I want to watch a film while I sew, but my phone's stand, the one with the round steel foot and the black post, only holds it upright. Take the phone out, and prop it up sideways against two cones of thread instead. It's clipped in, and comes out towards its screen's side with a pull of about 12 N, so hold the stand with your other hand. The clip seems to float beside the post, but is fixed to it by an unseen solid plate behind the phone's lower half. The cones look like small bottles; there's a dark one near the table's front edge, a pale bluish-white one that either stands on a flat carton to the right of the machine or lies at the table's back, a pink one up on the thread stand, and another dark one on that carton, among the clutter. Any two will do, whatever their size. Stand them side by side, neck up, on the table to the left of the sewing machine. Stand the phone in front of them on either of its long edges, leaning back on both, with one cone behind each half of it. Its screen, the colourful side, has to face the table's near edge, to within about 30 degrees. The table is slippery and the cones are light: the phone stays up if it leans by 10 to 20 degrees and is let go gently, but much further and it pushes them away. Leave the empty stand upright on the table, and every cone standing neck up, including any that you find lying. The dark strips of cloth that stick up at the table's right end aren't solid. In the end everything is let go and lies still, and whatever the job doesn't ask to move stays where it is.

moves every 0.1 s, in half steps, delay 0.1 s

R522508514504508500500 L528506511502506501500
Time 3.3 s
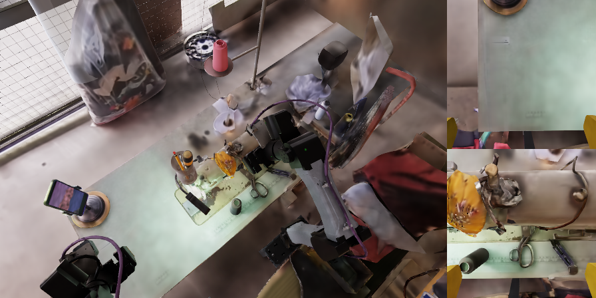C565 R531688330470589535576501565093 L426687246471588538576498564093

R544518531511516501500 L555512524505512503500
R561522543518522501500 L575512530509516505500
R565514547523522504500 L580504525513516509500
R562504550529522505500 L574500523517512511500
R562504553529522505500 L570506522515510510500
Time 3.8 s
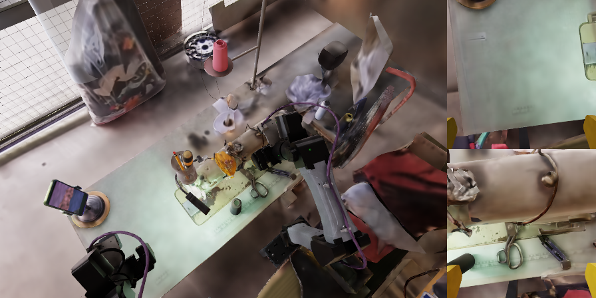C565 R541695335476588540585499553093 L439692250477588542584497554093

R561506554529520505494 L568512521516510509500
R563504555529520505494 L565516522516510509500
R561502554529518505500 L563516519518510508500
R560500553531518506500 L562516520518510508500
R560498553531516506500 L562518520521508507500
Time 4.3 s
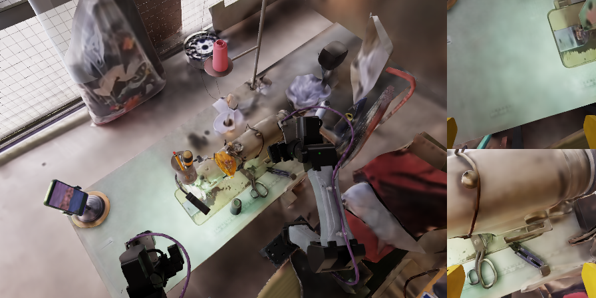C565 R556701343484583553593495535088 L457699254482585549592497540093

R558498552533516507500 L559520521521508507500
R559494555533516507495 L558520523521508507500
R559494555531516506495 L556518526524506506500
R560490556532516504500 L557518529524506506500
R562494557532516504500 L557518529525506505500
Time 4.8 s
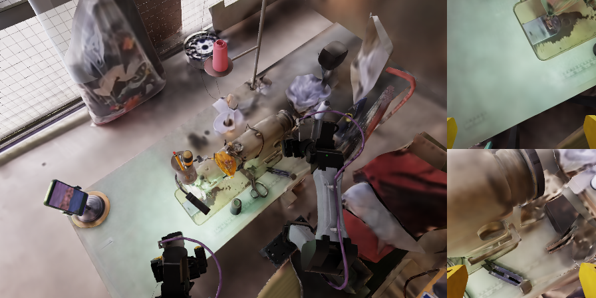C565 R571706351492577564598494518084 L473708256488582556597498524093

R564500558530518503500 L559514534528506504500
R565502561529518502500 L559512534528506504500
R566504563527518501495 L560508540528504504500
R567504564526520503495 L561506543526504503500
R567502564528522504500 L562506545526504503500
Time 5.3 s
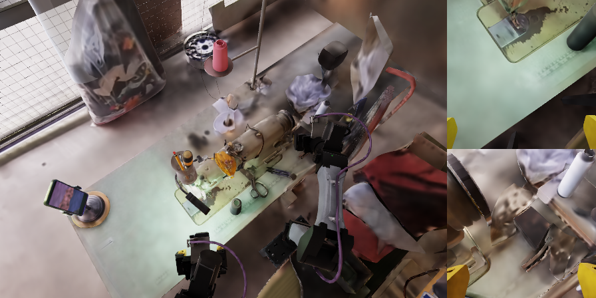C565 R585711359502569572600493504080 L488716259493577563600500510093

R565504568528524504500 L563510551522504501500
R564506570527526501500 L566514554520506502500
R566506571527528501500 L565512556518506501500
R567508573526530498495 L563512564517508498500
R564508574526532498495 L558510568515510497500
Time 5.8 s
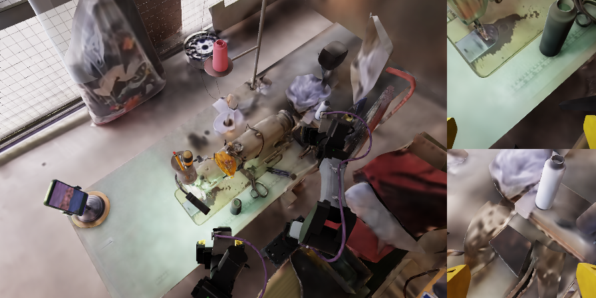C565 R595718369511563577599496489078 L502723266497574567600504500093

R559508571526532498500 L553508570514510496500
R545498555524526497500 L541502554511510497500
R534494551524524497500 L536494552510512494500
R525492546522520498500 L529490550511514492500
R519498545519518499500 L529490550509514491500
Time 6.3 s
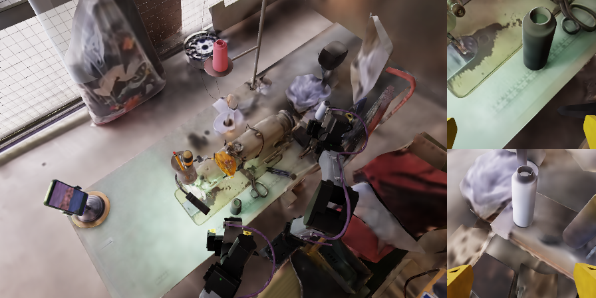C565 R604723379523557579596497474075 L509729274500573568600505494093

R512500541516516500500 L524486547509512491500
R510492535515514497500 L524484543508512493500
R509488533515512497500 L524480540508512493500
R510486531515510497500 L522476539509510491500
R509488530514510499500 L522472539509508491500
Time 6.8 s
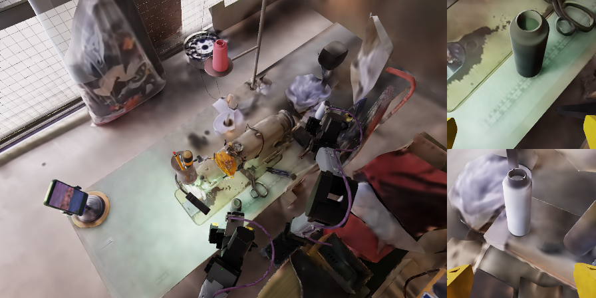C565 R605726383529554579594498467075 L511732279504575567599504489093

R508488532514510499500 L522470539509508491500
R506486531514508499500 L520472538509508491500
R506480526513506498500 L517470532511506492500
R505476523513506498500 L515470527511504492500
R505472521513504498500 L516468525510504494500
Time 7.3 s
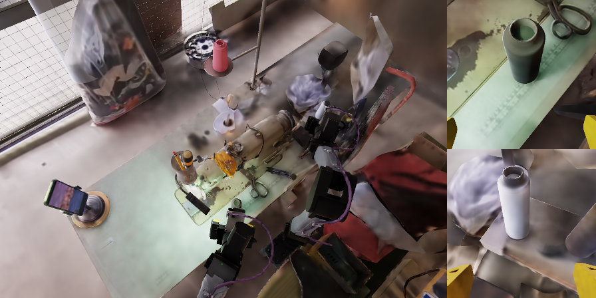C565 R606729385531554578593499463075 L512733282507575566599503486093

R503472520513504498500 L514470524510504494500
R503474520511502497500 L513470523510504494500
R503474520511502497500 L513470523510502494500
R501478519511502497500 L510474519507502495500
R503480515508502498500 L507482513505502496500
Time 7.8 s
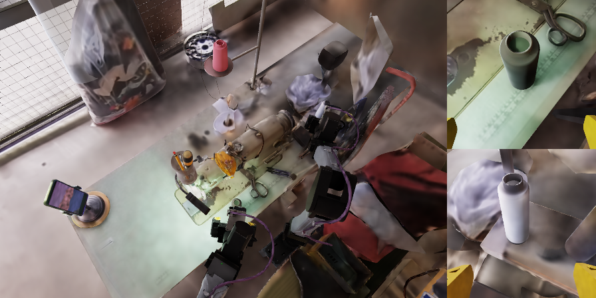C565 R606727386533551579593499462075 L513731283509573568599501485093

R502486508 L503494506
R503492504
hold
hold
hold
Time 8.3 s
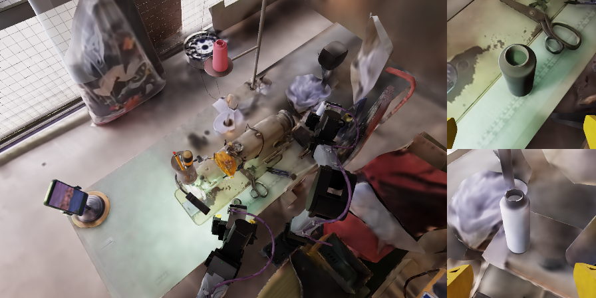C565 R607725388534548581592499462075 L514729285510572569599500485093

hold
R506512526499500502494 L502514522500498500484
R513520555499500502494 L504528546500498500484
R516524566 L506534556502500501492
R516526562 L507532554503500499493
R514522549 L511522547505502498493
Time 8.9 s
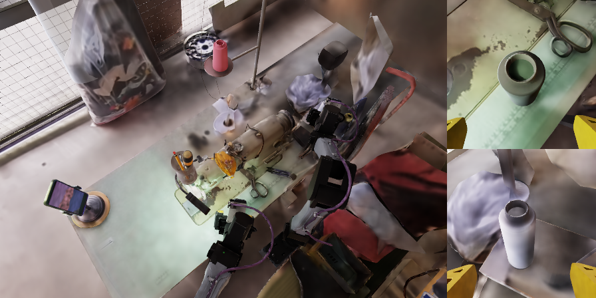C565 R609729396534549580592500461070 L514735291508573568599502486076

R514516544 L513514543506502497500
R510512531 L509508533506502497500
R509510525 L508508527504502497495
R509510521 L506508522504502497495
R509510521 L506510522
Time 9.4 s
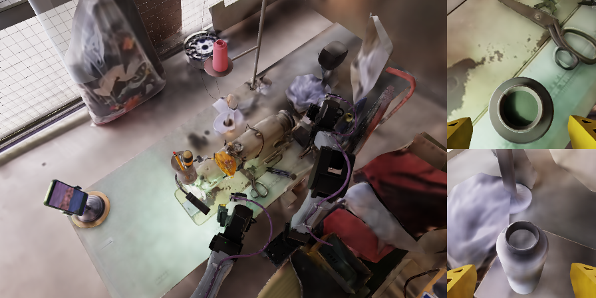C565 R611732404534549580592500461070 L515739297510572569599501485068

R509512516 L505512516
R510512515 L505510516
R510510515 L505508516
R510510515 L505508516
R509510512 L503508511
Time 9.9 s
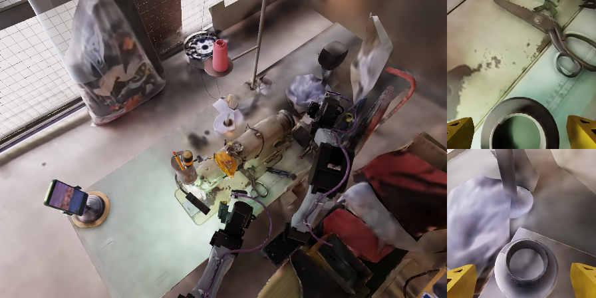C565 R613733408534549581592500461070 L516741300510572569599500485067

R506510506 L503506506
R505508503 L501504503
R504506500
R504506500
R504506500 L500504500
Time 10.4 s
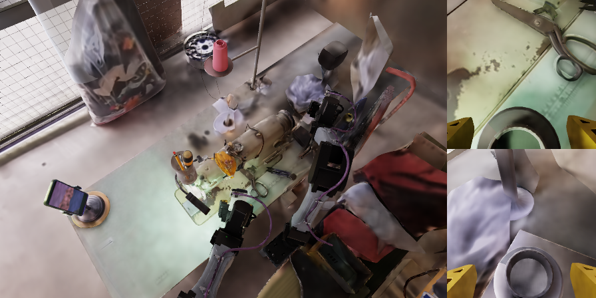C565 R613734409534549581592500461070 L516742301510571569599500485067

R504506500
R503506499
R500504500
hold
hold
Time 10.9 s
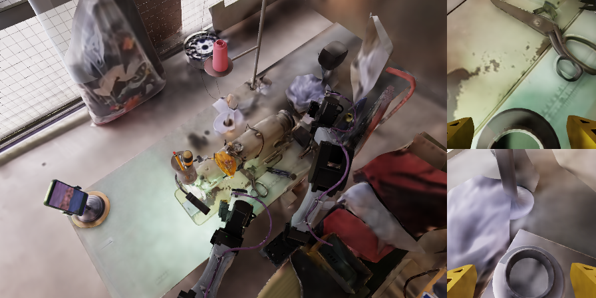C565 R613734409534549580592500461070 L516742302511571569599500485067

R500502500500498500460 L500502500499500502462
R503502499498498499460 L500502500499500502462
R503502499499498497474 L500502500499500502481
R501502498498500499488 L500502500500500500488
R501502498498500499489 L500500500500498500488
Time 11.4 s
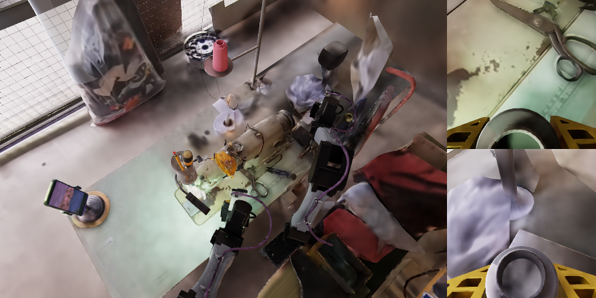C565 R613734409534549580592500461035 L516742302511571569599500485041

R501502498498500499489 L500502500500498500488
R501486498 L500488500
R501472498 L501476498
R501446498 L497464480
R502422496 L493456459
R499430493 L491462458
R499442490 L491464466
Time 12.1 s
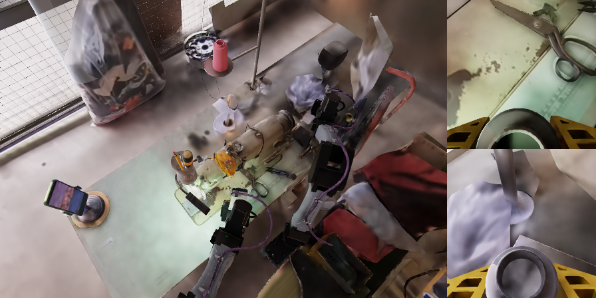C565 R614731411534550580592499462035 L516739301511571569599500485041

R497454485 L493484471
R496456486 L494498474495498502490
R497450489 L493496476
R499448490505500498490 L495494477
R499450493508500498490 L494494481
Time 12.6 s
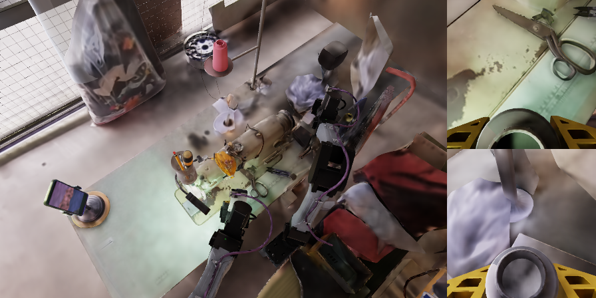C565 R613730410533552579592499462035 L515737299511571569599500484041

R500462496506500497490 L494496485
R498482499 L493504492
L494508494
R500510500 L496504498
R499508502
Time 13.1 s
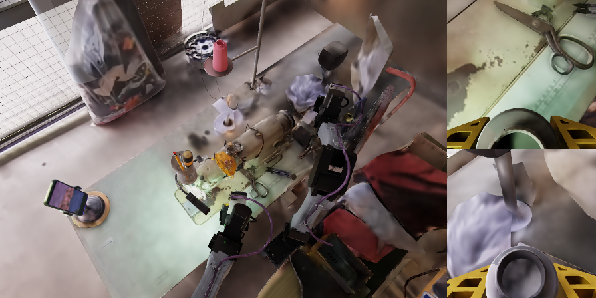C565 R613723409534548581592499462035 L515736297511572569599500485041

R500508500
R499508502
R499508502
R499508502
R499508502
R499508502
R499508502
R499508502
R499508502
R500508500
R500506500
R499506502
R500506500
R490490481496496500490 L491490475505496503490
R479474463495492497490 L481482448509492505490
R471458445491488495490 L472474426511486504490
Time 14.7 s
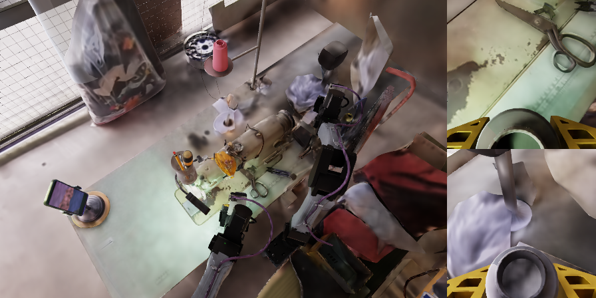C565 R613724409534549580592498462035 L514736295509571569599501486041

R472452448495490497490 L476476448510486503490
R466444442496488495490 L462486449507484504490
R459452437494486494490 L448500444506480506490
R453464424489484496490 L437504427505478507490
R461474438490486497490 L452500446504482505490
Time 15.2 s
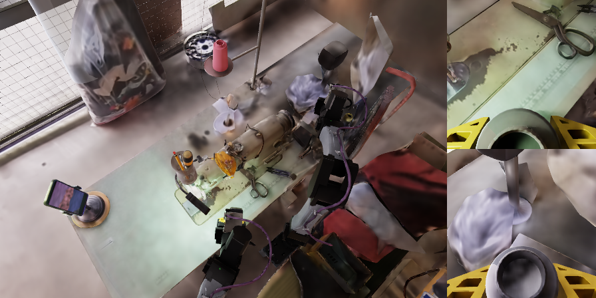C565 R609715400531551580594494467035 L509731283504565576600503492041

R456474439492486498490 L444500456503482504490
R449480435490484497490 L433508456501478503490
R438482425488482498490 L419516444500476504490
R449484440492484498490 L435514457498480504490
R447484439492484498490 L427514467496478503490
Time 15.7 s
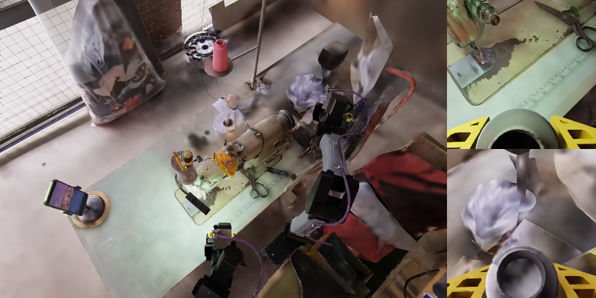C565 R603709390527554580596490475035 L500728272497560580600502502041

R444492435490484497490 L419518469492478502490
R435496423488482498490 L404522463490474501490
R445494438492484498490 L431522469490482501490
R447496439492484498490 L438526473485488499490
R444502435490484497490 L434530475481488497490
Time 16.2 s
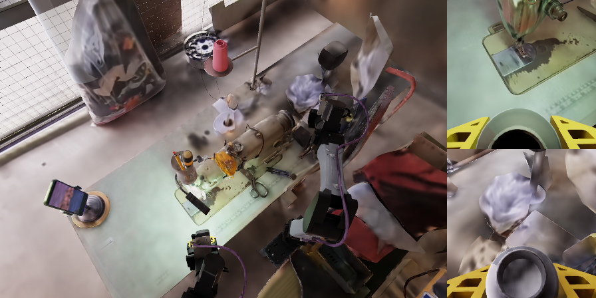C565 R595705381522555581598487483035 L485727268484559579598501519041

R437508424488482498490 L419530474480486496490
R448506437491484500490 L446526477481494497490
R451508436492484498490 L453530477481498497490
R445514433489482499490 L448534478482496495490
R434520425488480498490 L433532477483492493490
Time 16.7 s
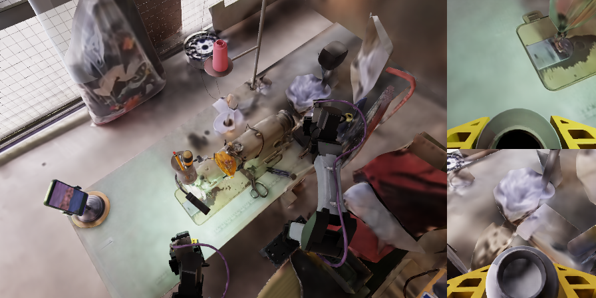C565 R587702373517557581598484491035 L471729265476563573595500531041

R447516439491484500490 L453530481485496494490
R447518434492484498490 L468532483485502494490
R445526429490482497490 L472538485487502495490
R438530422489480496490 L464542482487498495490
R437528420489478496490 L474544486489500496490
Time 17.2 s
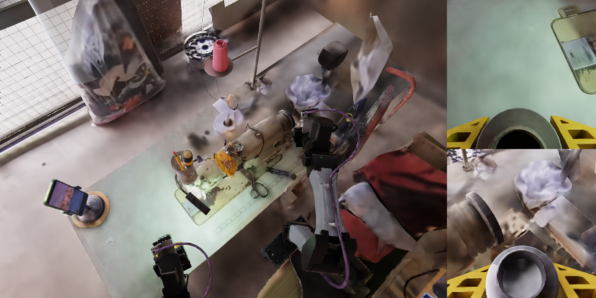C565 R576703361508560580598482504035 L456732261468568566590500544041

R440532419489478496490 L490536497493506496490
R443538421487480495490 L498530504497510496490
R444544419488478493490 L500526509499510497490
R445546417488478493490 L500522512501508498490
R452546421489480492490 L504520514503508499490
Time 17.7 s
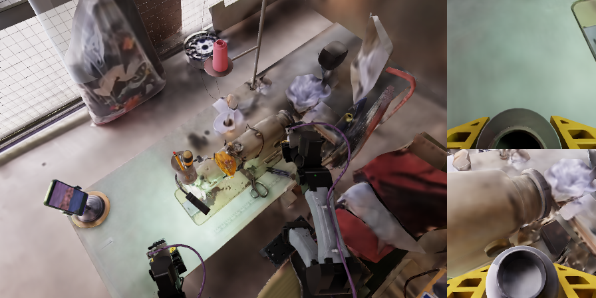C565 R562705349496562579596480521035 L453738258467571562589502546041

R456548423489480492490 L504518514504508497490
R456550423490480490490 L504514514504508497490
R461554426490480490490 L503512515504506497490
R461554426491478491490 L501510514503506499490
R463554427493480492490 L502510513501506498490
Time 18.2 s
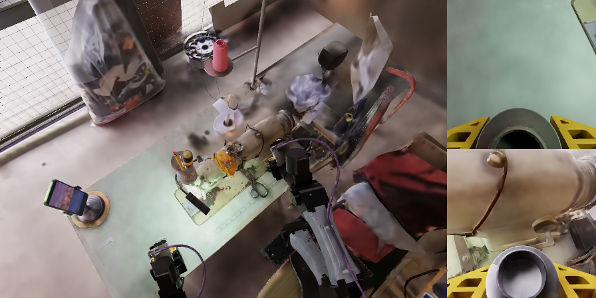C565 R550710335483564575589477539035 L453740258468571563589501545041

R464554432493480492490 L503508511501506498490
R461554433495480493490 L503506511501506498524
R465554435497480494490 L501506510501506498524
R470550442496484495490 L502506508501506498516
R471546445497484496490 L507482495
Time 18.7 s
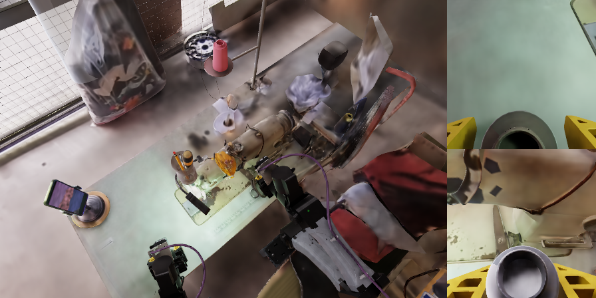C565 R537716322468564570576474559035 L453740259468570563590501544063

R466542445499484497490 L513456480
R471544452499486497490 L514452474
R471540452500486500490 L516430470499500497507
R470534454503486504490 L520428463496500498507
R472530460504488505490 L519440460493500496500
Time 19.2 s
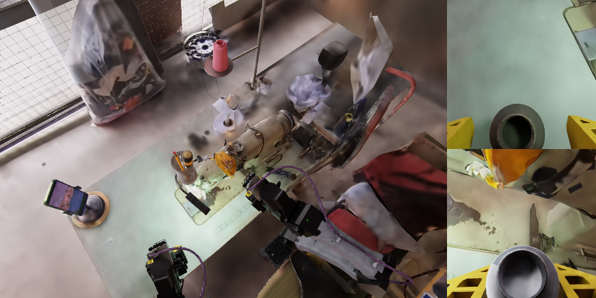C565 R527720311455564562562473573035 L454733257468569566590501543068

R466524458503488506490 L493448480500494500500
R460518460505488512490 L467454498506486506500
R458514461506488515490 L455452512511484508500
R457514458502488517490 L439454528517482511500
R453512456502490517490 L426454544523480517500
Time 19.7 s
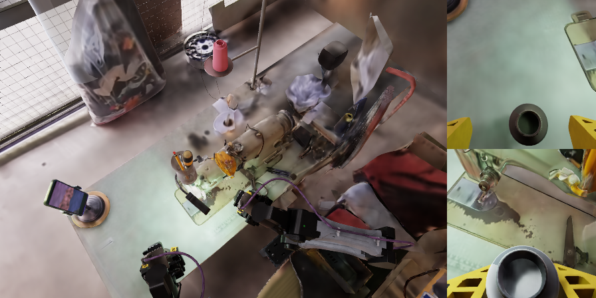C565 R518724298442562552547474584035 L451725256464566566588501547070

R453510456499490518490 L421454548526480519500
R452514451498488517490 L416462550527480522500
R455514450495488518490 L409472546527478522500
R454512447494488519490 L410484539524478522500
R450512445491488520490 L407488536523478524505
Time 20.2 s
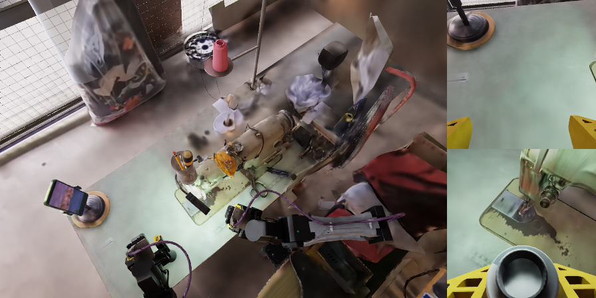C565 R508725286430559539533478592035 L437724264452556568582501557070

R448512444489488519490 L404486534525476525505
R447510446489486519490 L405478532526476528500
R440510447485486519490 L402476528528476529500
R434512446482484520490 L402474528528476532500
R433512443480482519490 L405474523527474531500
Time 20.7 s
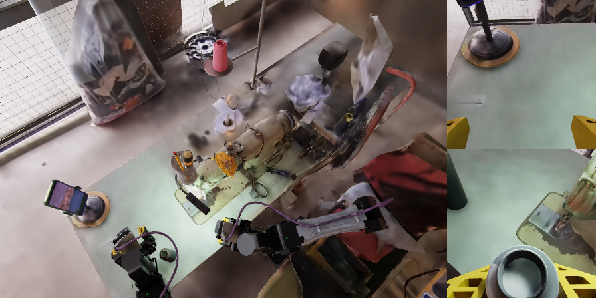C565 R499727275423557528522482596035 L423728269440547565575503566074

R427512451480480519490 L408472522528474532500
R417508459480478521490 L408468522530474532500
R417504468480480521490 L410466519528476532500
R414500487484484521490 L413464521530476532500
R415492492487484523490 L417454523532476533500
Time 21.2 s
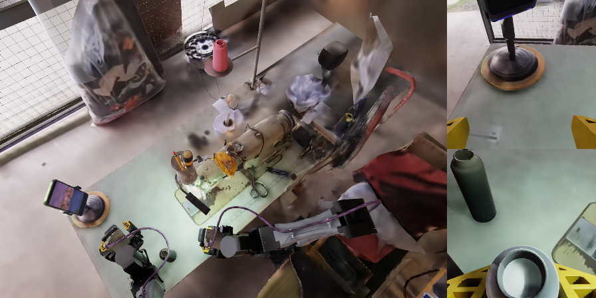C565 R484735267419558513511493599035 L406734274427532560565505576074

R419482499491486525490 L421448527532478533500
R427470496493488526490 L431444521528480532500
R438464496493490526490 L441450516526482528505
R450466495495494522490 L449460513523484524505
R462474499497496519490 L455470512521484520500
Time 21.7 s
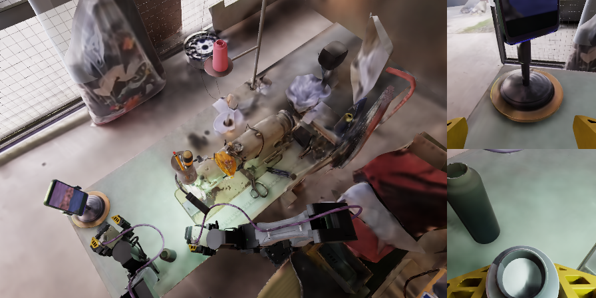C565 R473738268417556507506497600035 L396734278419517557558504581077

R468478501499498515490 L458474509518486517500
R473480503498498512490 L462474507516486516500
R473480503498498512490 L465476506515488515500
R476480503498498512490 L468480505513488514500
R476482503498498512490 L469486503512488511500
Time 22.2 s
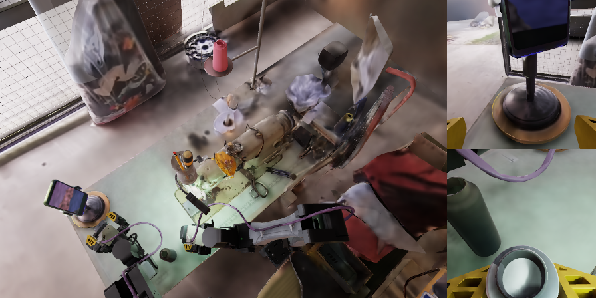C565 R468739268416553505505498600035 L391734280416506554554502584079

R480482503499498511490 L471486502510488510500
R483480502499500511490 L475484500510490508500
R486478501499500511490 L480484498508492507500
R488480500499500511490 L482484499506492506500
R490482501499500511490 L482488499504492505500
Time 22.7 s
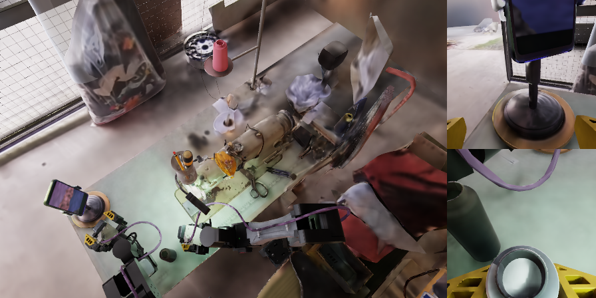C565 R467739269415553505505499600035 L389734281415502552553501585079

R490482501499500511490 L482490499504492505500
R493484501498500508490 L488494498504494502500
R497492501 L493498496
L496498498
hold
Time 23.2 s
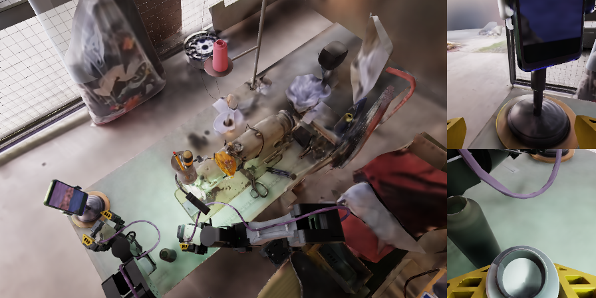C565 R465737269413549504505499600035 L387733281413500550550500587079

hold
hold
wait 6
R500508496 L479504522501496503492
R499516490 L460508544503494506492
R496520486 L453512552502492508500
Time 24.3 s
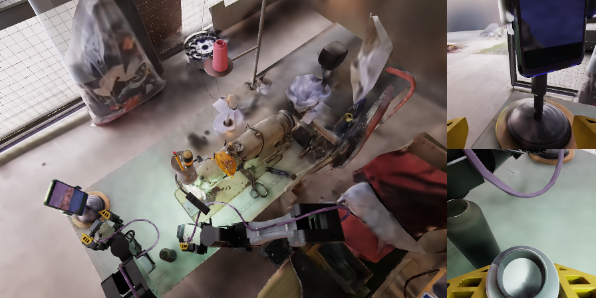C565 R465736269413548504504499600035 L385732283413497549549500587074

R496528486 L453520552502488508492
R499532486 L453516552501486510492
R501526487 L463510543500486509500
R502526492 L472508539500484509493
R503526495 L474510536498480508493
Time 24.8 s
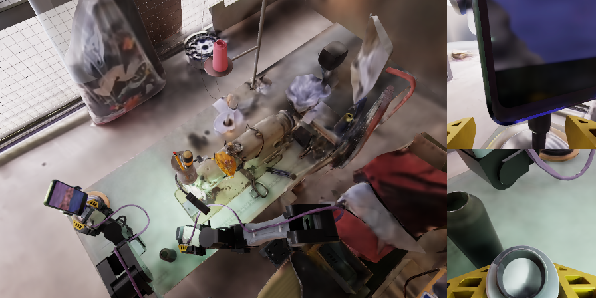C565 R464739267413549503503500600035 L373733292409490541541499591063

R505524496 L471514536498476508491
R506522497 L471520532497474505494
R506518497 L481520522495480502493
R505518496 L491522513492488498500
R506518497501502498524 L500520509490494497480
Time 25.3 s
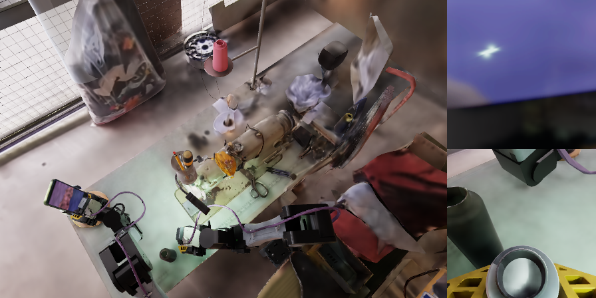C565 R464740267412548503503500600035 L366733299406483528529497596050

R506518497502502496524 L504520509491498495482
R506518497502502496516 L506520510491500495486
R509522496501502494500 L506520510491500495487
R508520498501502494500 L506520510491500495487
R507516499 L506520510491500495490
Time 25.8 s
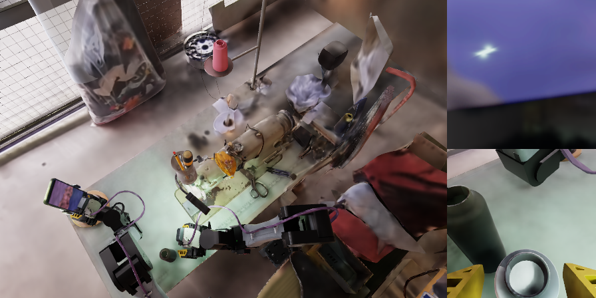C565 R464741267412547503503500600058 L366733298405483526527498596044

R528502499 L506520510491502495490
R547492498 L504518509493502496490
R556482499 L503518506493502496490
R537472500 L502514505496502498480
R530482500 L498504499500502500469
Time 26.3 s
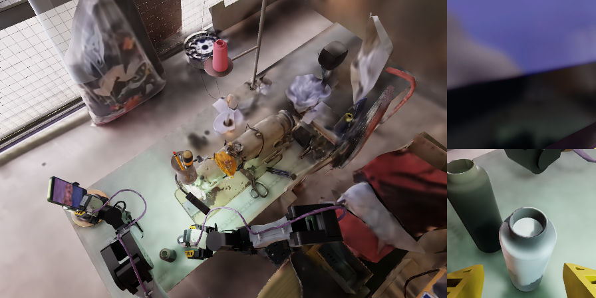C565 R470741266412548504504500600058 L367735300405486527527501596027

R532498499 L497494496502500501479
R538502501501500494500 L497494496502500501489
R534498500 L499494497501500503489
R528494499 L499494497501500503489
R526498498 L499494497
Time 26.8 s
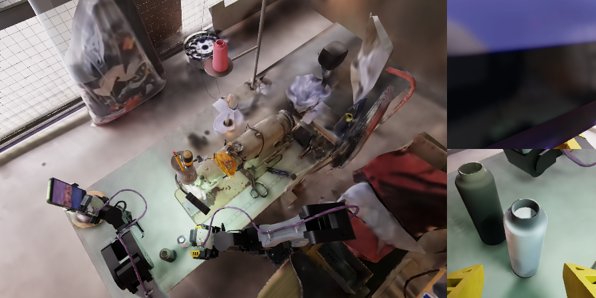C565 R475740266412547504504499600058 L367736300405486527527501596012

R528498499 L501494498
R527500501 L500494500
R522500501 L500494500
R516502500 L500494500
R513502501 L501494498
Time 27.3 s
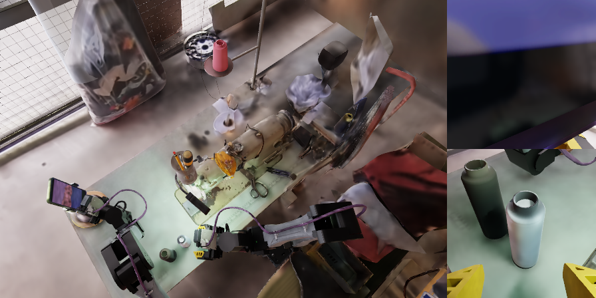C565 R478739266412547504504499600058 L367736300405486527527501596012

R511502501 L500494500
R511500501 L500494500
R508500502 L500496500
R508500502 L500496500
R506500501 L500496500
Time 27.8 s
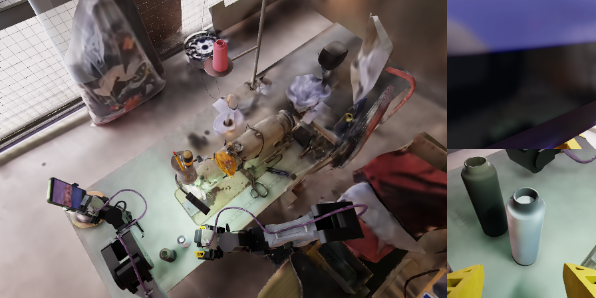C565 R479739266412547504504499600058 L367736300405486527527502596012

R504502500 L500496500
hold
hold
hold
hold
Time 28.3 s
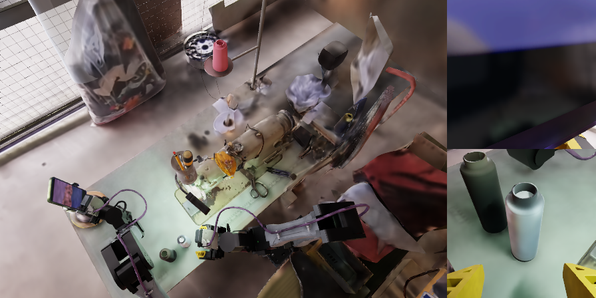C565 R479739266413549504504499600058 L367736300405486527527502596012

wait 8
R520476504494500506505 L505498503503504499490
R541454509490498510505 L510498508
R552448508488496514500 L511498508503508499490
R559460517488496509500 L523498517503514499490
R567484523488494500500 L532498525503518499490
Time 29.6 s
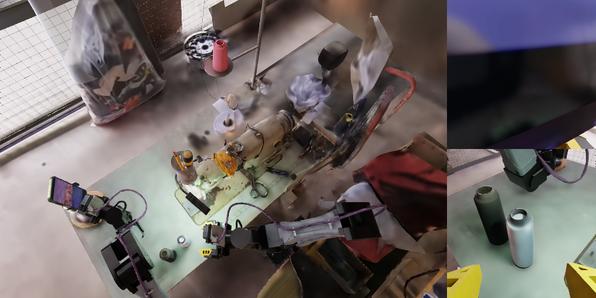C565 R484728267407538503505504600062 L367736301405486529529502596011

R566498525489494494500 L537500527501520498490
R563498530494492494500 L547498535501526498490
R561502531499490490500 L559498546499532497490
R554508530500490488500 L565500552499534497490
R546494528505486487500 L573500558498540495490
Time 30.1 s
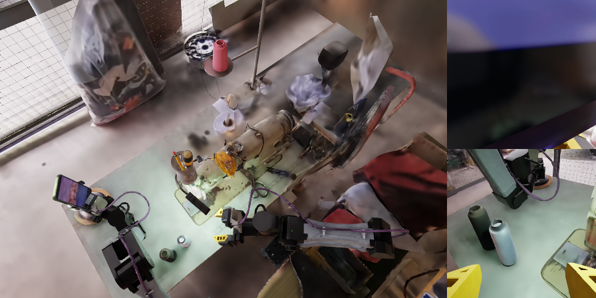C565 R496719278404529506509509599062 L371736304409483538539501592011

R537476525507484488500 L576500560497542494490
R530456524508484493500 L571500557495540493490
R520434518510480499500 L573500558495540493490
R513428518509478500500 L575498559495542493490
R506432517507478499500 L575498555494540494490
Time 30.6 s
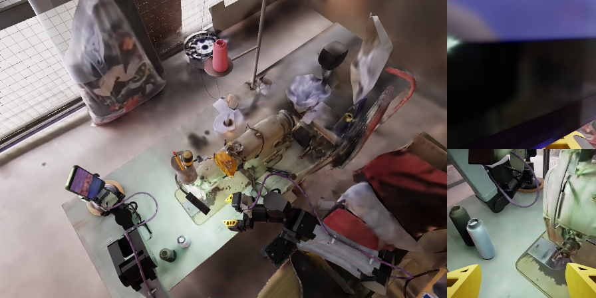C565 R504713289406532510512506599062 L382736313419482557557500582011

R500434521505478498500 L577498556494542494490
R495436522505478498500 L578498557494542494490
R492436523504480500500 L576498553494540494490
R489434528504480502500 L579498555492542493490
R486434533503480504500 L581498556492542493490
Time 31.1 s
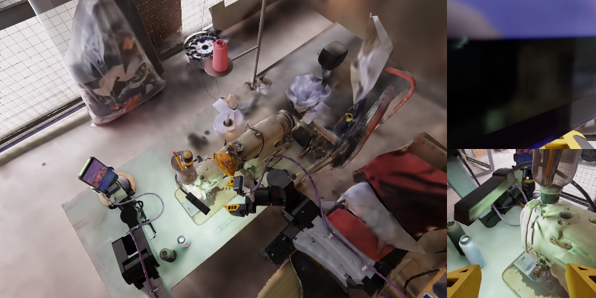C565 R504700298406532508509503600062 L393736322434482573574500567011

R485438535503482504500 L577498551492540493490
R483440539502480505500 L579498552492540493490
R481440542500480504500 L580498553492542493490
R481442542499482506500 L576498553492540493490
R477448547499480506505 L578498557492542493490
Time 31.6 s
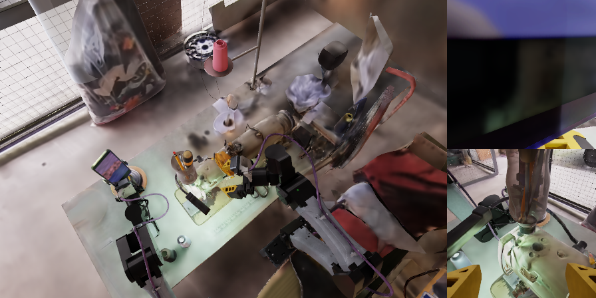C565 R500688309405530504505502600062 L404736329452482586587500549011

R475456550497480505505 L581498560492542493490
R478454549499480506500 L576498558492540493490
R473458554498480508500 L576498558494542494490
R469466556496480507500 L577500556495542493490
R468472553496480507500 L570500552495538493490
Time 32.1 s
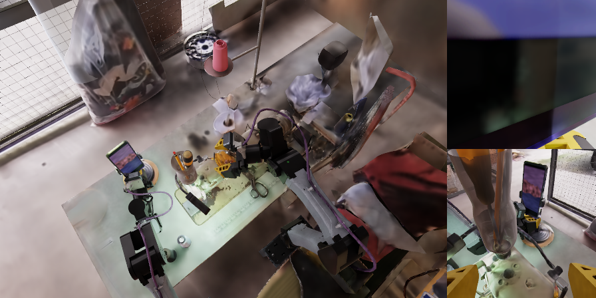C565 R495680322404528498499503600067 L416736338473484595596502528011

R462480557494480506500 L571500550498538492490
R458484557494480506500 L572502548498538492490
R458486555493480505500 L566502546498534492490
R453498552491478504500 L560500540495530493490
R446506548491476504500 L554500534495528493490
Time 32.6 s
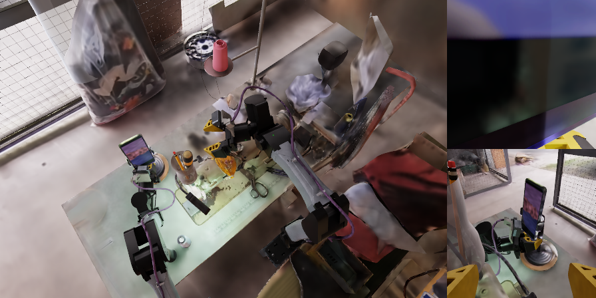C565 R486676336404525491491504600067 L427736345494484598600502507011

R445510543491478504500 L546500532495524493490
R438522534489476503500 L537500527496518491490
R431526526489474503500 L531502522496514491490
R431526521489474503500 L528502520495512493490
R430536516487476502500 L523502517495510493490
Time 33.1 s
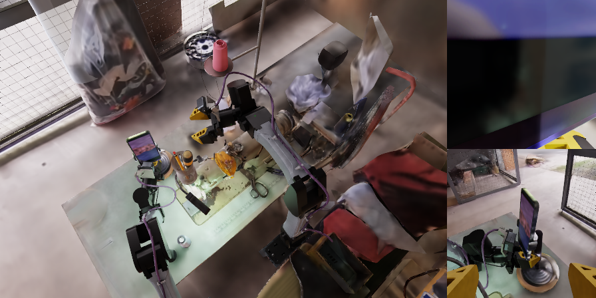C565 R475678347405524482483507598067 L432736349505484599600502496011

R432540508486476501500 L517502514495506493490
R435540503486476501500 L514502512495504493490
R452532501488480500500 L514502512496504491490
R462532495487484499500 L514504512496504491490
R467530493488484500500 L514504512495504493490
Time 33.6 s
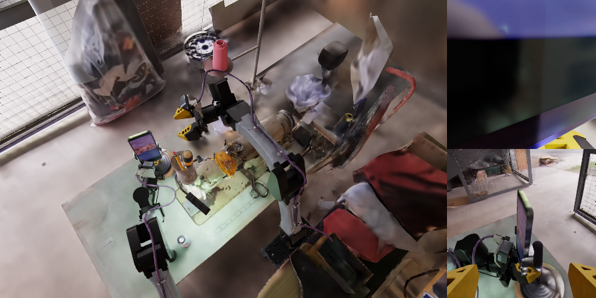C565 R462684351407523472474509596067 L433736349507484599600502494011

R466528491488484500500 L510506510495502493490
R465530492488484500500 L507506508496502495490
R473530492487486499500 L500508504
R477528492488488498500 L495508502
R479526493488488498500 L496508500
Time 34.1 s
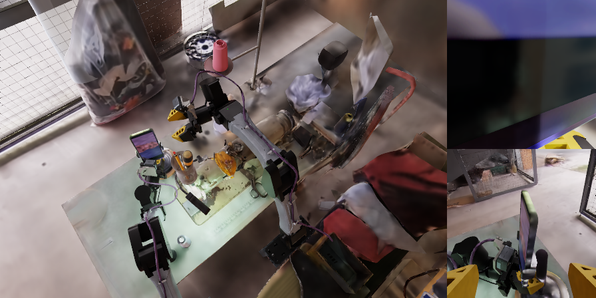C565 R457686350408523468470510595067 L435736351508485599600500491011

R479526493488488498500 L496508500
R483526493488488498500 L496512500
R490528492488490498500 L496516500
R493524492488490498500 L496516500
R495524493489490499500 L496516500
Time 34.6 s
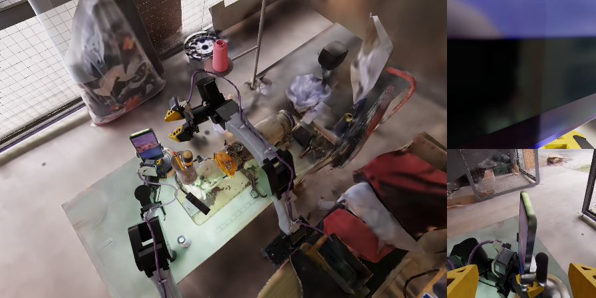C565 R455687351408523467469510594067 L435736351509485598600500491011

R495522493489490499500 L496516498
R495522493489490499500 L496516498
R495520493489492499500 L496516498
R497514494494494499500 L496516498
R498504495 L496516498
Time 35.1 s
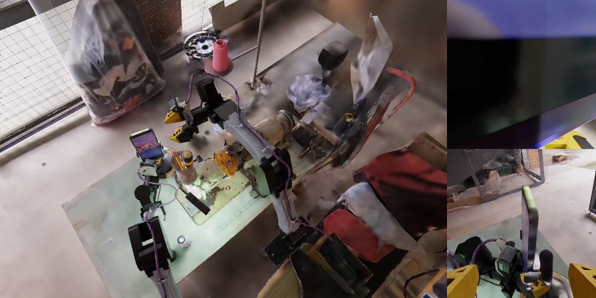C565 R454690350410522463466515593067 L435736351509485598600500491011

R499498497 L496514498
R500496500 L496514498
L496514498
L498514499
L498514499
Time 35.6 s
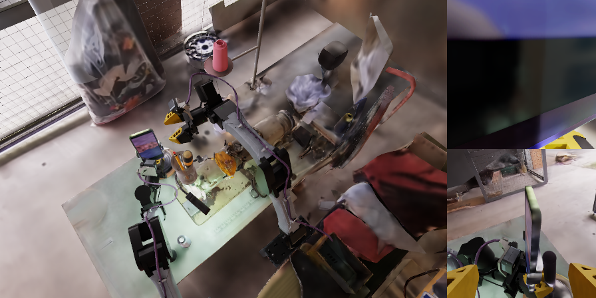C565 R454689349410521462464515592067 L435736351509484598600500491011

L498512499
L498512499
L500512500
L500512500
L500512500
L500512500
L501512498
L501512498
L500512500
L500510500
L500510500
L500510500
L500510500
R479508500500496500485 L500510500
R457514499500492500485 L501510498
R435522489498490499481 L501508498
R424530476496488498488 L501506498
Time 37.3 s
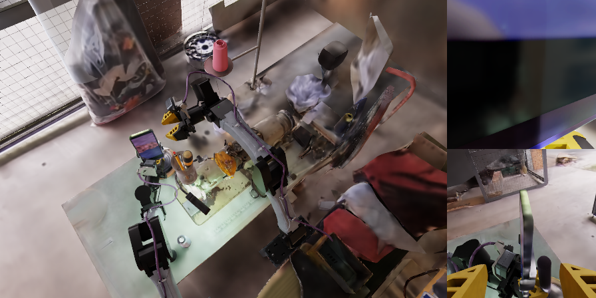C565 R450690351411521460462513592050 L435736351509484598600499491011

R429528468495492497494 L501506498
R435520469495498497500 L501506498
R455510482 L501506498
R468502496 L501506498
R482506508500506500500 L500506500
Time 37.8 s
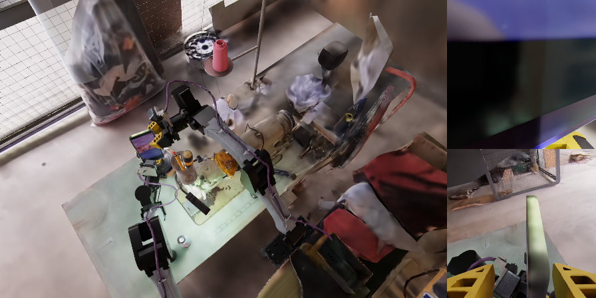C565 R438694343414521454456516588041 L435736351509484598600499491011

R487510511501506498500 L500506500
R490510510501506498460 L500504500
R491506509500504500460 L500506500
R492500507502504501483 L500506500
R494498503500502500491 L499504502
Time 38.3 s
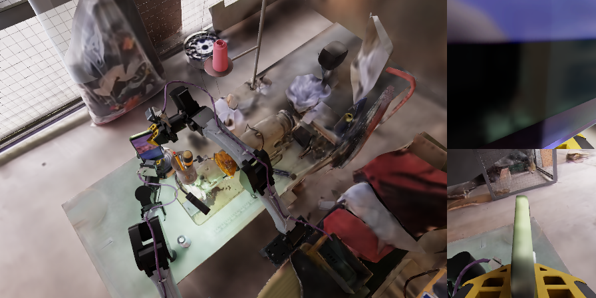C565 R436695344413522455458515589010 L435736351509484598600499491011

R494498503500502500491 L500504500
R496498503500502500491
R499500497505502503491 L500528500489500494490
R502502492509502505491 L501550498481500489490
R502504492509502505491 L501552498481500489490
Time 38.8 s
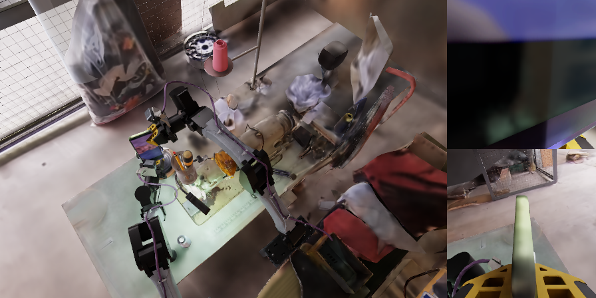C565 R436695344413521455458515589010 L435736351508484598600499492011

R504504489513502505491 L501568498474500488490
R507504488513500505491 L502582496471500486490
R506506485516500504491 L503592495467500484490
R506506485518500505491 L503600495464502482490
R506506485516500504491 L502600496464500482490
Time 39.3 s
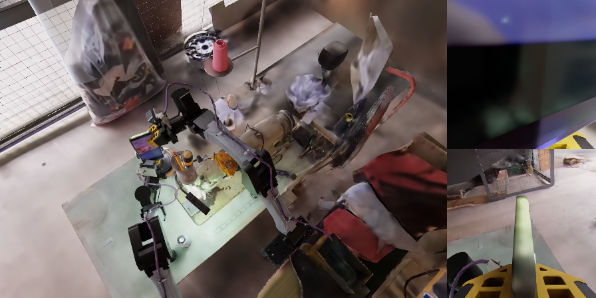C565 R436695343412520457459511590010 L435736351508484598600499491011

R508506482521500507491 L502600496464500482490
R508506477525498509491 L502600496464500482490
R509506475527498508491 L500600496464500482490
R507508474531498510491 L499602497464498482490
R508508473534496512491 L498602499462498482490
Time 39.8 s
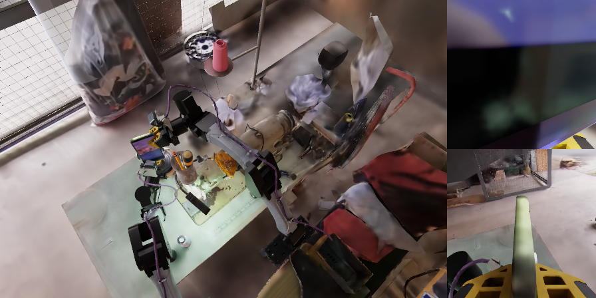C565 R437695342411520459459507591010 L436736350510483598600499490011

R508508473534498512491 L498602499464498482490
R505508478530498507491 L499602497463498484490
R503508486522500505491 L499602497463500484490
R502510492515502501491 L499602497464500482490
R504510493515502501491 L501602498464500482490
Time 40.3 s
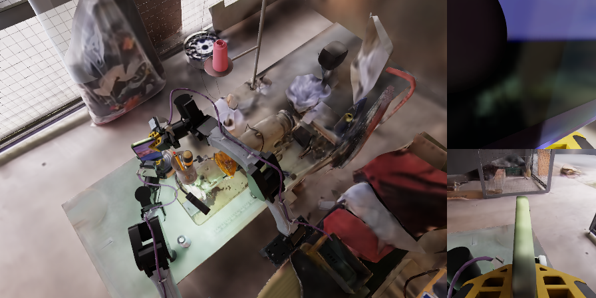C565 R438695338411519458457496590010 L435736350509484598600499491011

R504510493513502501491 L502604496463500484490
R503508495513502501491 L502604496463500484490
R502508496512502500491 L502602496464500482490
R502508496511500501491 L501602498464500482490
R503508499509500500491 L501600498464500482490
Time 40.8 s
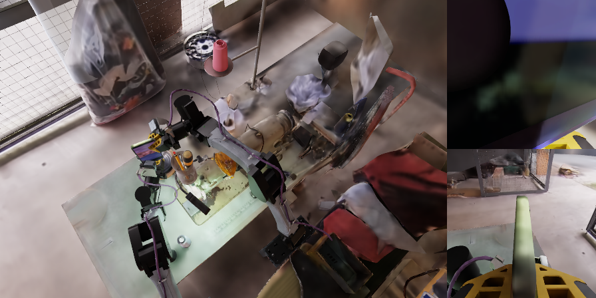C565 R438695338411520460458493590010 L435736350508484598600499491011

R502508501507500499491 L501602498464500482490
R502508501507500499491 L501604498464500482490
R502508501507500499491 L501604498464500482490
R497498510494500494491 L501588498467500484490
R492488518482500488491 L500572500473500487490
R490470522477500487491 L499550502480500491490
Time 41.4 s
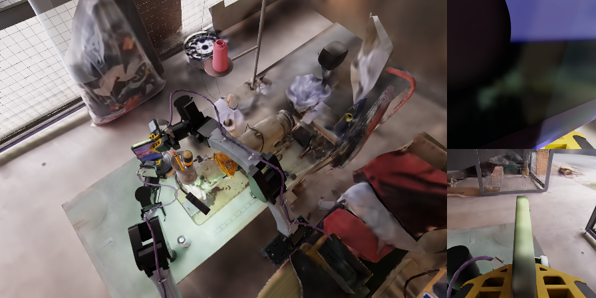C565 R438695337411521460458493590010 L435736350508484598600499491011

R493456526476500489491 L498528504487500495490
R500430521484502496491 L498516504492500498490
R504404514493502501491 L498504504499498502490
R509380505493504517491 L498500504
R513370501490504531491 L498498504
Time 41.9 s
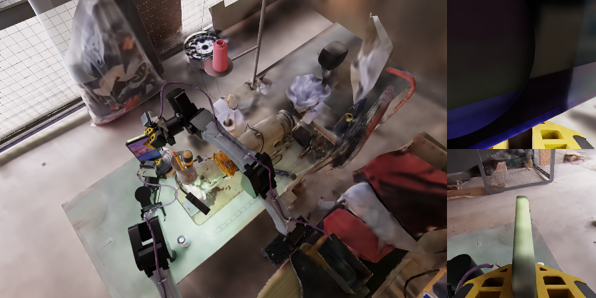C565 R435689339413524458458505590010 L435736350508483598600499491011

R519388494473500528491 L494500499497496501490
R522376485460492526491 L487500495497494501490
R527356472453482524491 L472500485497488501490
R530354466467480523491 L474500488497488501490
R534356459481480522491 L482502495496490500490
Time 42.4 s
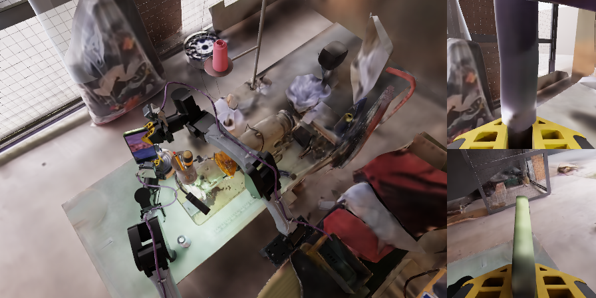C565 R434686342409512461463519591010 L434736349507482598600499493012

R536364456491478520491 L487502499496492500490
R539366450483476518491 L470498493496486500490
R538366448470474513491 L445498476496476500490
R540362444460472510491 L424498460496466500490
R543366439456470505491 L402496451496458500490
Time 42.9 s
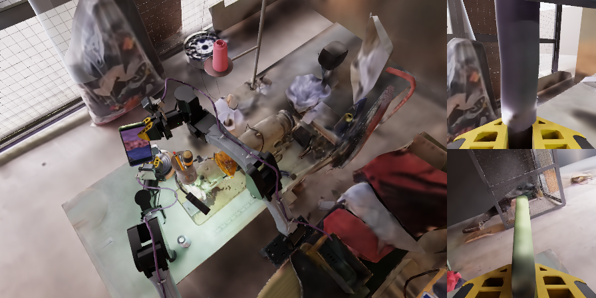C565 R435674339411500454456531584010 L433736347504482598600499496011

R543368439455468503491 L385496444496452500490
R542388448467474502491 L401498457496458500490
R539396453466474500491 L401498455496458500490
R537404458463474496491 L403498452496456500490
R530420466470478497491 L418498457496462500490
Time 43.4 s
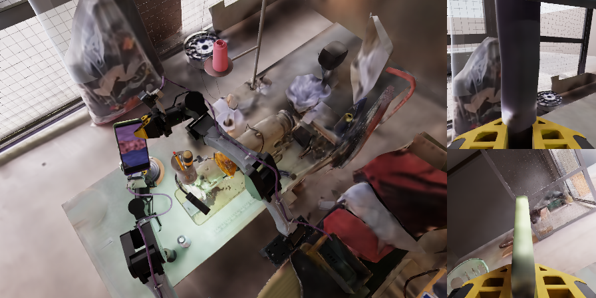C565 R438659331418486444445549568010 L420736339485483597599499515011

R525432471464476494491 L408496452496460500490
R522444476457476490491 L400496445496456500490
R518456485463480489491 L412496452496462500490
R516468493473486492491 L406496446496458500490
R513474498481492494491 L404496443496456500490
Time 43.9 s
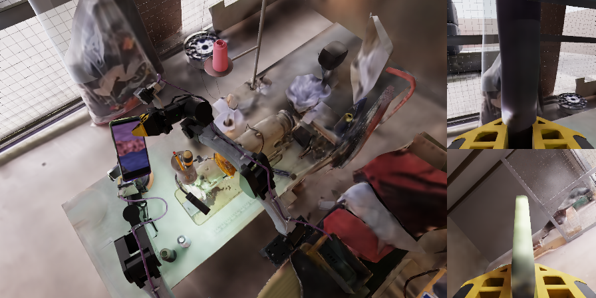C565 R441649326425478438439559553010 L410736332470482594595498530011

R510480503486496497491 L418496450494460499490
R505486507486498497491 L410496444494458499490
R504486509489500496491 L404496438494454499490
R501488510490500497491 L417496448494460499490
R501490510490500497491 L410496439494458499490
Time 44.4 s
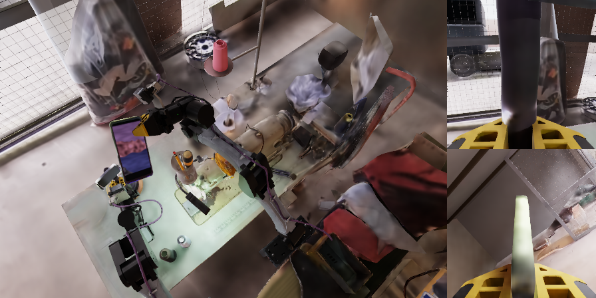C565 R442647325427476436438562548010 L398736324452482586588498548011

R501492510492500498491 L407496433494456499490
R501498510492502498491 L420496442494460499490
R501500507 L415496435494458499490
L412496431494456499490
L422496439494460499490
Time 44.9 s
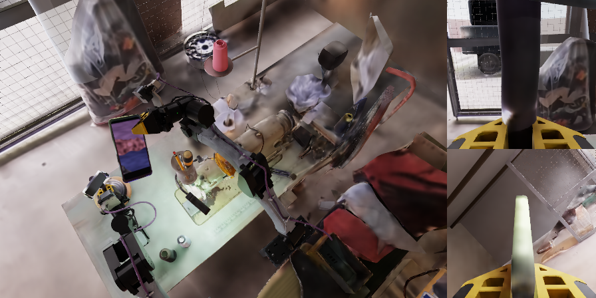C565 R442646325427474437438564545010 L387736316438482577578498562011

L422496439494460499490
L429496443494462499490
R504496497 L433494447494464499490
R505492496 L441494454494470499490
R505490496 L443494458494472499490
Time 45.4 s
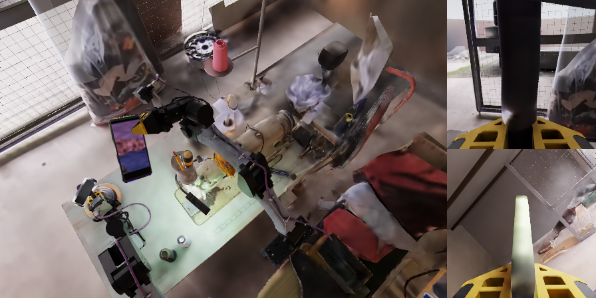C565 R441647326426474438439566544010 L378736308428482567568498573011

R507488495 L446494461494474499490
R507488495 L450494463495474497490
R507488495 L450494466495476497490
R507488495 L452494467495476497490
R506490497 L452494467495476497490
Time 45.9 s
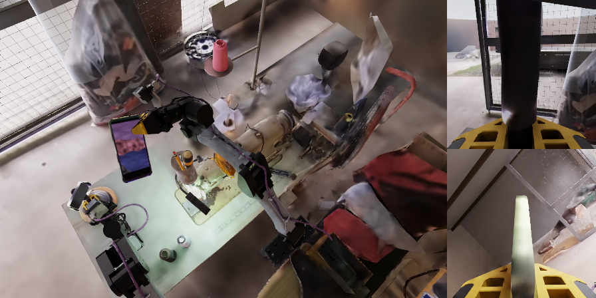C565 R441648326426474438439566544010 L375736305423482562563498578011

R507488495 L452494467495476497490
R505490496 L455494470494478499490
R505490496 L460494473494480499490
R504494497 L464494478494482499490
L467494482495484497490
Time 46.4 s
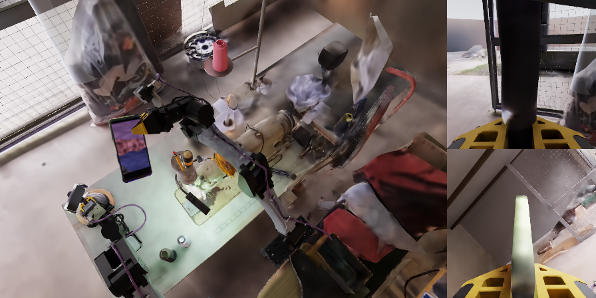C565 R442646325426474438439565545010 L372736302421482559560498580011

L468494483495484497490
L468494483494484499490
L467494482494484499490
L468494483495484497490
L468494483495484497490
L468494483494486499490
L468494483494486499490
L470494484494486499490
L470494484494486499490
L468494483495486497490
L467482482494486499490
L462470482494486499490
L457462479495486497490
L452454478495486497490
L456454480496486500490
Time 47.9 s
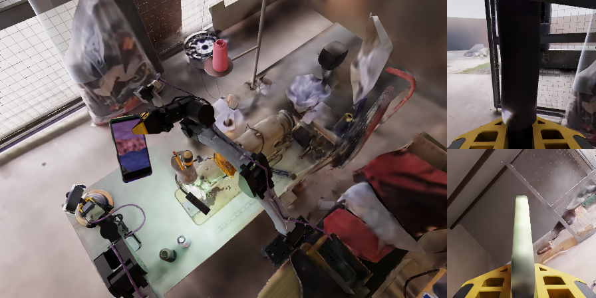C565 R442646325426474438439565545010 L371736302420484557558498581011

L463454484497488501490
L472456489498490504520
L476458494500490504520
L483452493502490505537
L492414493514492519522
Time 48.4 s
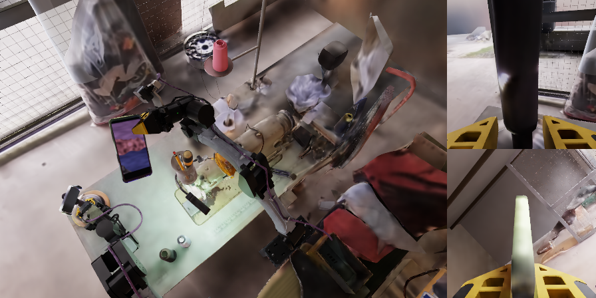C565 R442646325426474438438565545010 L368744300418498557557501582035

L509394487520496522521
L524382481522502526511
L541364468523508524510
L524334481529508530505
L509328500532506533500
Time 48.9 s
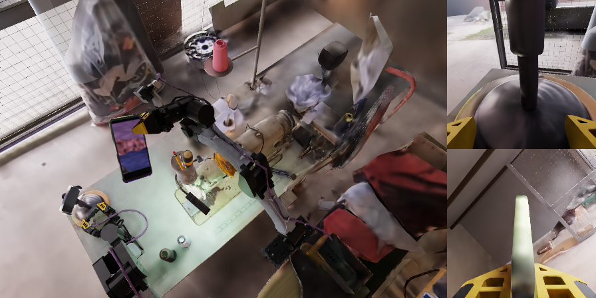C565 R442646325426474438438565545010 L374753294418511556557503582065

L490324515536504538500
L487328516536502538500
L487328516536502538500
L486328513536502538500
L488334514535502535500
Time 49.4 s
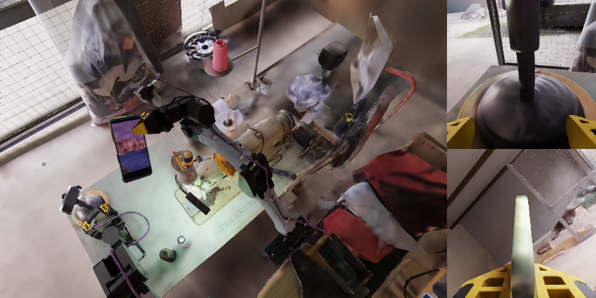C565 R442646325426474438438565545010 L376751293419511558558503581066

L487352511534502534500
L515378490525508525500
L526414478518508517500
L552446460511516501500
L567470452508524489500
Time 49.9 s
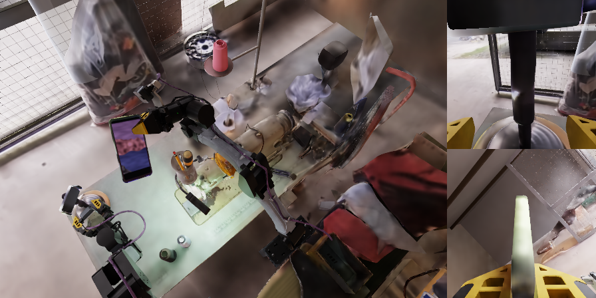C565 R442646325426474438438565545010 L377733293421497561561500579066

L565486456508524486500
L567480466512530479500
L574482474513538473500
L582478479515542469500
L582470488518546467500
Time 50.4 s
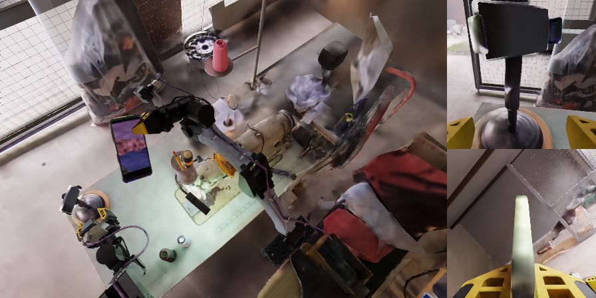C565 R442646325426474438438565545010 L388724285431499573573491568066

L581468499518548467500
L579470502516548463500
L575466505516548463500
L574460506514550462500
L571454507514550462500
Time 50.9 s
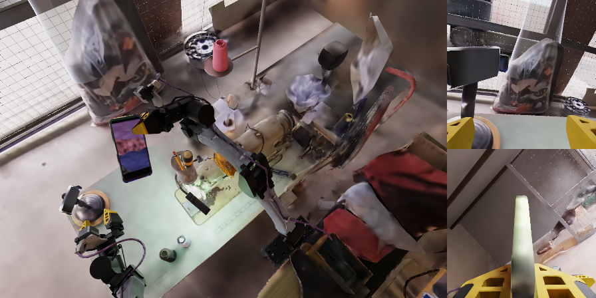C565 R442646325426474438438565545010 L401710284453495588586472543066

L570444509513550464500
L568426510514550467500
L566410509513550468500
L568402505512552470500
L572400501508552468500
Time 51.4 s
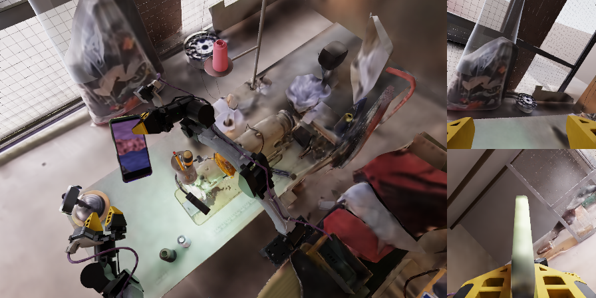C565 R442646325426474438438565545010 L413693285480490597589456513066

L574402498504554468500
L576400494502554467500
L578400491498554467500
L579402489496552466500
L578410491492552464500
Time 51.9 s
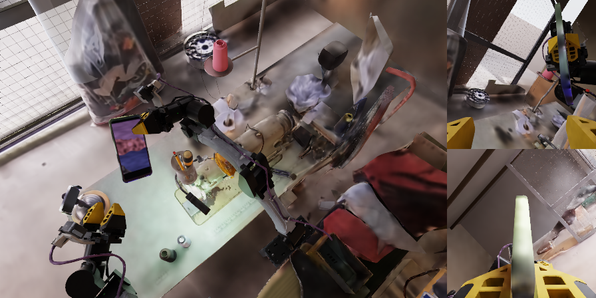C565 R442646325426474438438565545010 L427668283511483598582446481066

L577416492489550462500
L553452499488536468500
L530480503490522476500
L513502505494512483500
L503504506495506488500
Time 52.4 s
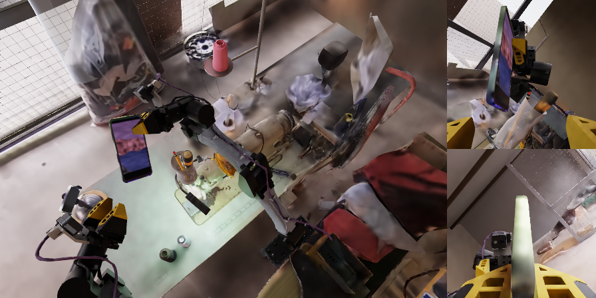C565 R442646325426474438438565545010 L437654281531483593568435465066

L501502507498502492500
L500502509
L498502508
L496502507
L493502505
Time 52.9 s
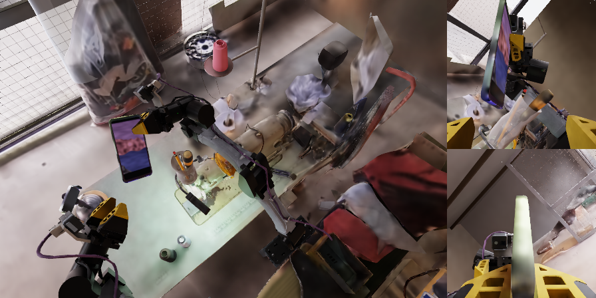C565 R442646325426474438439565545010 L438655281533483593564432465066

L493502505
L491502504
L491502504
L493502505
L494502503
L496500503
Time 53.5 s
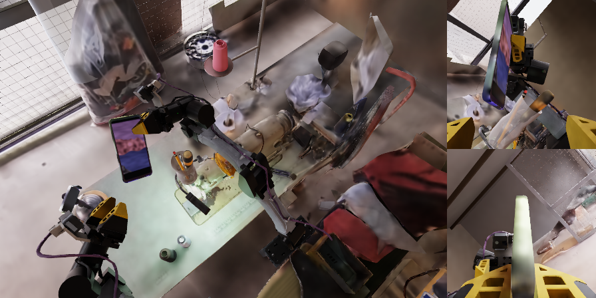C565 R442646325426474438439565545010 L438655281533483593564431465066

hold
hold
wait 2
L498510517494512506500
L494520536490524510500
L494530549486536513500
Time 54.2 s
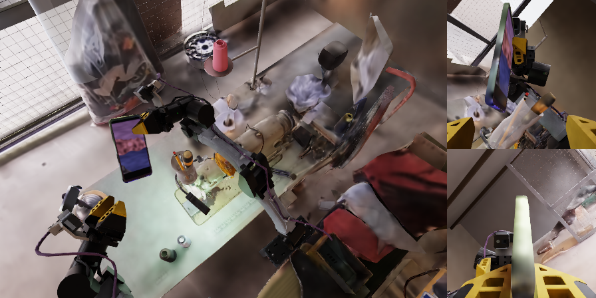C565 R442646325426474438439565545010 L436654283533483593564432465066

L502542551482542515500
L519538549482538515495
L531530544486532513495
L534526537488526509500
L528528532489518503500
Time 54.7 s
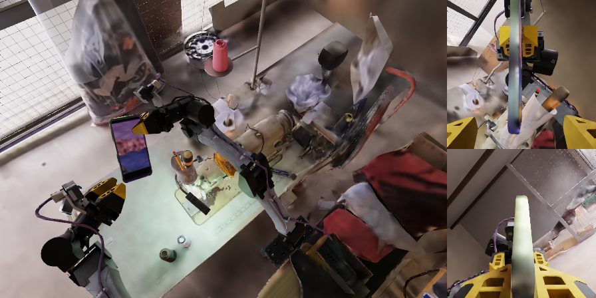C565 R442646325426474438439565545010 L436657295551492586562435457062

L522530526489512499500
L519526520490508497500
L515518515492504498500
L510512515494502499500
L507512516
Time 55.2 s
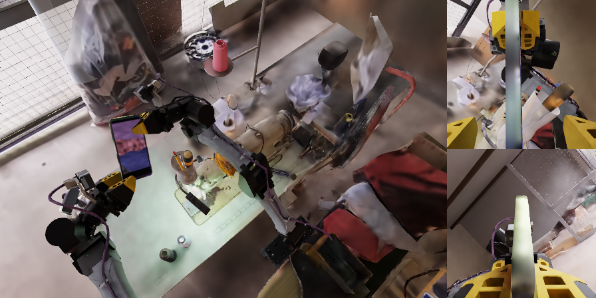C565 R442646325426474438439565545010 L441659300556495583561435455062

L507512513
L505514512495500497490
L504514514495500497490
L501512510496500498495
L499510506
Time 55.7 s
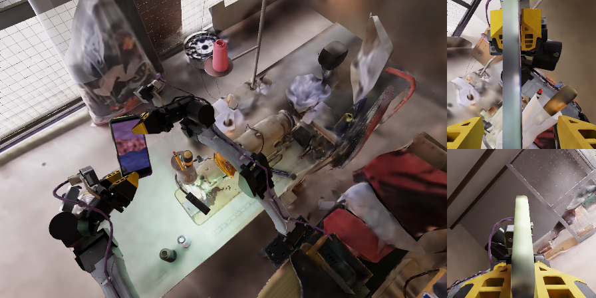C565 R442646325426474438439565545010 L443659303556495583561435455052

L499510502
L499510502
L499510502
L500510500
L500510500
L500508500
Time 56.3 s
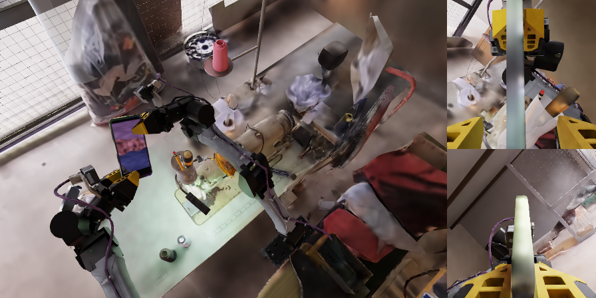C565 R442646325426474438439565545010 L442660303556495583561434456052

L500506500
L501504498
hold
hold
hold
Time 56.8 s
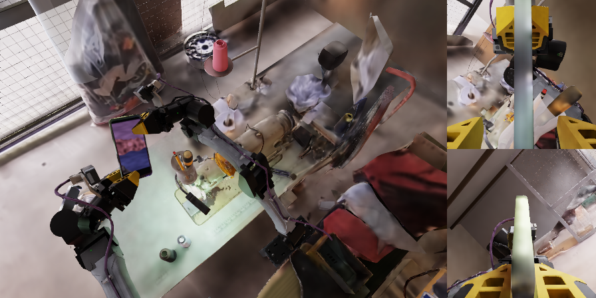C565 R442646325426474438439565545010 L442661304555496583561433456052

L501500498500502500460
L501500498500502500460
L501500498500502500468
L501500498500502500487
L500500500500500500491
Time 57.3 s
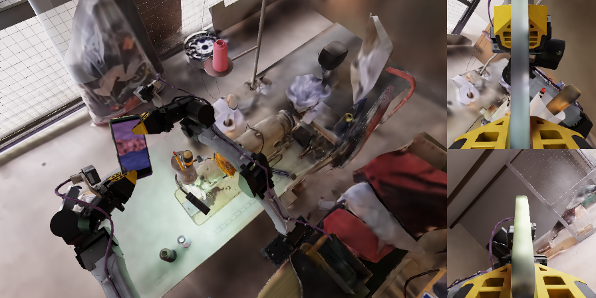C565 R442646325426474438439564546010 L443661303556496583560433456010

L500500500500500500491
L500500500500500500491
R499500502500500500527
R500500500500500500527
R500498500500500500520
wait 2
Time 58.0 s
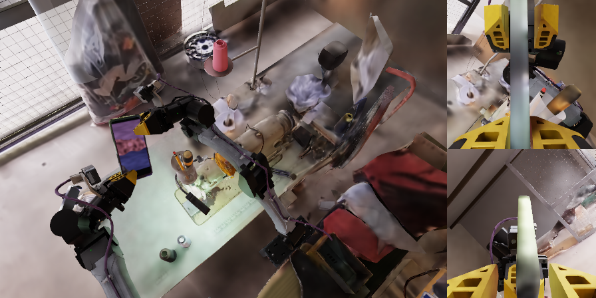C565 R442646325426474438439564545036 L443661303556496583560433456010

hold
R516504513502500501520 L490498485
R533510527502500501519 L480500471
R554512534502506501525 L467516452496492498491
R566520538503512499516 L459530438493482496491
R564522528501512498508 L464536432490480497491
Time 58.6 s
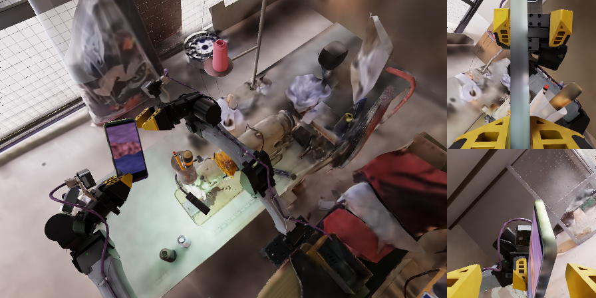C565 R446645328426473439438563547062 L439662301555497583560432458010

R576486498506518501500 L487536429489478503491
R588454473514524508500 L505540428489478508491
R589442462518526510500 L512552432484476507491
R562444470518520512500 L517564436482476508491
R527470488511514508500 L518574439480478507491
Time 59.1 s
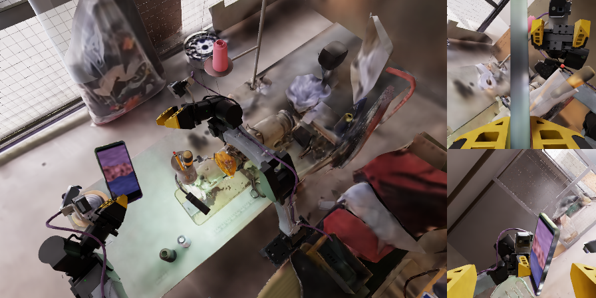C565 R460649333417474450448569551070 L435671289544503590563427472010

R500504504502506501500 L524580436477480508491
R490520510496504495500 L520558452483486506491
R492516507 L530554450484490509491
R493514505 L539556446484492512491
R496508503 L549564436482492513491
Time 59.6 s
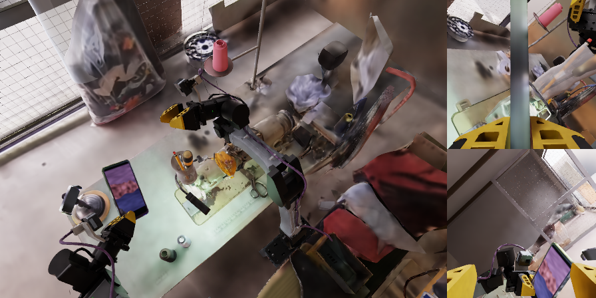C565 R464644332415474453448563558070 L438684280533517593567426490010

L538546448487494511491
R501496494 L541544450489498512491
R501496494 L548550446487500511491
R504494493 L559560439485502510491
R504492493 L548544451488502509491
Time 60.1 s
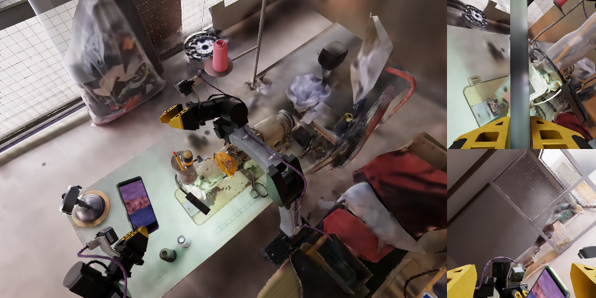C565 R463646333415474455450565557070 L446693270529528592571430499010

R504492493 L550542450490506510491
R504492493 L554548447490508510491
R505492496 L566556438489508512491
R504494497 L556542451492508510491
R502498496 L558542452492510510491
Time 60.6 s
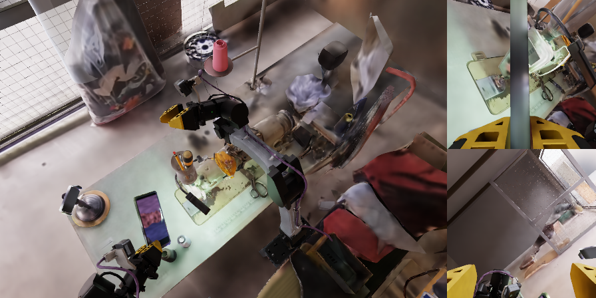C565 R463645333415474455450564558070 L454701262530537588576435501010

L559546450492512511491
L568558442489514512491
L556542453492512510491
L556544451492516511491
L561548447491520516491
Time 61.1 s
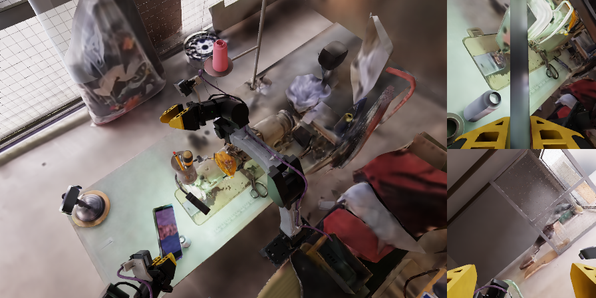C565 R463645332415474454450564558070 L463708254532544584582442499010

L566554443490522518491
L567552441488528521491
L562550441489534524491
L548544446488538526491
L537538450486542526491
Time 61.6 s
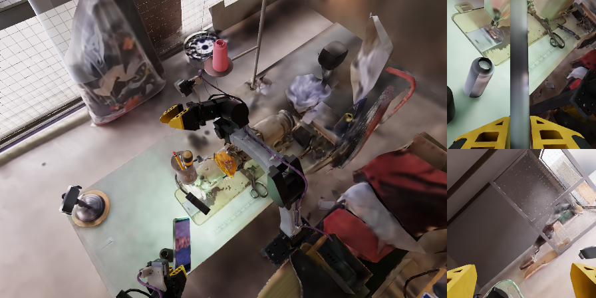C565 R463645332415474455450564558070 L471715245536554576589456490010

L521528457487544527491
L510518462487546525491
L493508471489548524491
L485504473492550523491
L477506476491550520491
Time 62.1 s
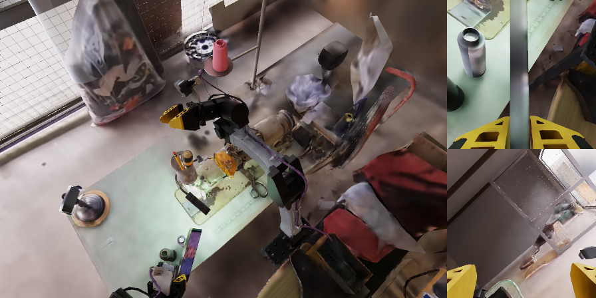C565 R463645332415474455450564558070 L470720240542568560591472468010

L474510477492552518491
L469518478491552516491
L463526480492554511491
L468534480493548508491
L476536482495540504491
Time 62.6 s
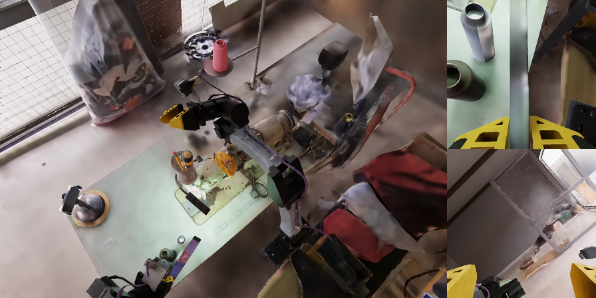C565 R463645332415474455450565557070 L460726239549577541579479443010

L484534484498532504491
L485524490500524504491
L490520492501516503491
L497518494500510500491
L503516495499506497491
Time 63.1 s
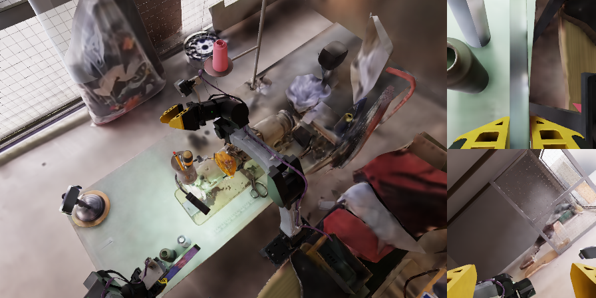C565 R463645332415474455450565557070 L455733237552580530569481430010

L507516492498504495491
L512516491498502492491
L515518490496502491491
L517520489496502491491
L521518486495502488491
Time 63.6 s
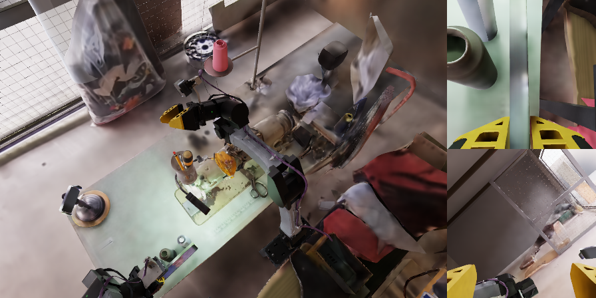C565 R463645332415474455450565557070 L452736238550581530568485428010

L524514486495502488491
L524508486495500488491
L527506485495500488491
L527504485494500485491
L528504483494500485491
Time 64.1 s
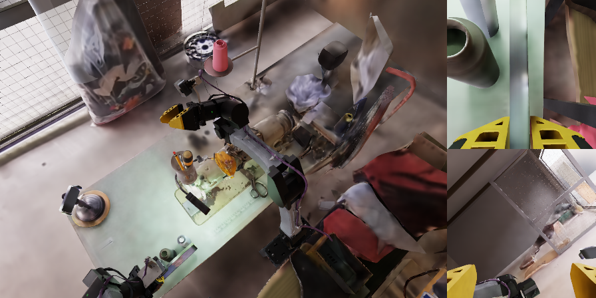C565 R463645332415474454450564558070 L452738239550581530567485427010

L524500486495500488491
L520498488497498489491
L516494493496498491491
L515494494498498492491
L511494497498500495491
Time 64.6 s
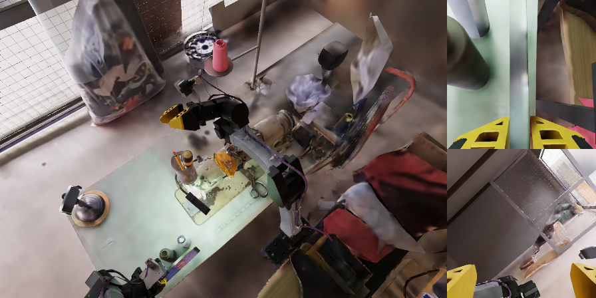C565 R463645332415474454450564558070 L454739237553580528566482428010

L507494499
L504496500
hold
hold
hold
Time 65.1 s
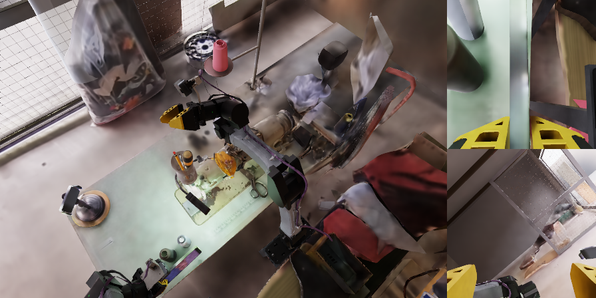C565 R463645332415474454450564558070 L455738236555579527566479428010

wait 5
L497508510500498500491
L496518516498498499491
L493526521495498497491
L490534526495498497491
L487530525
L482528524500496504491
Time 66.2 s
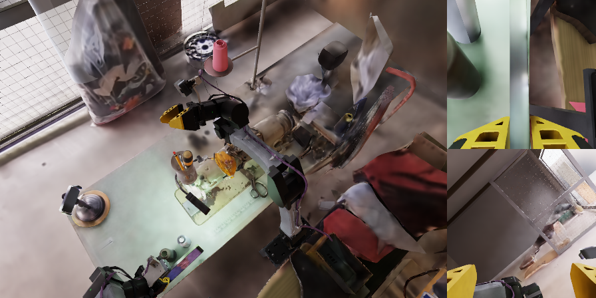C565 R463645332415474454450564558070 L456740238558578525564475428010

L482526524499494506491
L482528524498496504491
L484526521498496504491
L482526520500496504491
L480524521501496507491
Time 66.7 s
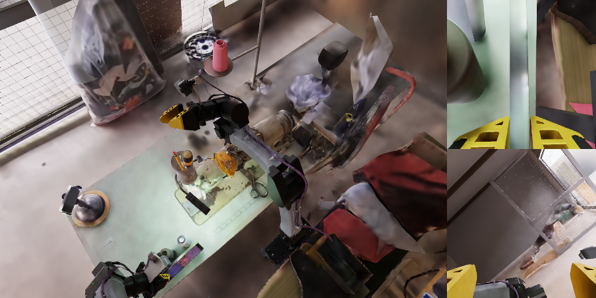C565 R463645332415474454450564558070 L455743240559577524565473429010

L477526521502496505491
L479522518502496505491
L481518517503498506491
L482512515503498506491
L483512514503498506491
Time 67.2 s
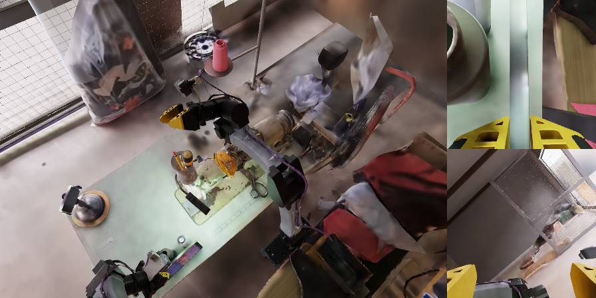C565 R463645332415474454450564558070 L454745241559578524565472429010

L483512514503498506491
L483512514503498506491
L487510511502498505491
L491506509
L494502506
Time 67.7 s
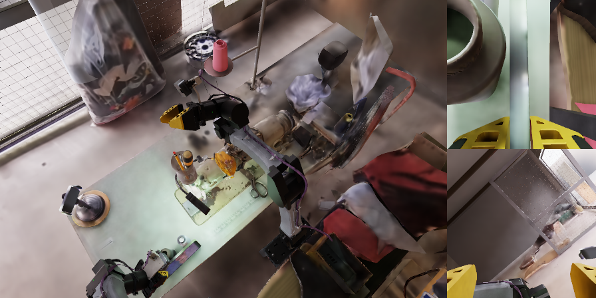C565 R463645332415474454450564558070 L453746242557578525566474429010

L496500503
hold
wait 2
L499502502
L499504502
L499510502
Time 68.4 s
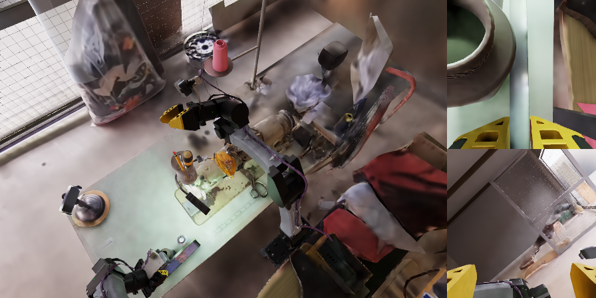C565 R463645332415474454450564558070 L453747243556579525567475430010

L498512499
L498510499
L501508498
L502506496
L502506496
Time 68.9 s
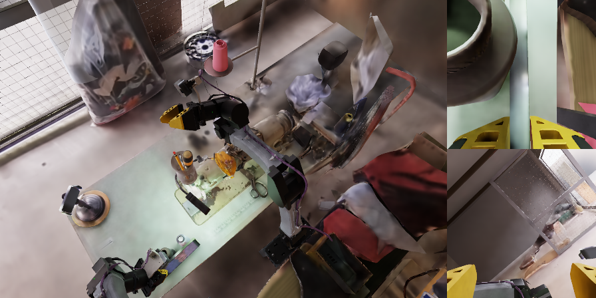C565 R463645332415474454450564558070 L452748243556579525567475430010

L504506497
L504506497
L505504496
L505504496
L505504496
L505504496
L505504496
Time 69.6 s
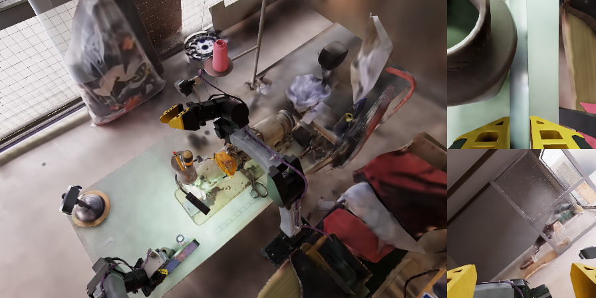C565 R463645332415474454450564558070 L452748243556579526567476430010

L503504495
L503504495
L503500495498500499514
L503496495496500498514
L501496494498500499518
L497494494497500501507
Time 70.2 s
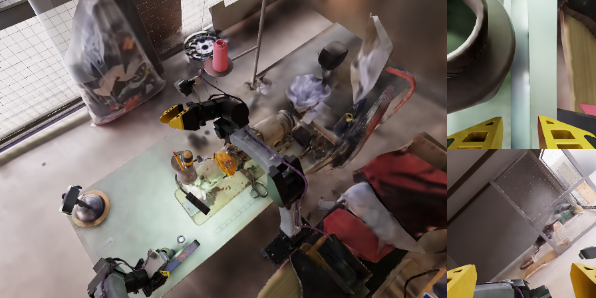C565 R463645332415474454450564558070 L453748243556578526567475430024

L489486492497500501507
L483478489
L466462479497502501511
L450448470497502501510
L447448464497500501519
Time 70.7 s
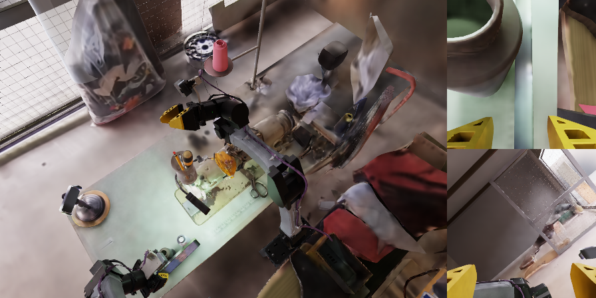C565 R463645332415474454450564558070 L450746243556578528568476431039

L461456458494500499514
L477466458493500496507
L482470463493500496500
L484472466492500498500
L484474471492502498500
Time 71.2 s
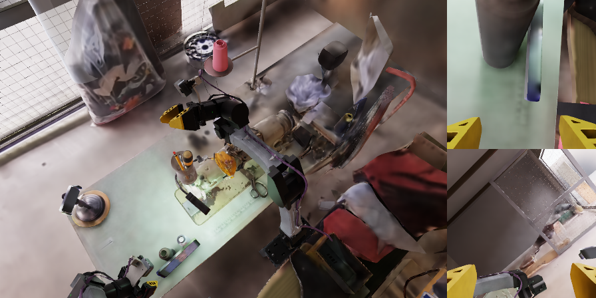C565 R463645332415474454450564558070 L442741238554578532572477435055

L487476474494502499500
L487478474494502499500
L488478473494502499500
L487478474494502499500
L492480477494504499500
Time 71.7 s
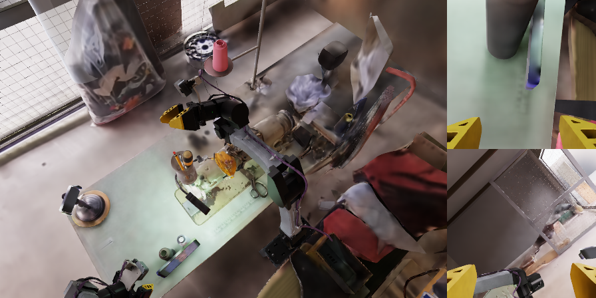C565 R463645332415474454450564558070 L439740236553578534574477437055

L496482482492504498500
L500482484492506498500
L500484484493506501500
L499484486493506501500
L499484486493506501500
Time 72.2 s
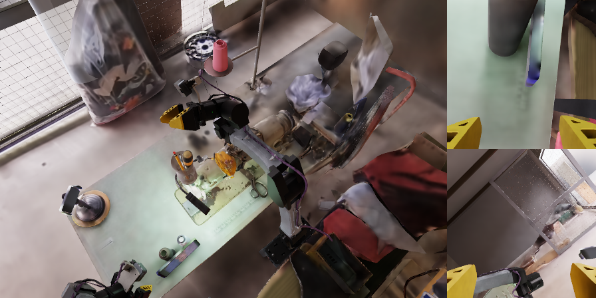C565 R463645332415474454450564558070 L438739235553578534575476438055

L501486487494504499500
L501490489
L504496493
L502498496
hold
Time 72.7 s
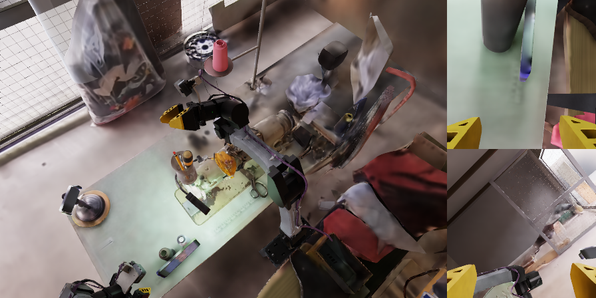C565 R463645332415474454450564558070 L438737234554579530573474437055

hold
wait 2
L514526508510500503492
L529550514519500506492
L533558516523500508500
L522556526528498515492
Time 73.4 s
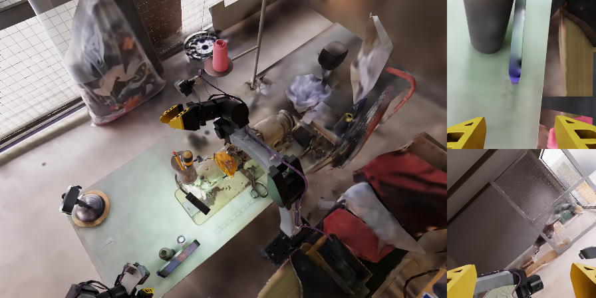C565 R463645332415474454450564558070 L443741232558576530571471436048

L508548536531498522492
L508544536531498522500
L504538534531498519500
L498526533526498519500
L495520534523500517500
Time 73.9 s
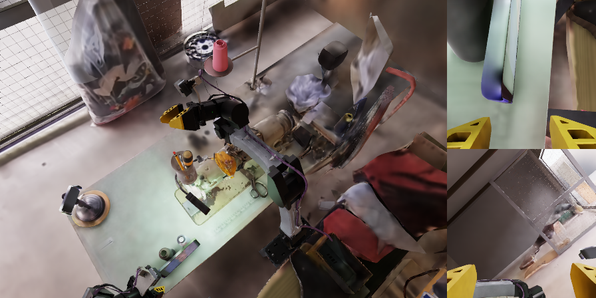C565 R463645332415474454450564558070 L448750234555574538573479435041

L498516533519500515500
L501516532516500513500
L502516529515498510500
L502516529513496509500
L502512526511496508500
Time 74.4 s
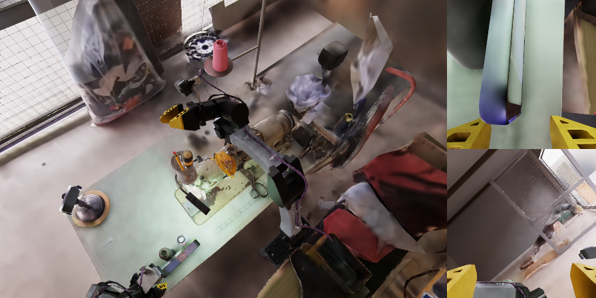C565 R463645332415474454450564558070 L449754236553575540572484433041

L499510527510496508500
L497508526511494506500
L499506522511494506500
L500506521509494505500
L501504519510496503500
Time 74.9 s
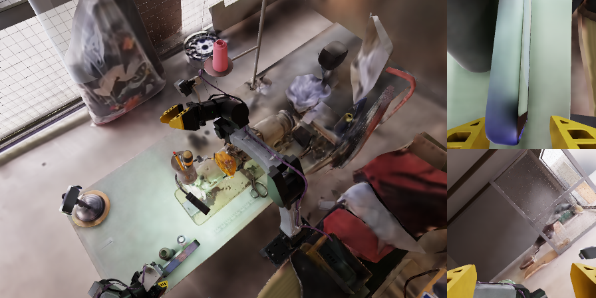C565 R463645332415474454450564558070 L449755238552575541573486433041

L501504519510496503500
L500502516510496503500
L500502516510496503500
L499502513507496504500
L498500512507498504500
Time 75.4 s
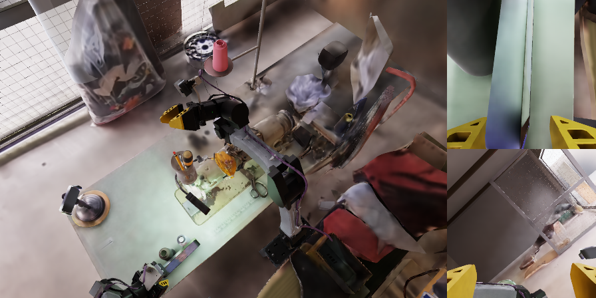C565 R463645332415474454450564558070 L449756239552574543573487433041

L496498507504498505500
L495496504
L499498502
hold
hold
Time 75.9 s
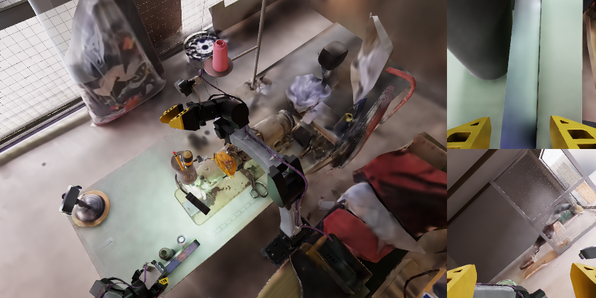C565 R463645332415474454450564558070 L449756240549574545574491434041

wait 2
L498500499
L496500503
L495500504
L492500507
L490500506
L489500508
L486500508
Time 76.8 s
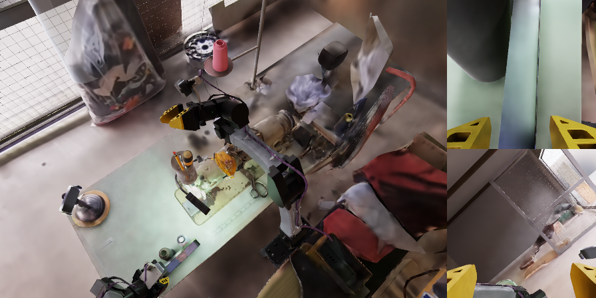C565 R463645332415474454450564558070 L449756240550574545574490434041

L486500508
L484500509
L483500511
L483500511
L484500509
L484502507
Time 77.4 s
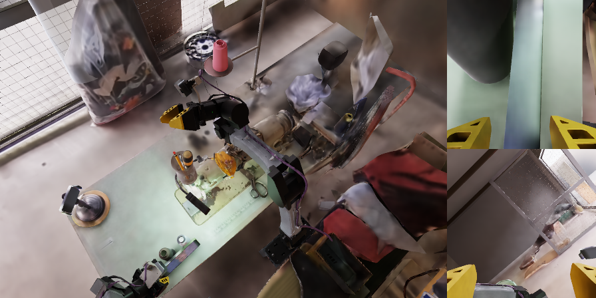C565 R463645332415474454450564558070 L449756241550574545574490434041

L484502507
L487502507
L494502503
hold
hold
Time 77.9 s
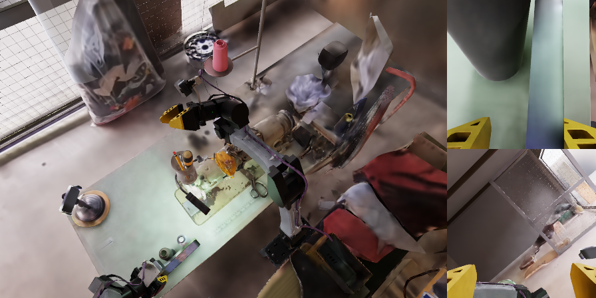C565 R463645332415474454450564558070 L447756242550574545574490434041

hold
hold
L499500502
L496500503
L496500503
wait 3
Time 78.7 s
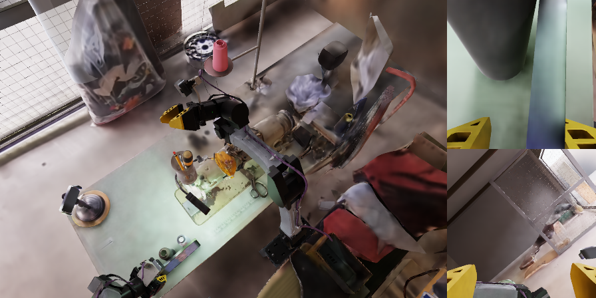C565 R463645332415474454450564558070 L447756242550574545574490434041

hold
L503498499
L504496497
L503482499
L500468500
L498456504
L503446504
L510450499
L514458496497500494500
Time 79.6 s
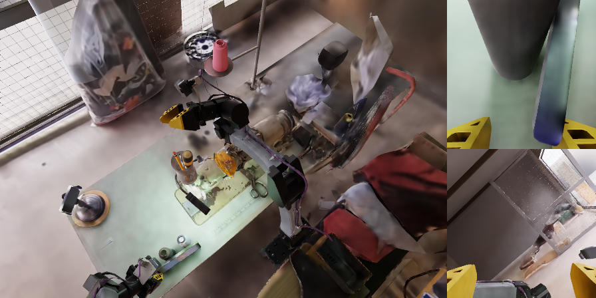C565 R463645332415474454450564558070 L444752244548575546574493433041

L517470494496500491500
L518476492497500494500
L518480492497500494500
L518482492497500494500
L516482491
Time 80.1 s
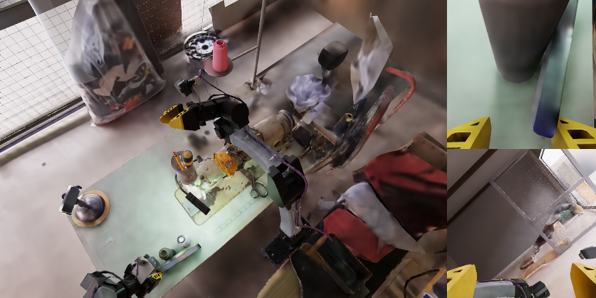C565 R463645332415474454450564558070 L444749244548575545574492434041

L516484493
L513484493
L507488495
L504494497
hold
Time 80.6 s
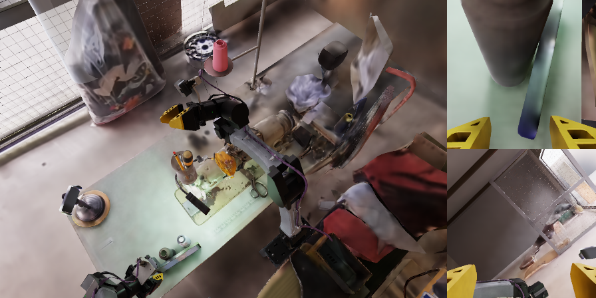C565 R463645332415474454450564558070 L445747243550574544574490434041

hold
hold
hold
L500502500498510504500
L502502501494520506500
L507506499492530507500
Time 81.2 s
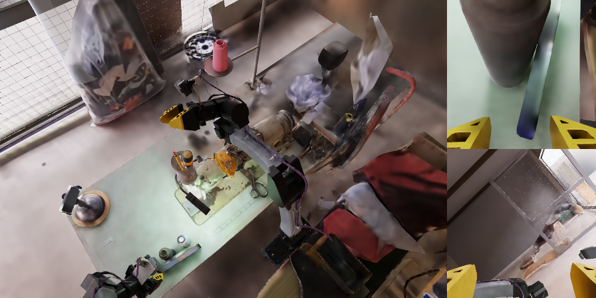C565 R463645332415474454450564558070 L446747244551574544573490433041

L513512493487536507500
L517520486483536506500
L519524486481534506500
L518524485482528504500
L515524485485524503500
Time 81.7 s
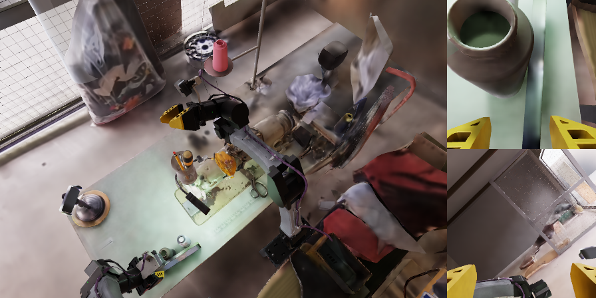C565 R463645332415474454450564558070 L448746246553578532560491421041

L507522483487516502500
L502520483488512500500
L500520484491508500500
L501518487491508500500
L501518487491508500500
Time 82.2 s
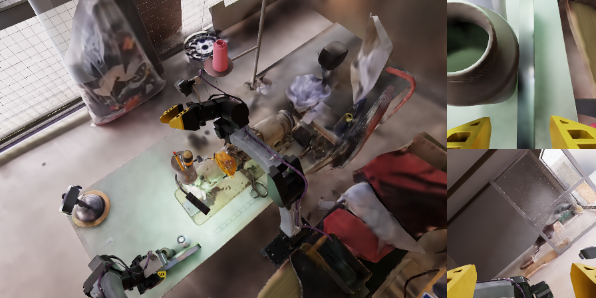C565 R463645332415474454450564558070 L449746246554580527556490418041

L501518487491508500500
L500516488493506501500
L499510493496504500500
L500504496
hold
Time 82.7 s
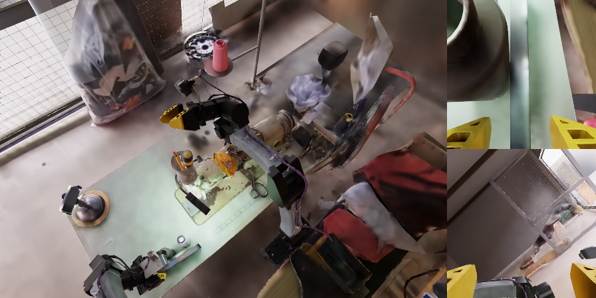C565 R463645332415474454450564558070 L449748244555580523553487416041

hold
hold
hold
L502500501500500500460
L502500501500500500460
L500500500500500500484
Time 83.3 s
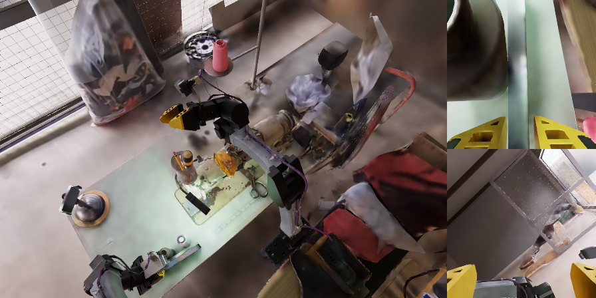C565 R463645332415474454450564558070 L449748244555581522553487416013

L500500500500498500491
L500500500500498500491
L500500500500498500491
L504496497498496499491
L506494494496494498491
L508492489494488494491
L512488486490482492491
L513488484487478491491
L514490483486476488491
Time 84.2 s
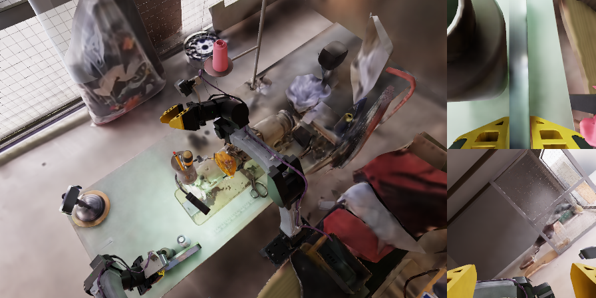C565 R463645332415474454450564558070 L449748244556580522555484418010

L513492484488476489491
L513492484490478490491
L513492489492484493491
L512492491496488495491
L511492492497492496491
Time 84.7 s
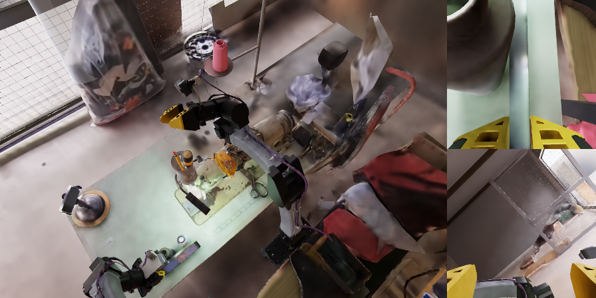C565 R463645332415474454450564558070 L450748242557580522561477424010

L511492492499494497491
L511492492499494497491
L510492494501494498491
L506494497
L503496499
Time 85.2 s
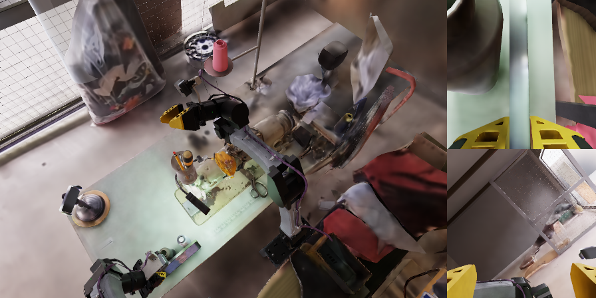C565 R463645332415474454450564558070 L451747241556580522563476426010

hold
hold
L502498505
L500500504
L501500503
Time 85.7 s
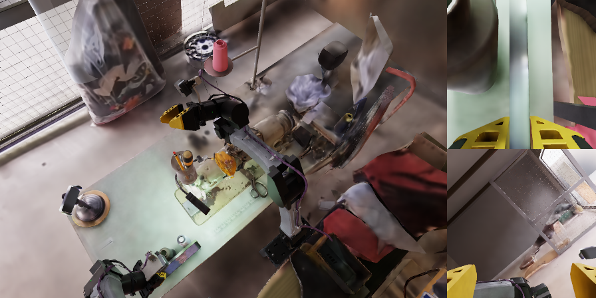C565 R463645332415474454450564558070 L451747241556579523564476427010

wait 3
L499504502
L499508502
L497508501
L497510501
L496510503
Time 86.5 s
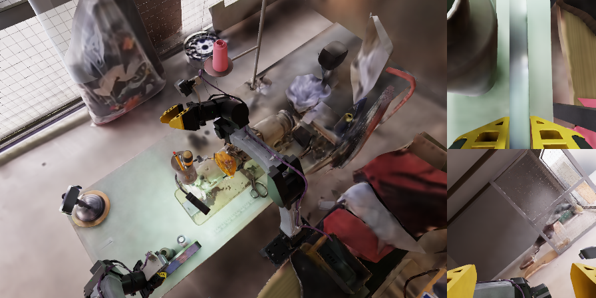C565 R463645332415474454450564558070 L452747241557579523564475427010

L496512503
L494512503
L493510505
L493510505
L493510505
L493510505
L493510505
L493510505
L494508503
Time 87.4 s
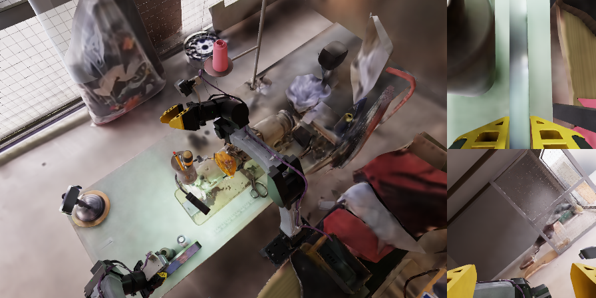C565 R463645332415474454450564558070 L452748241557579523564475427010

L496506503
hold
hold
hold
hold
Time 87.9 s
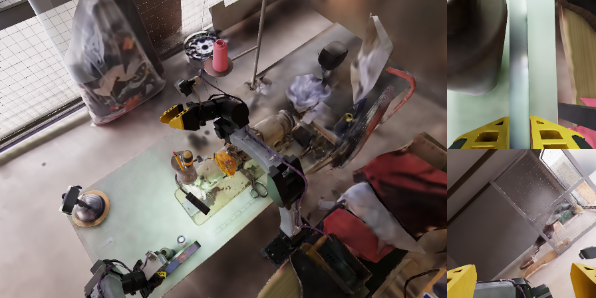C565 R463645332415474454450564558070 L451748242556579524564476427010

L500500500498498499491
L500502500
L500502500498498499514
L500502500498498499514
L500502500500498500511
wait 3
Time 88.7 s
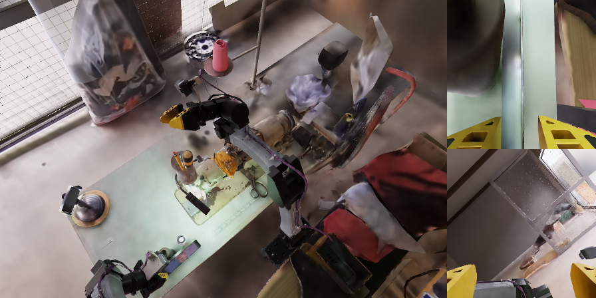C565 R463645332415474454450564558070 L451749242557579524564475428023

L497498501500500500505
L497498501500500500505
hold
hold
hold
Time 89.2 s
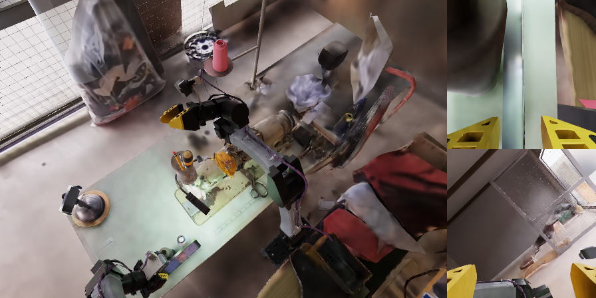C565 R463645332415474454450564558070 L451749242557579524564475428027

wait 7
L496498503
L495498504
L494498506
L494498506
L497498505
hold
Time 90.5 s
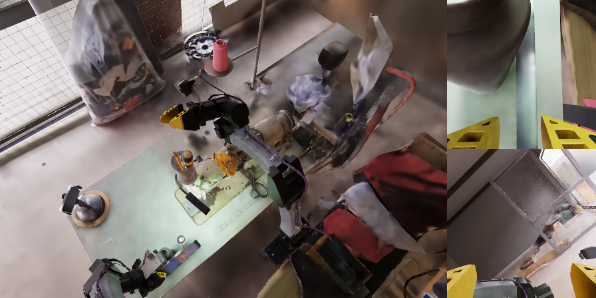C565 R463645332415474454450564558070 L450749243556579524565476428027

L503500504
hold
hold
L504498502
L504498502
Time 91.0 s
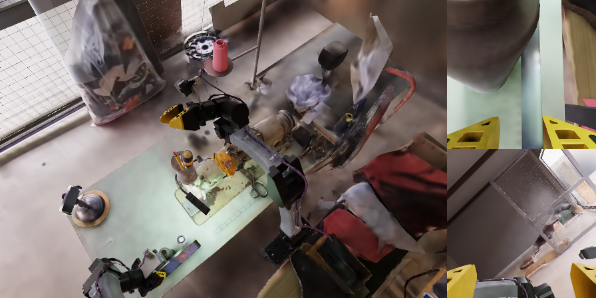C565 R463645332415474454450564558070 L449749243556579524565476428027

hold
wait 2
L502498501
L499500502
hold
L501500503
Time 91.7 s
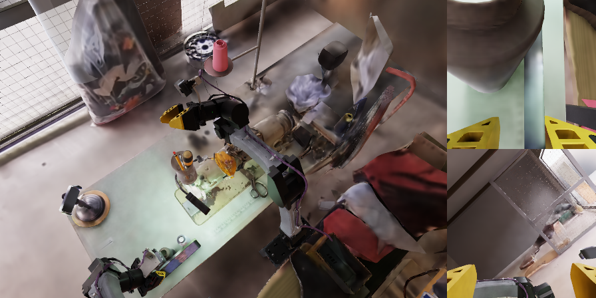C565 R463645332415474454450564558070 L449749243556579525565476428027

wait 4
L503500499
L504498497
L502498496
L505498496
L507498492
L508496490
L511494488
L513494484
L513494484
L513494484
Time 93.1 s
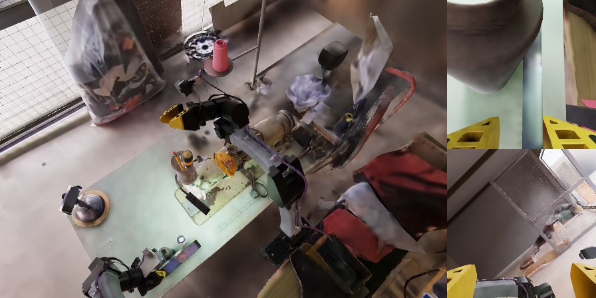C565 R463645332415474454450564558070 L449749244557579524565475428027

L514494487
L514494487
L510496490
L505498491
L503500495
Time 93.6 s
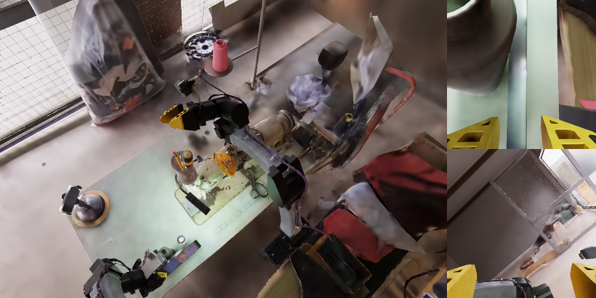C565 R463645332415474454450564558070 L451748242557579524565475428027

hold
hold
hold
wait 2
L495498497499500502510
L492496498499500502510
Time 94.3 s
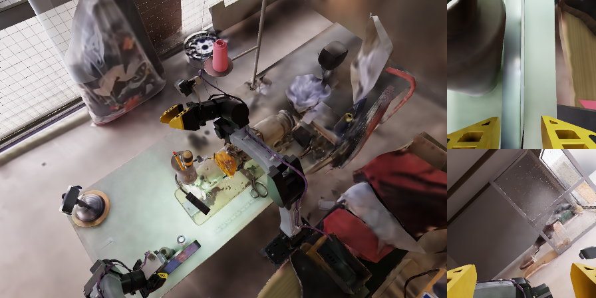C565 R463645332415474454450564558070 L451748242557578524565475428030

L482486492499500502512
L474478490499502502507
L454466484501502503512
L441460479500504504509
L444466474497502501510
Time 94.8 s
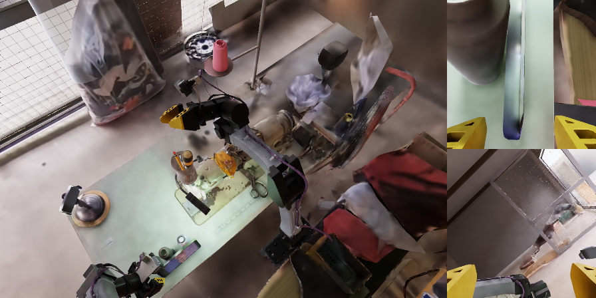C565 R463645332415474454450564558070 L447744240556578527566477429050

L456478471495500497506
L470488472494500494500
L474492477493500496500
L473494483495500497500
L475498487495500497500
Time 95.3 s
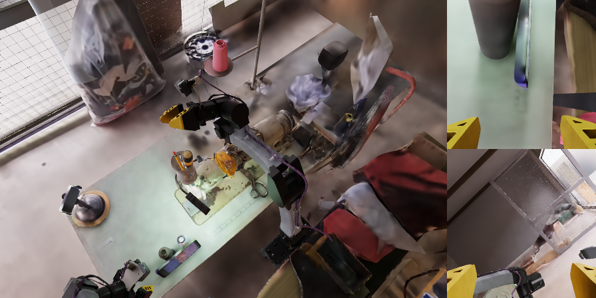C565 R463645332415474454450564558070 L439739236554579530569478431057

L476498489495500497500
L476500489495502497500
L476498489495502497500
L476500489495500497500
L482502490493500496500
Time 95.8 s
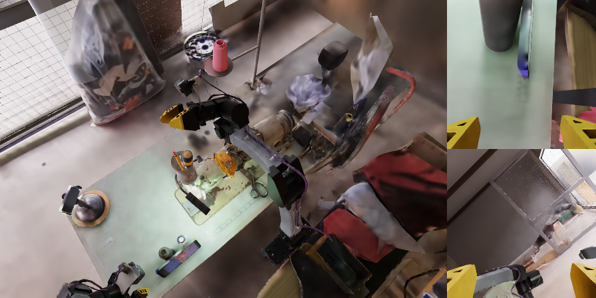C565 R463645332415474454450564558070 L436737234554578531570478432057

L487504495494502499500
L489506496494504499500
L488506498494504499500
L489506499495502497500
L489506499495502497500
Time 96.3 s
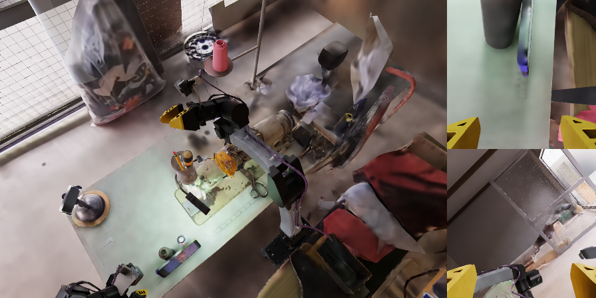C565 R463645332415474454450564558070 L436737233554579530570478433057

L492506498
L496504498
hold
hold
hold
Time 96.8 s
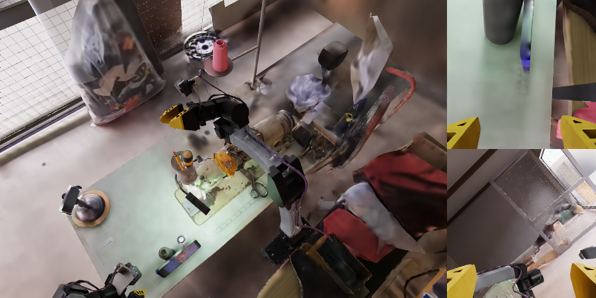C565 R463645332415474454450564558070 L434737233555579528570476433057

hold
hold
hold
hold
hold
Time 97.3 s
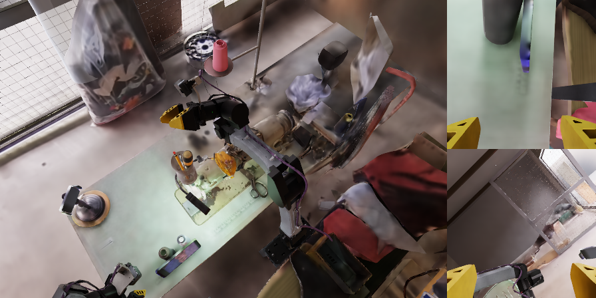C565 R463645332415474454450564558070 L434738233555579528570475433057

hold
hold
hold
hold
hold
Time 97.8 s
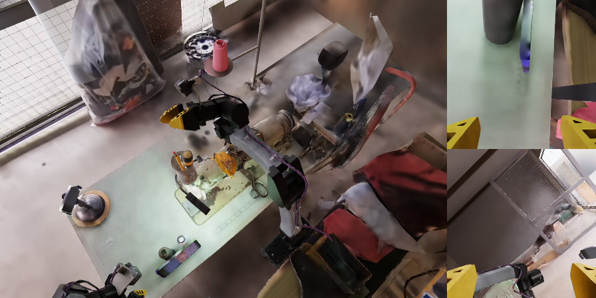C565 R463645332415474454450564558070 L434738233555579528570475433057

hold
hold
hold
hold
hold
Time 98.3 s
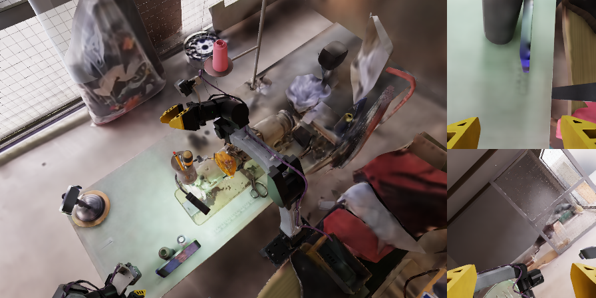C565 R463645332415474454450564558070 L434738233555579528570475433057

done
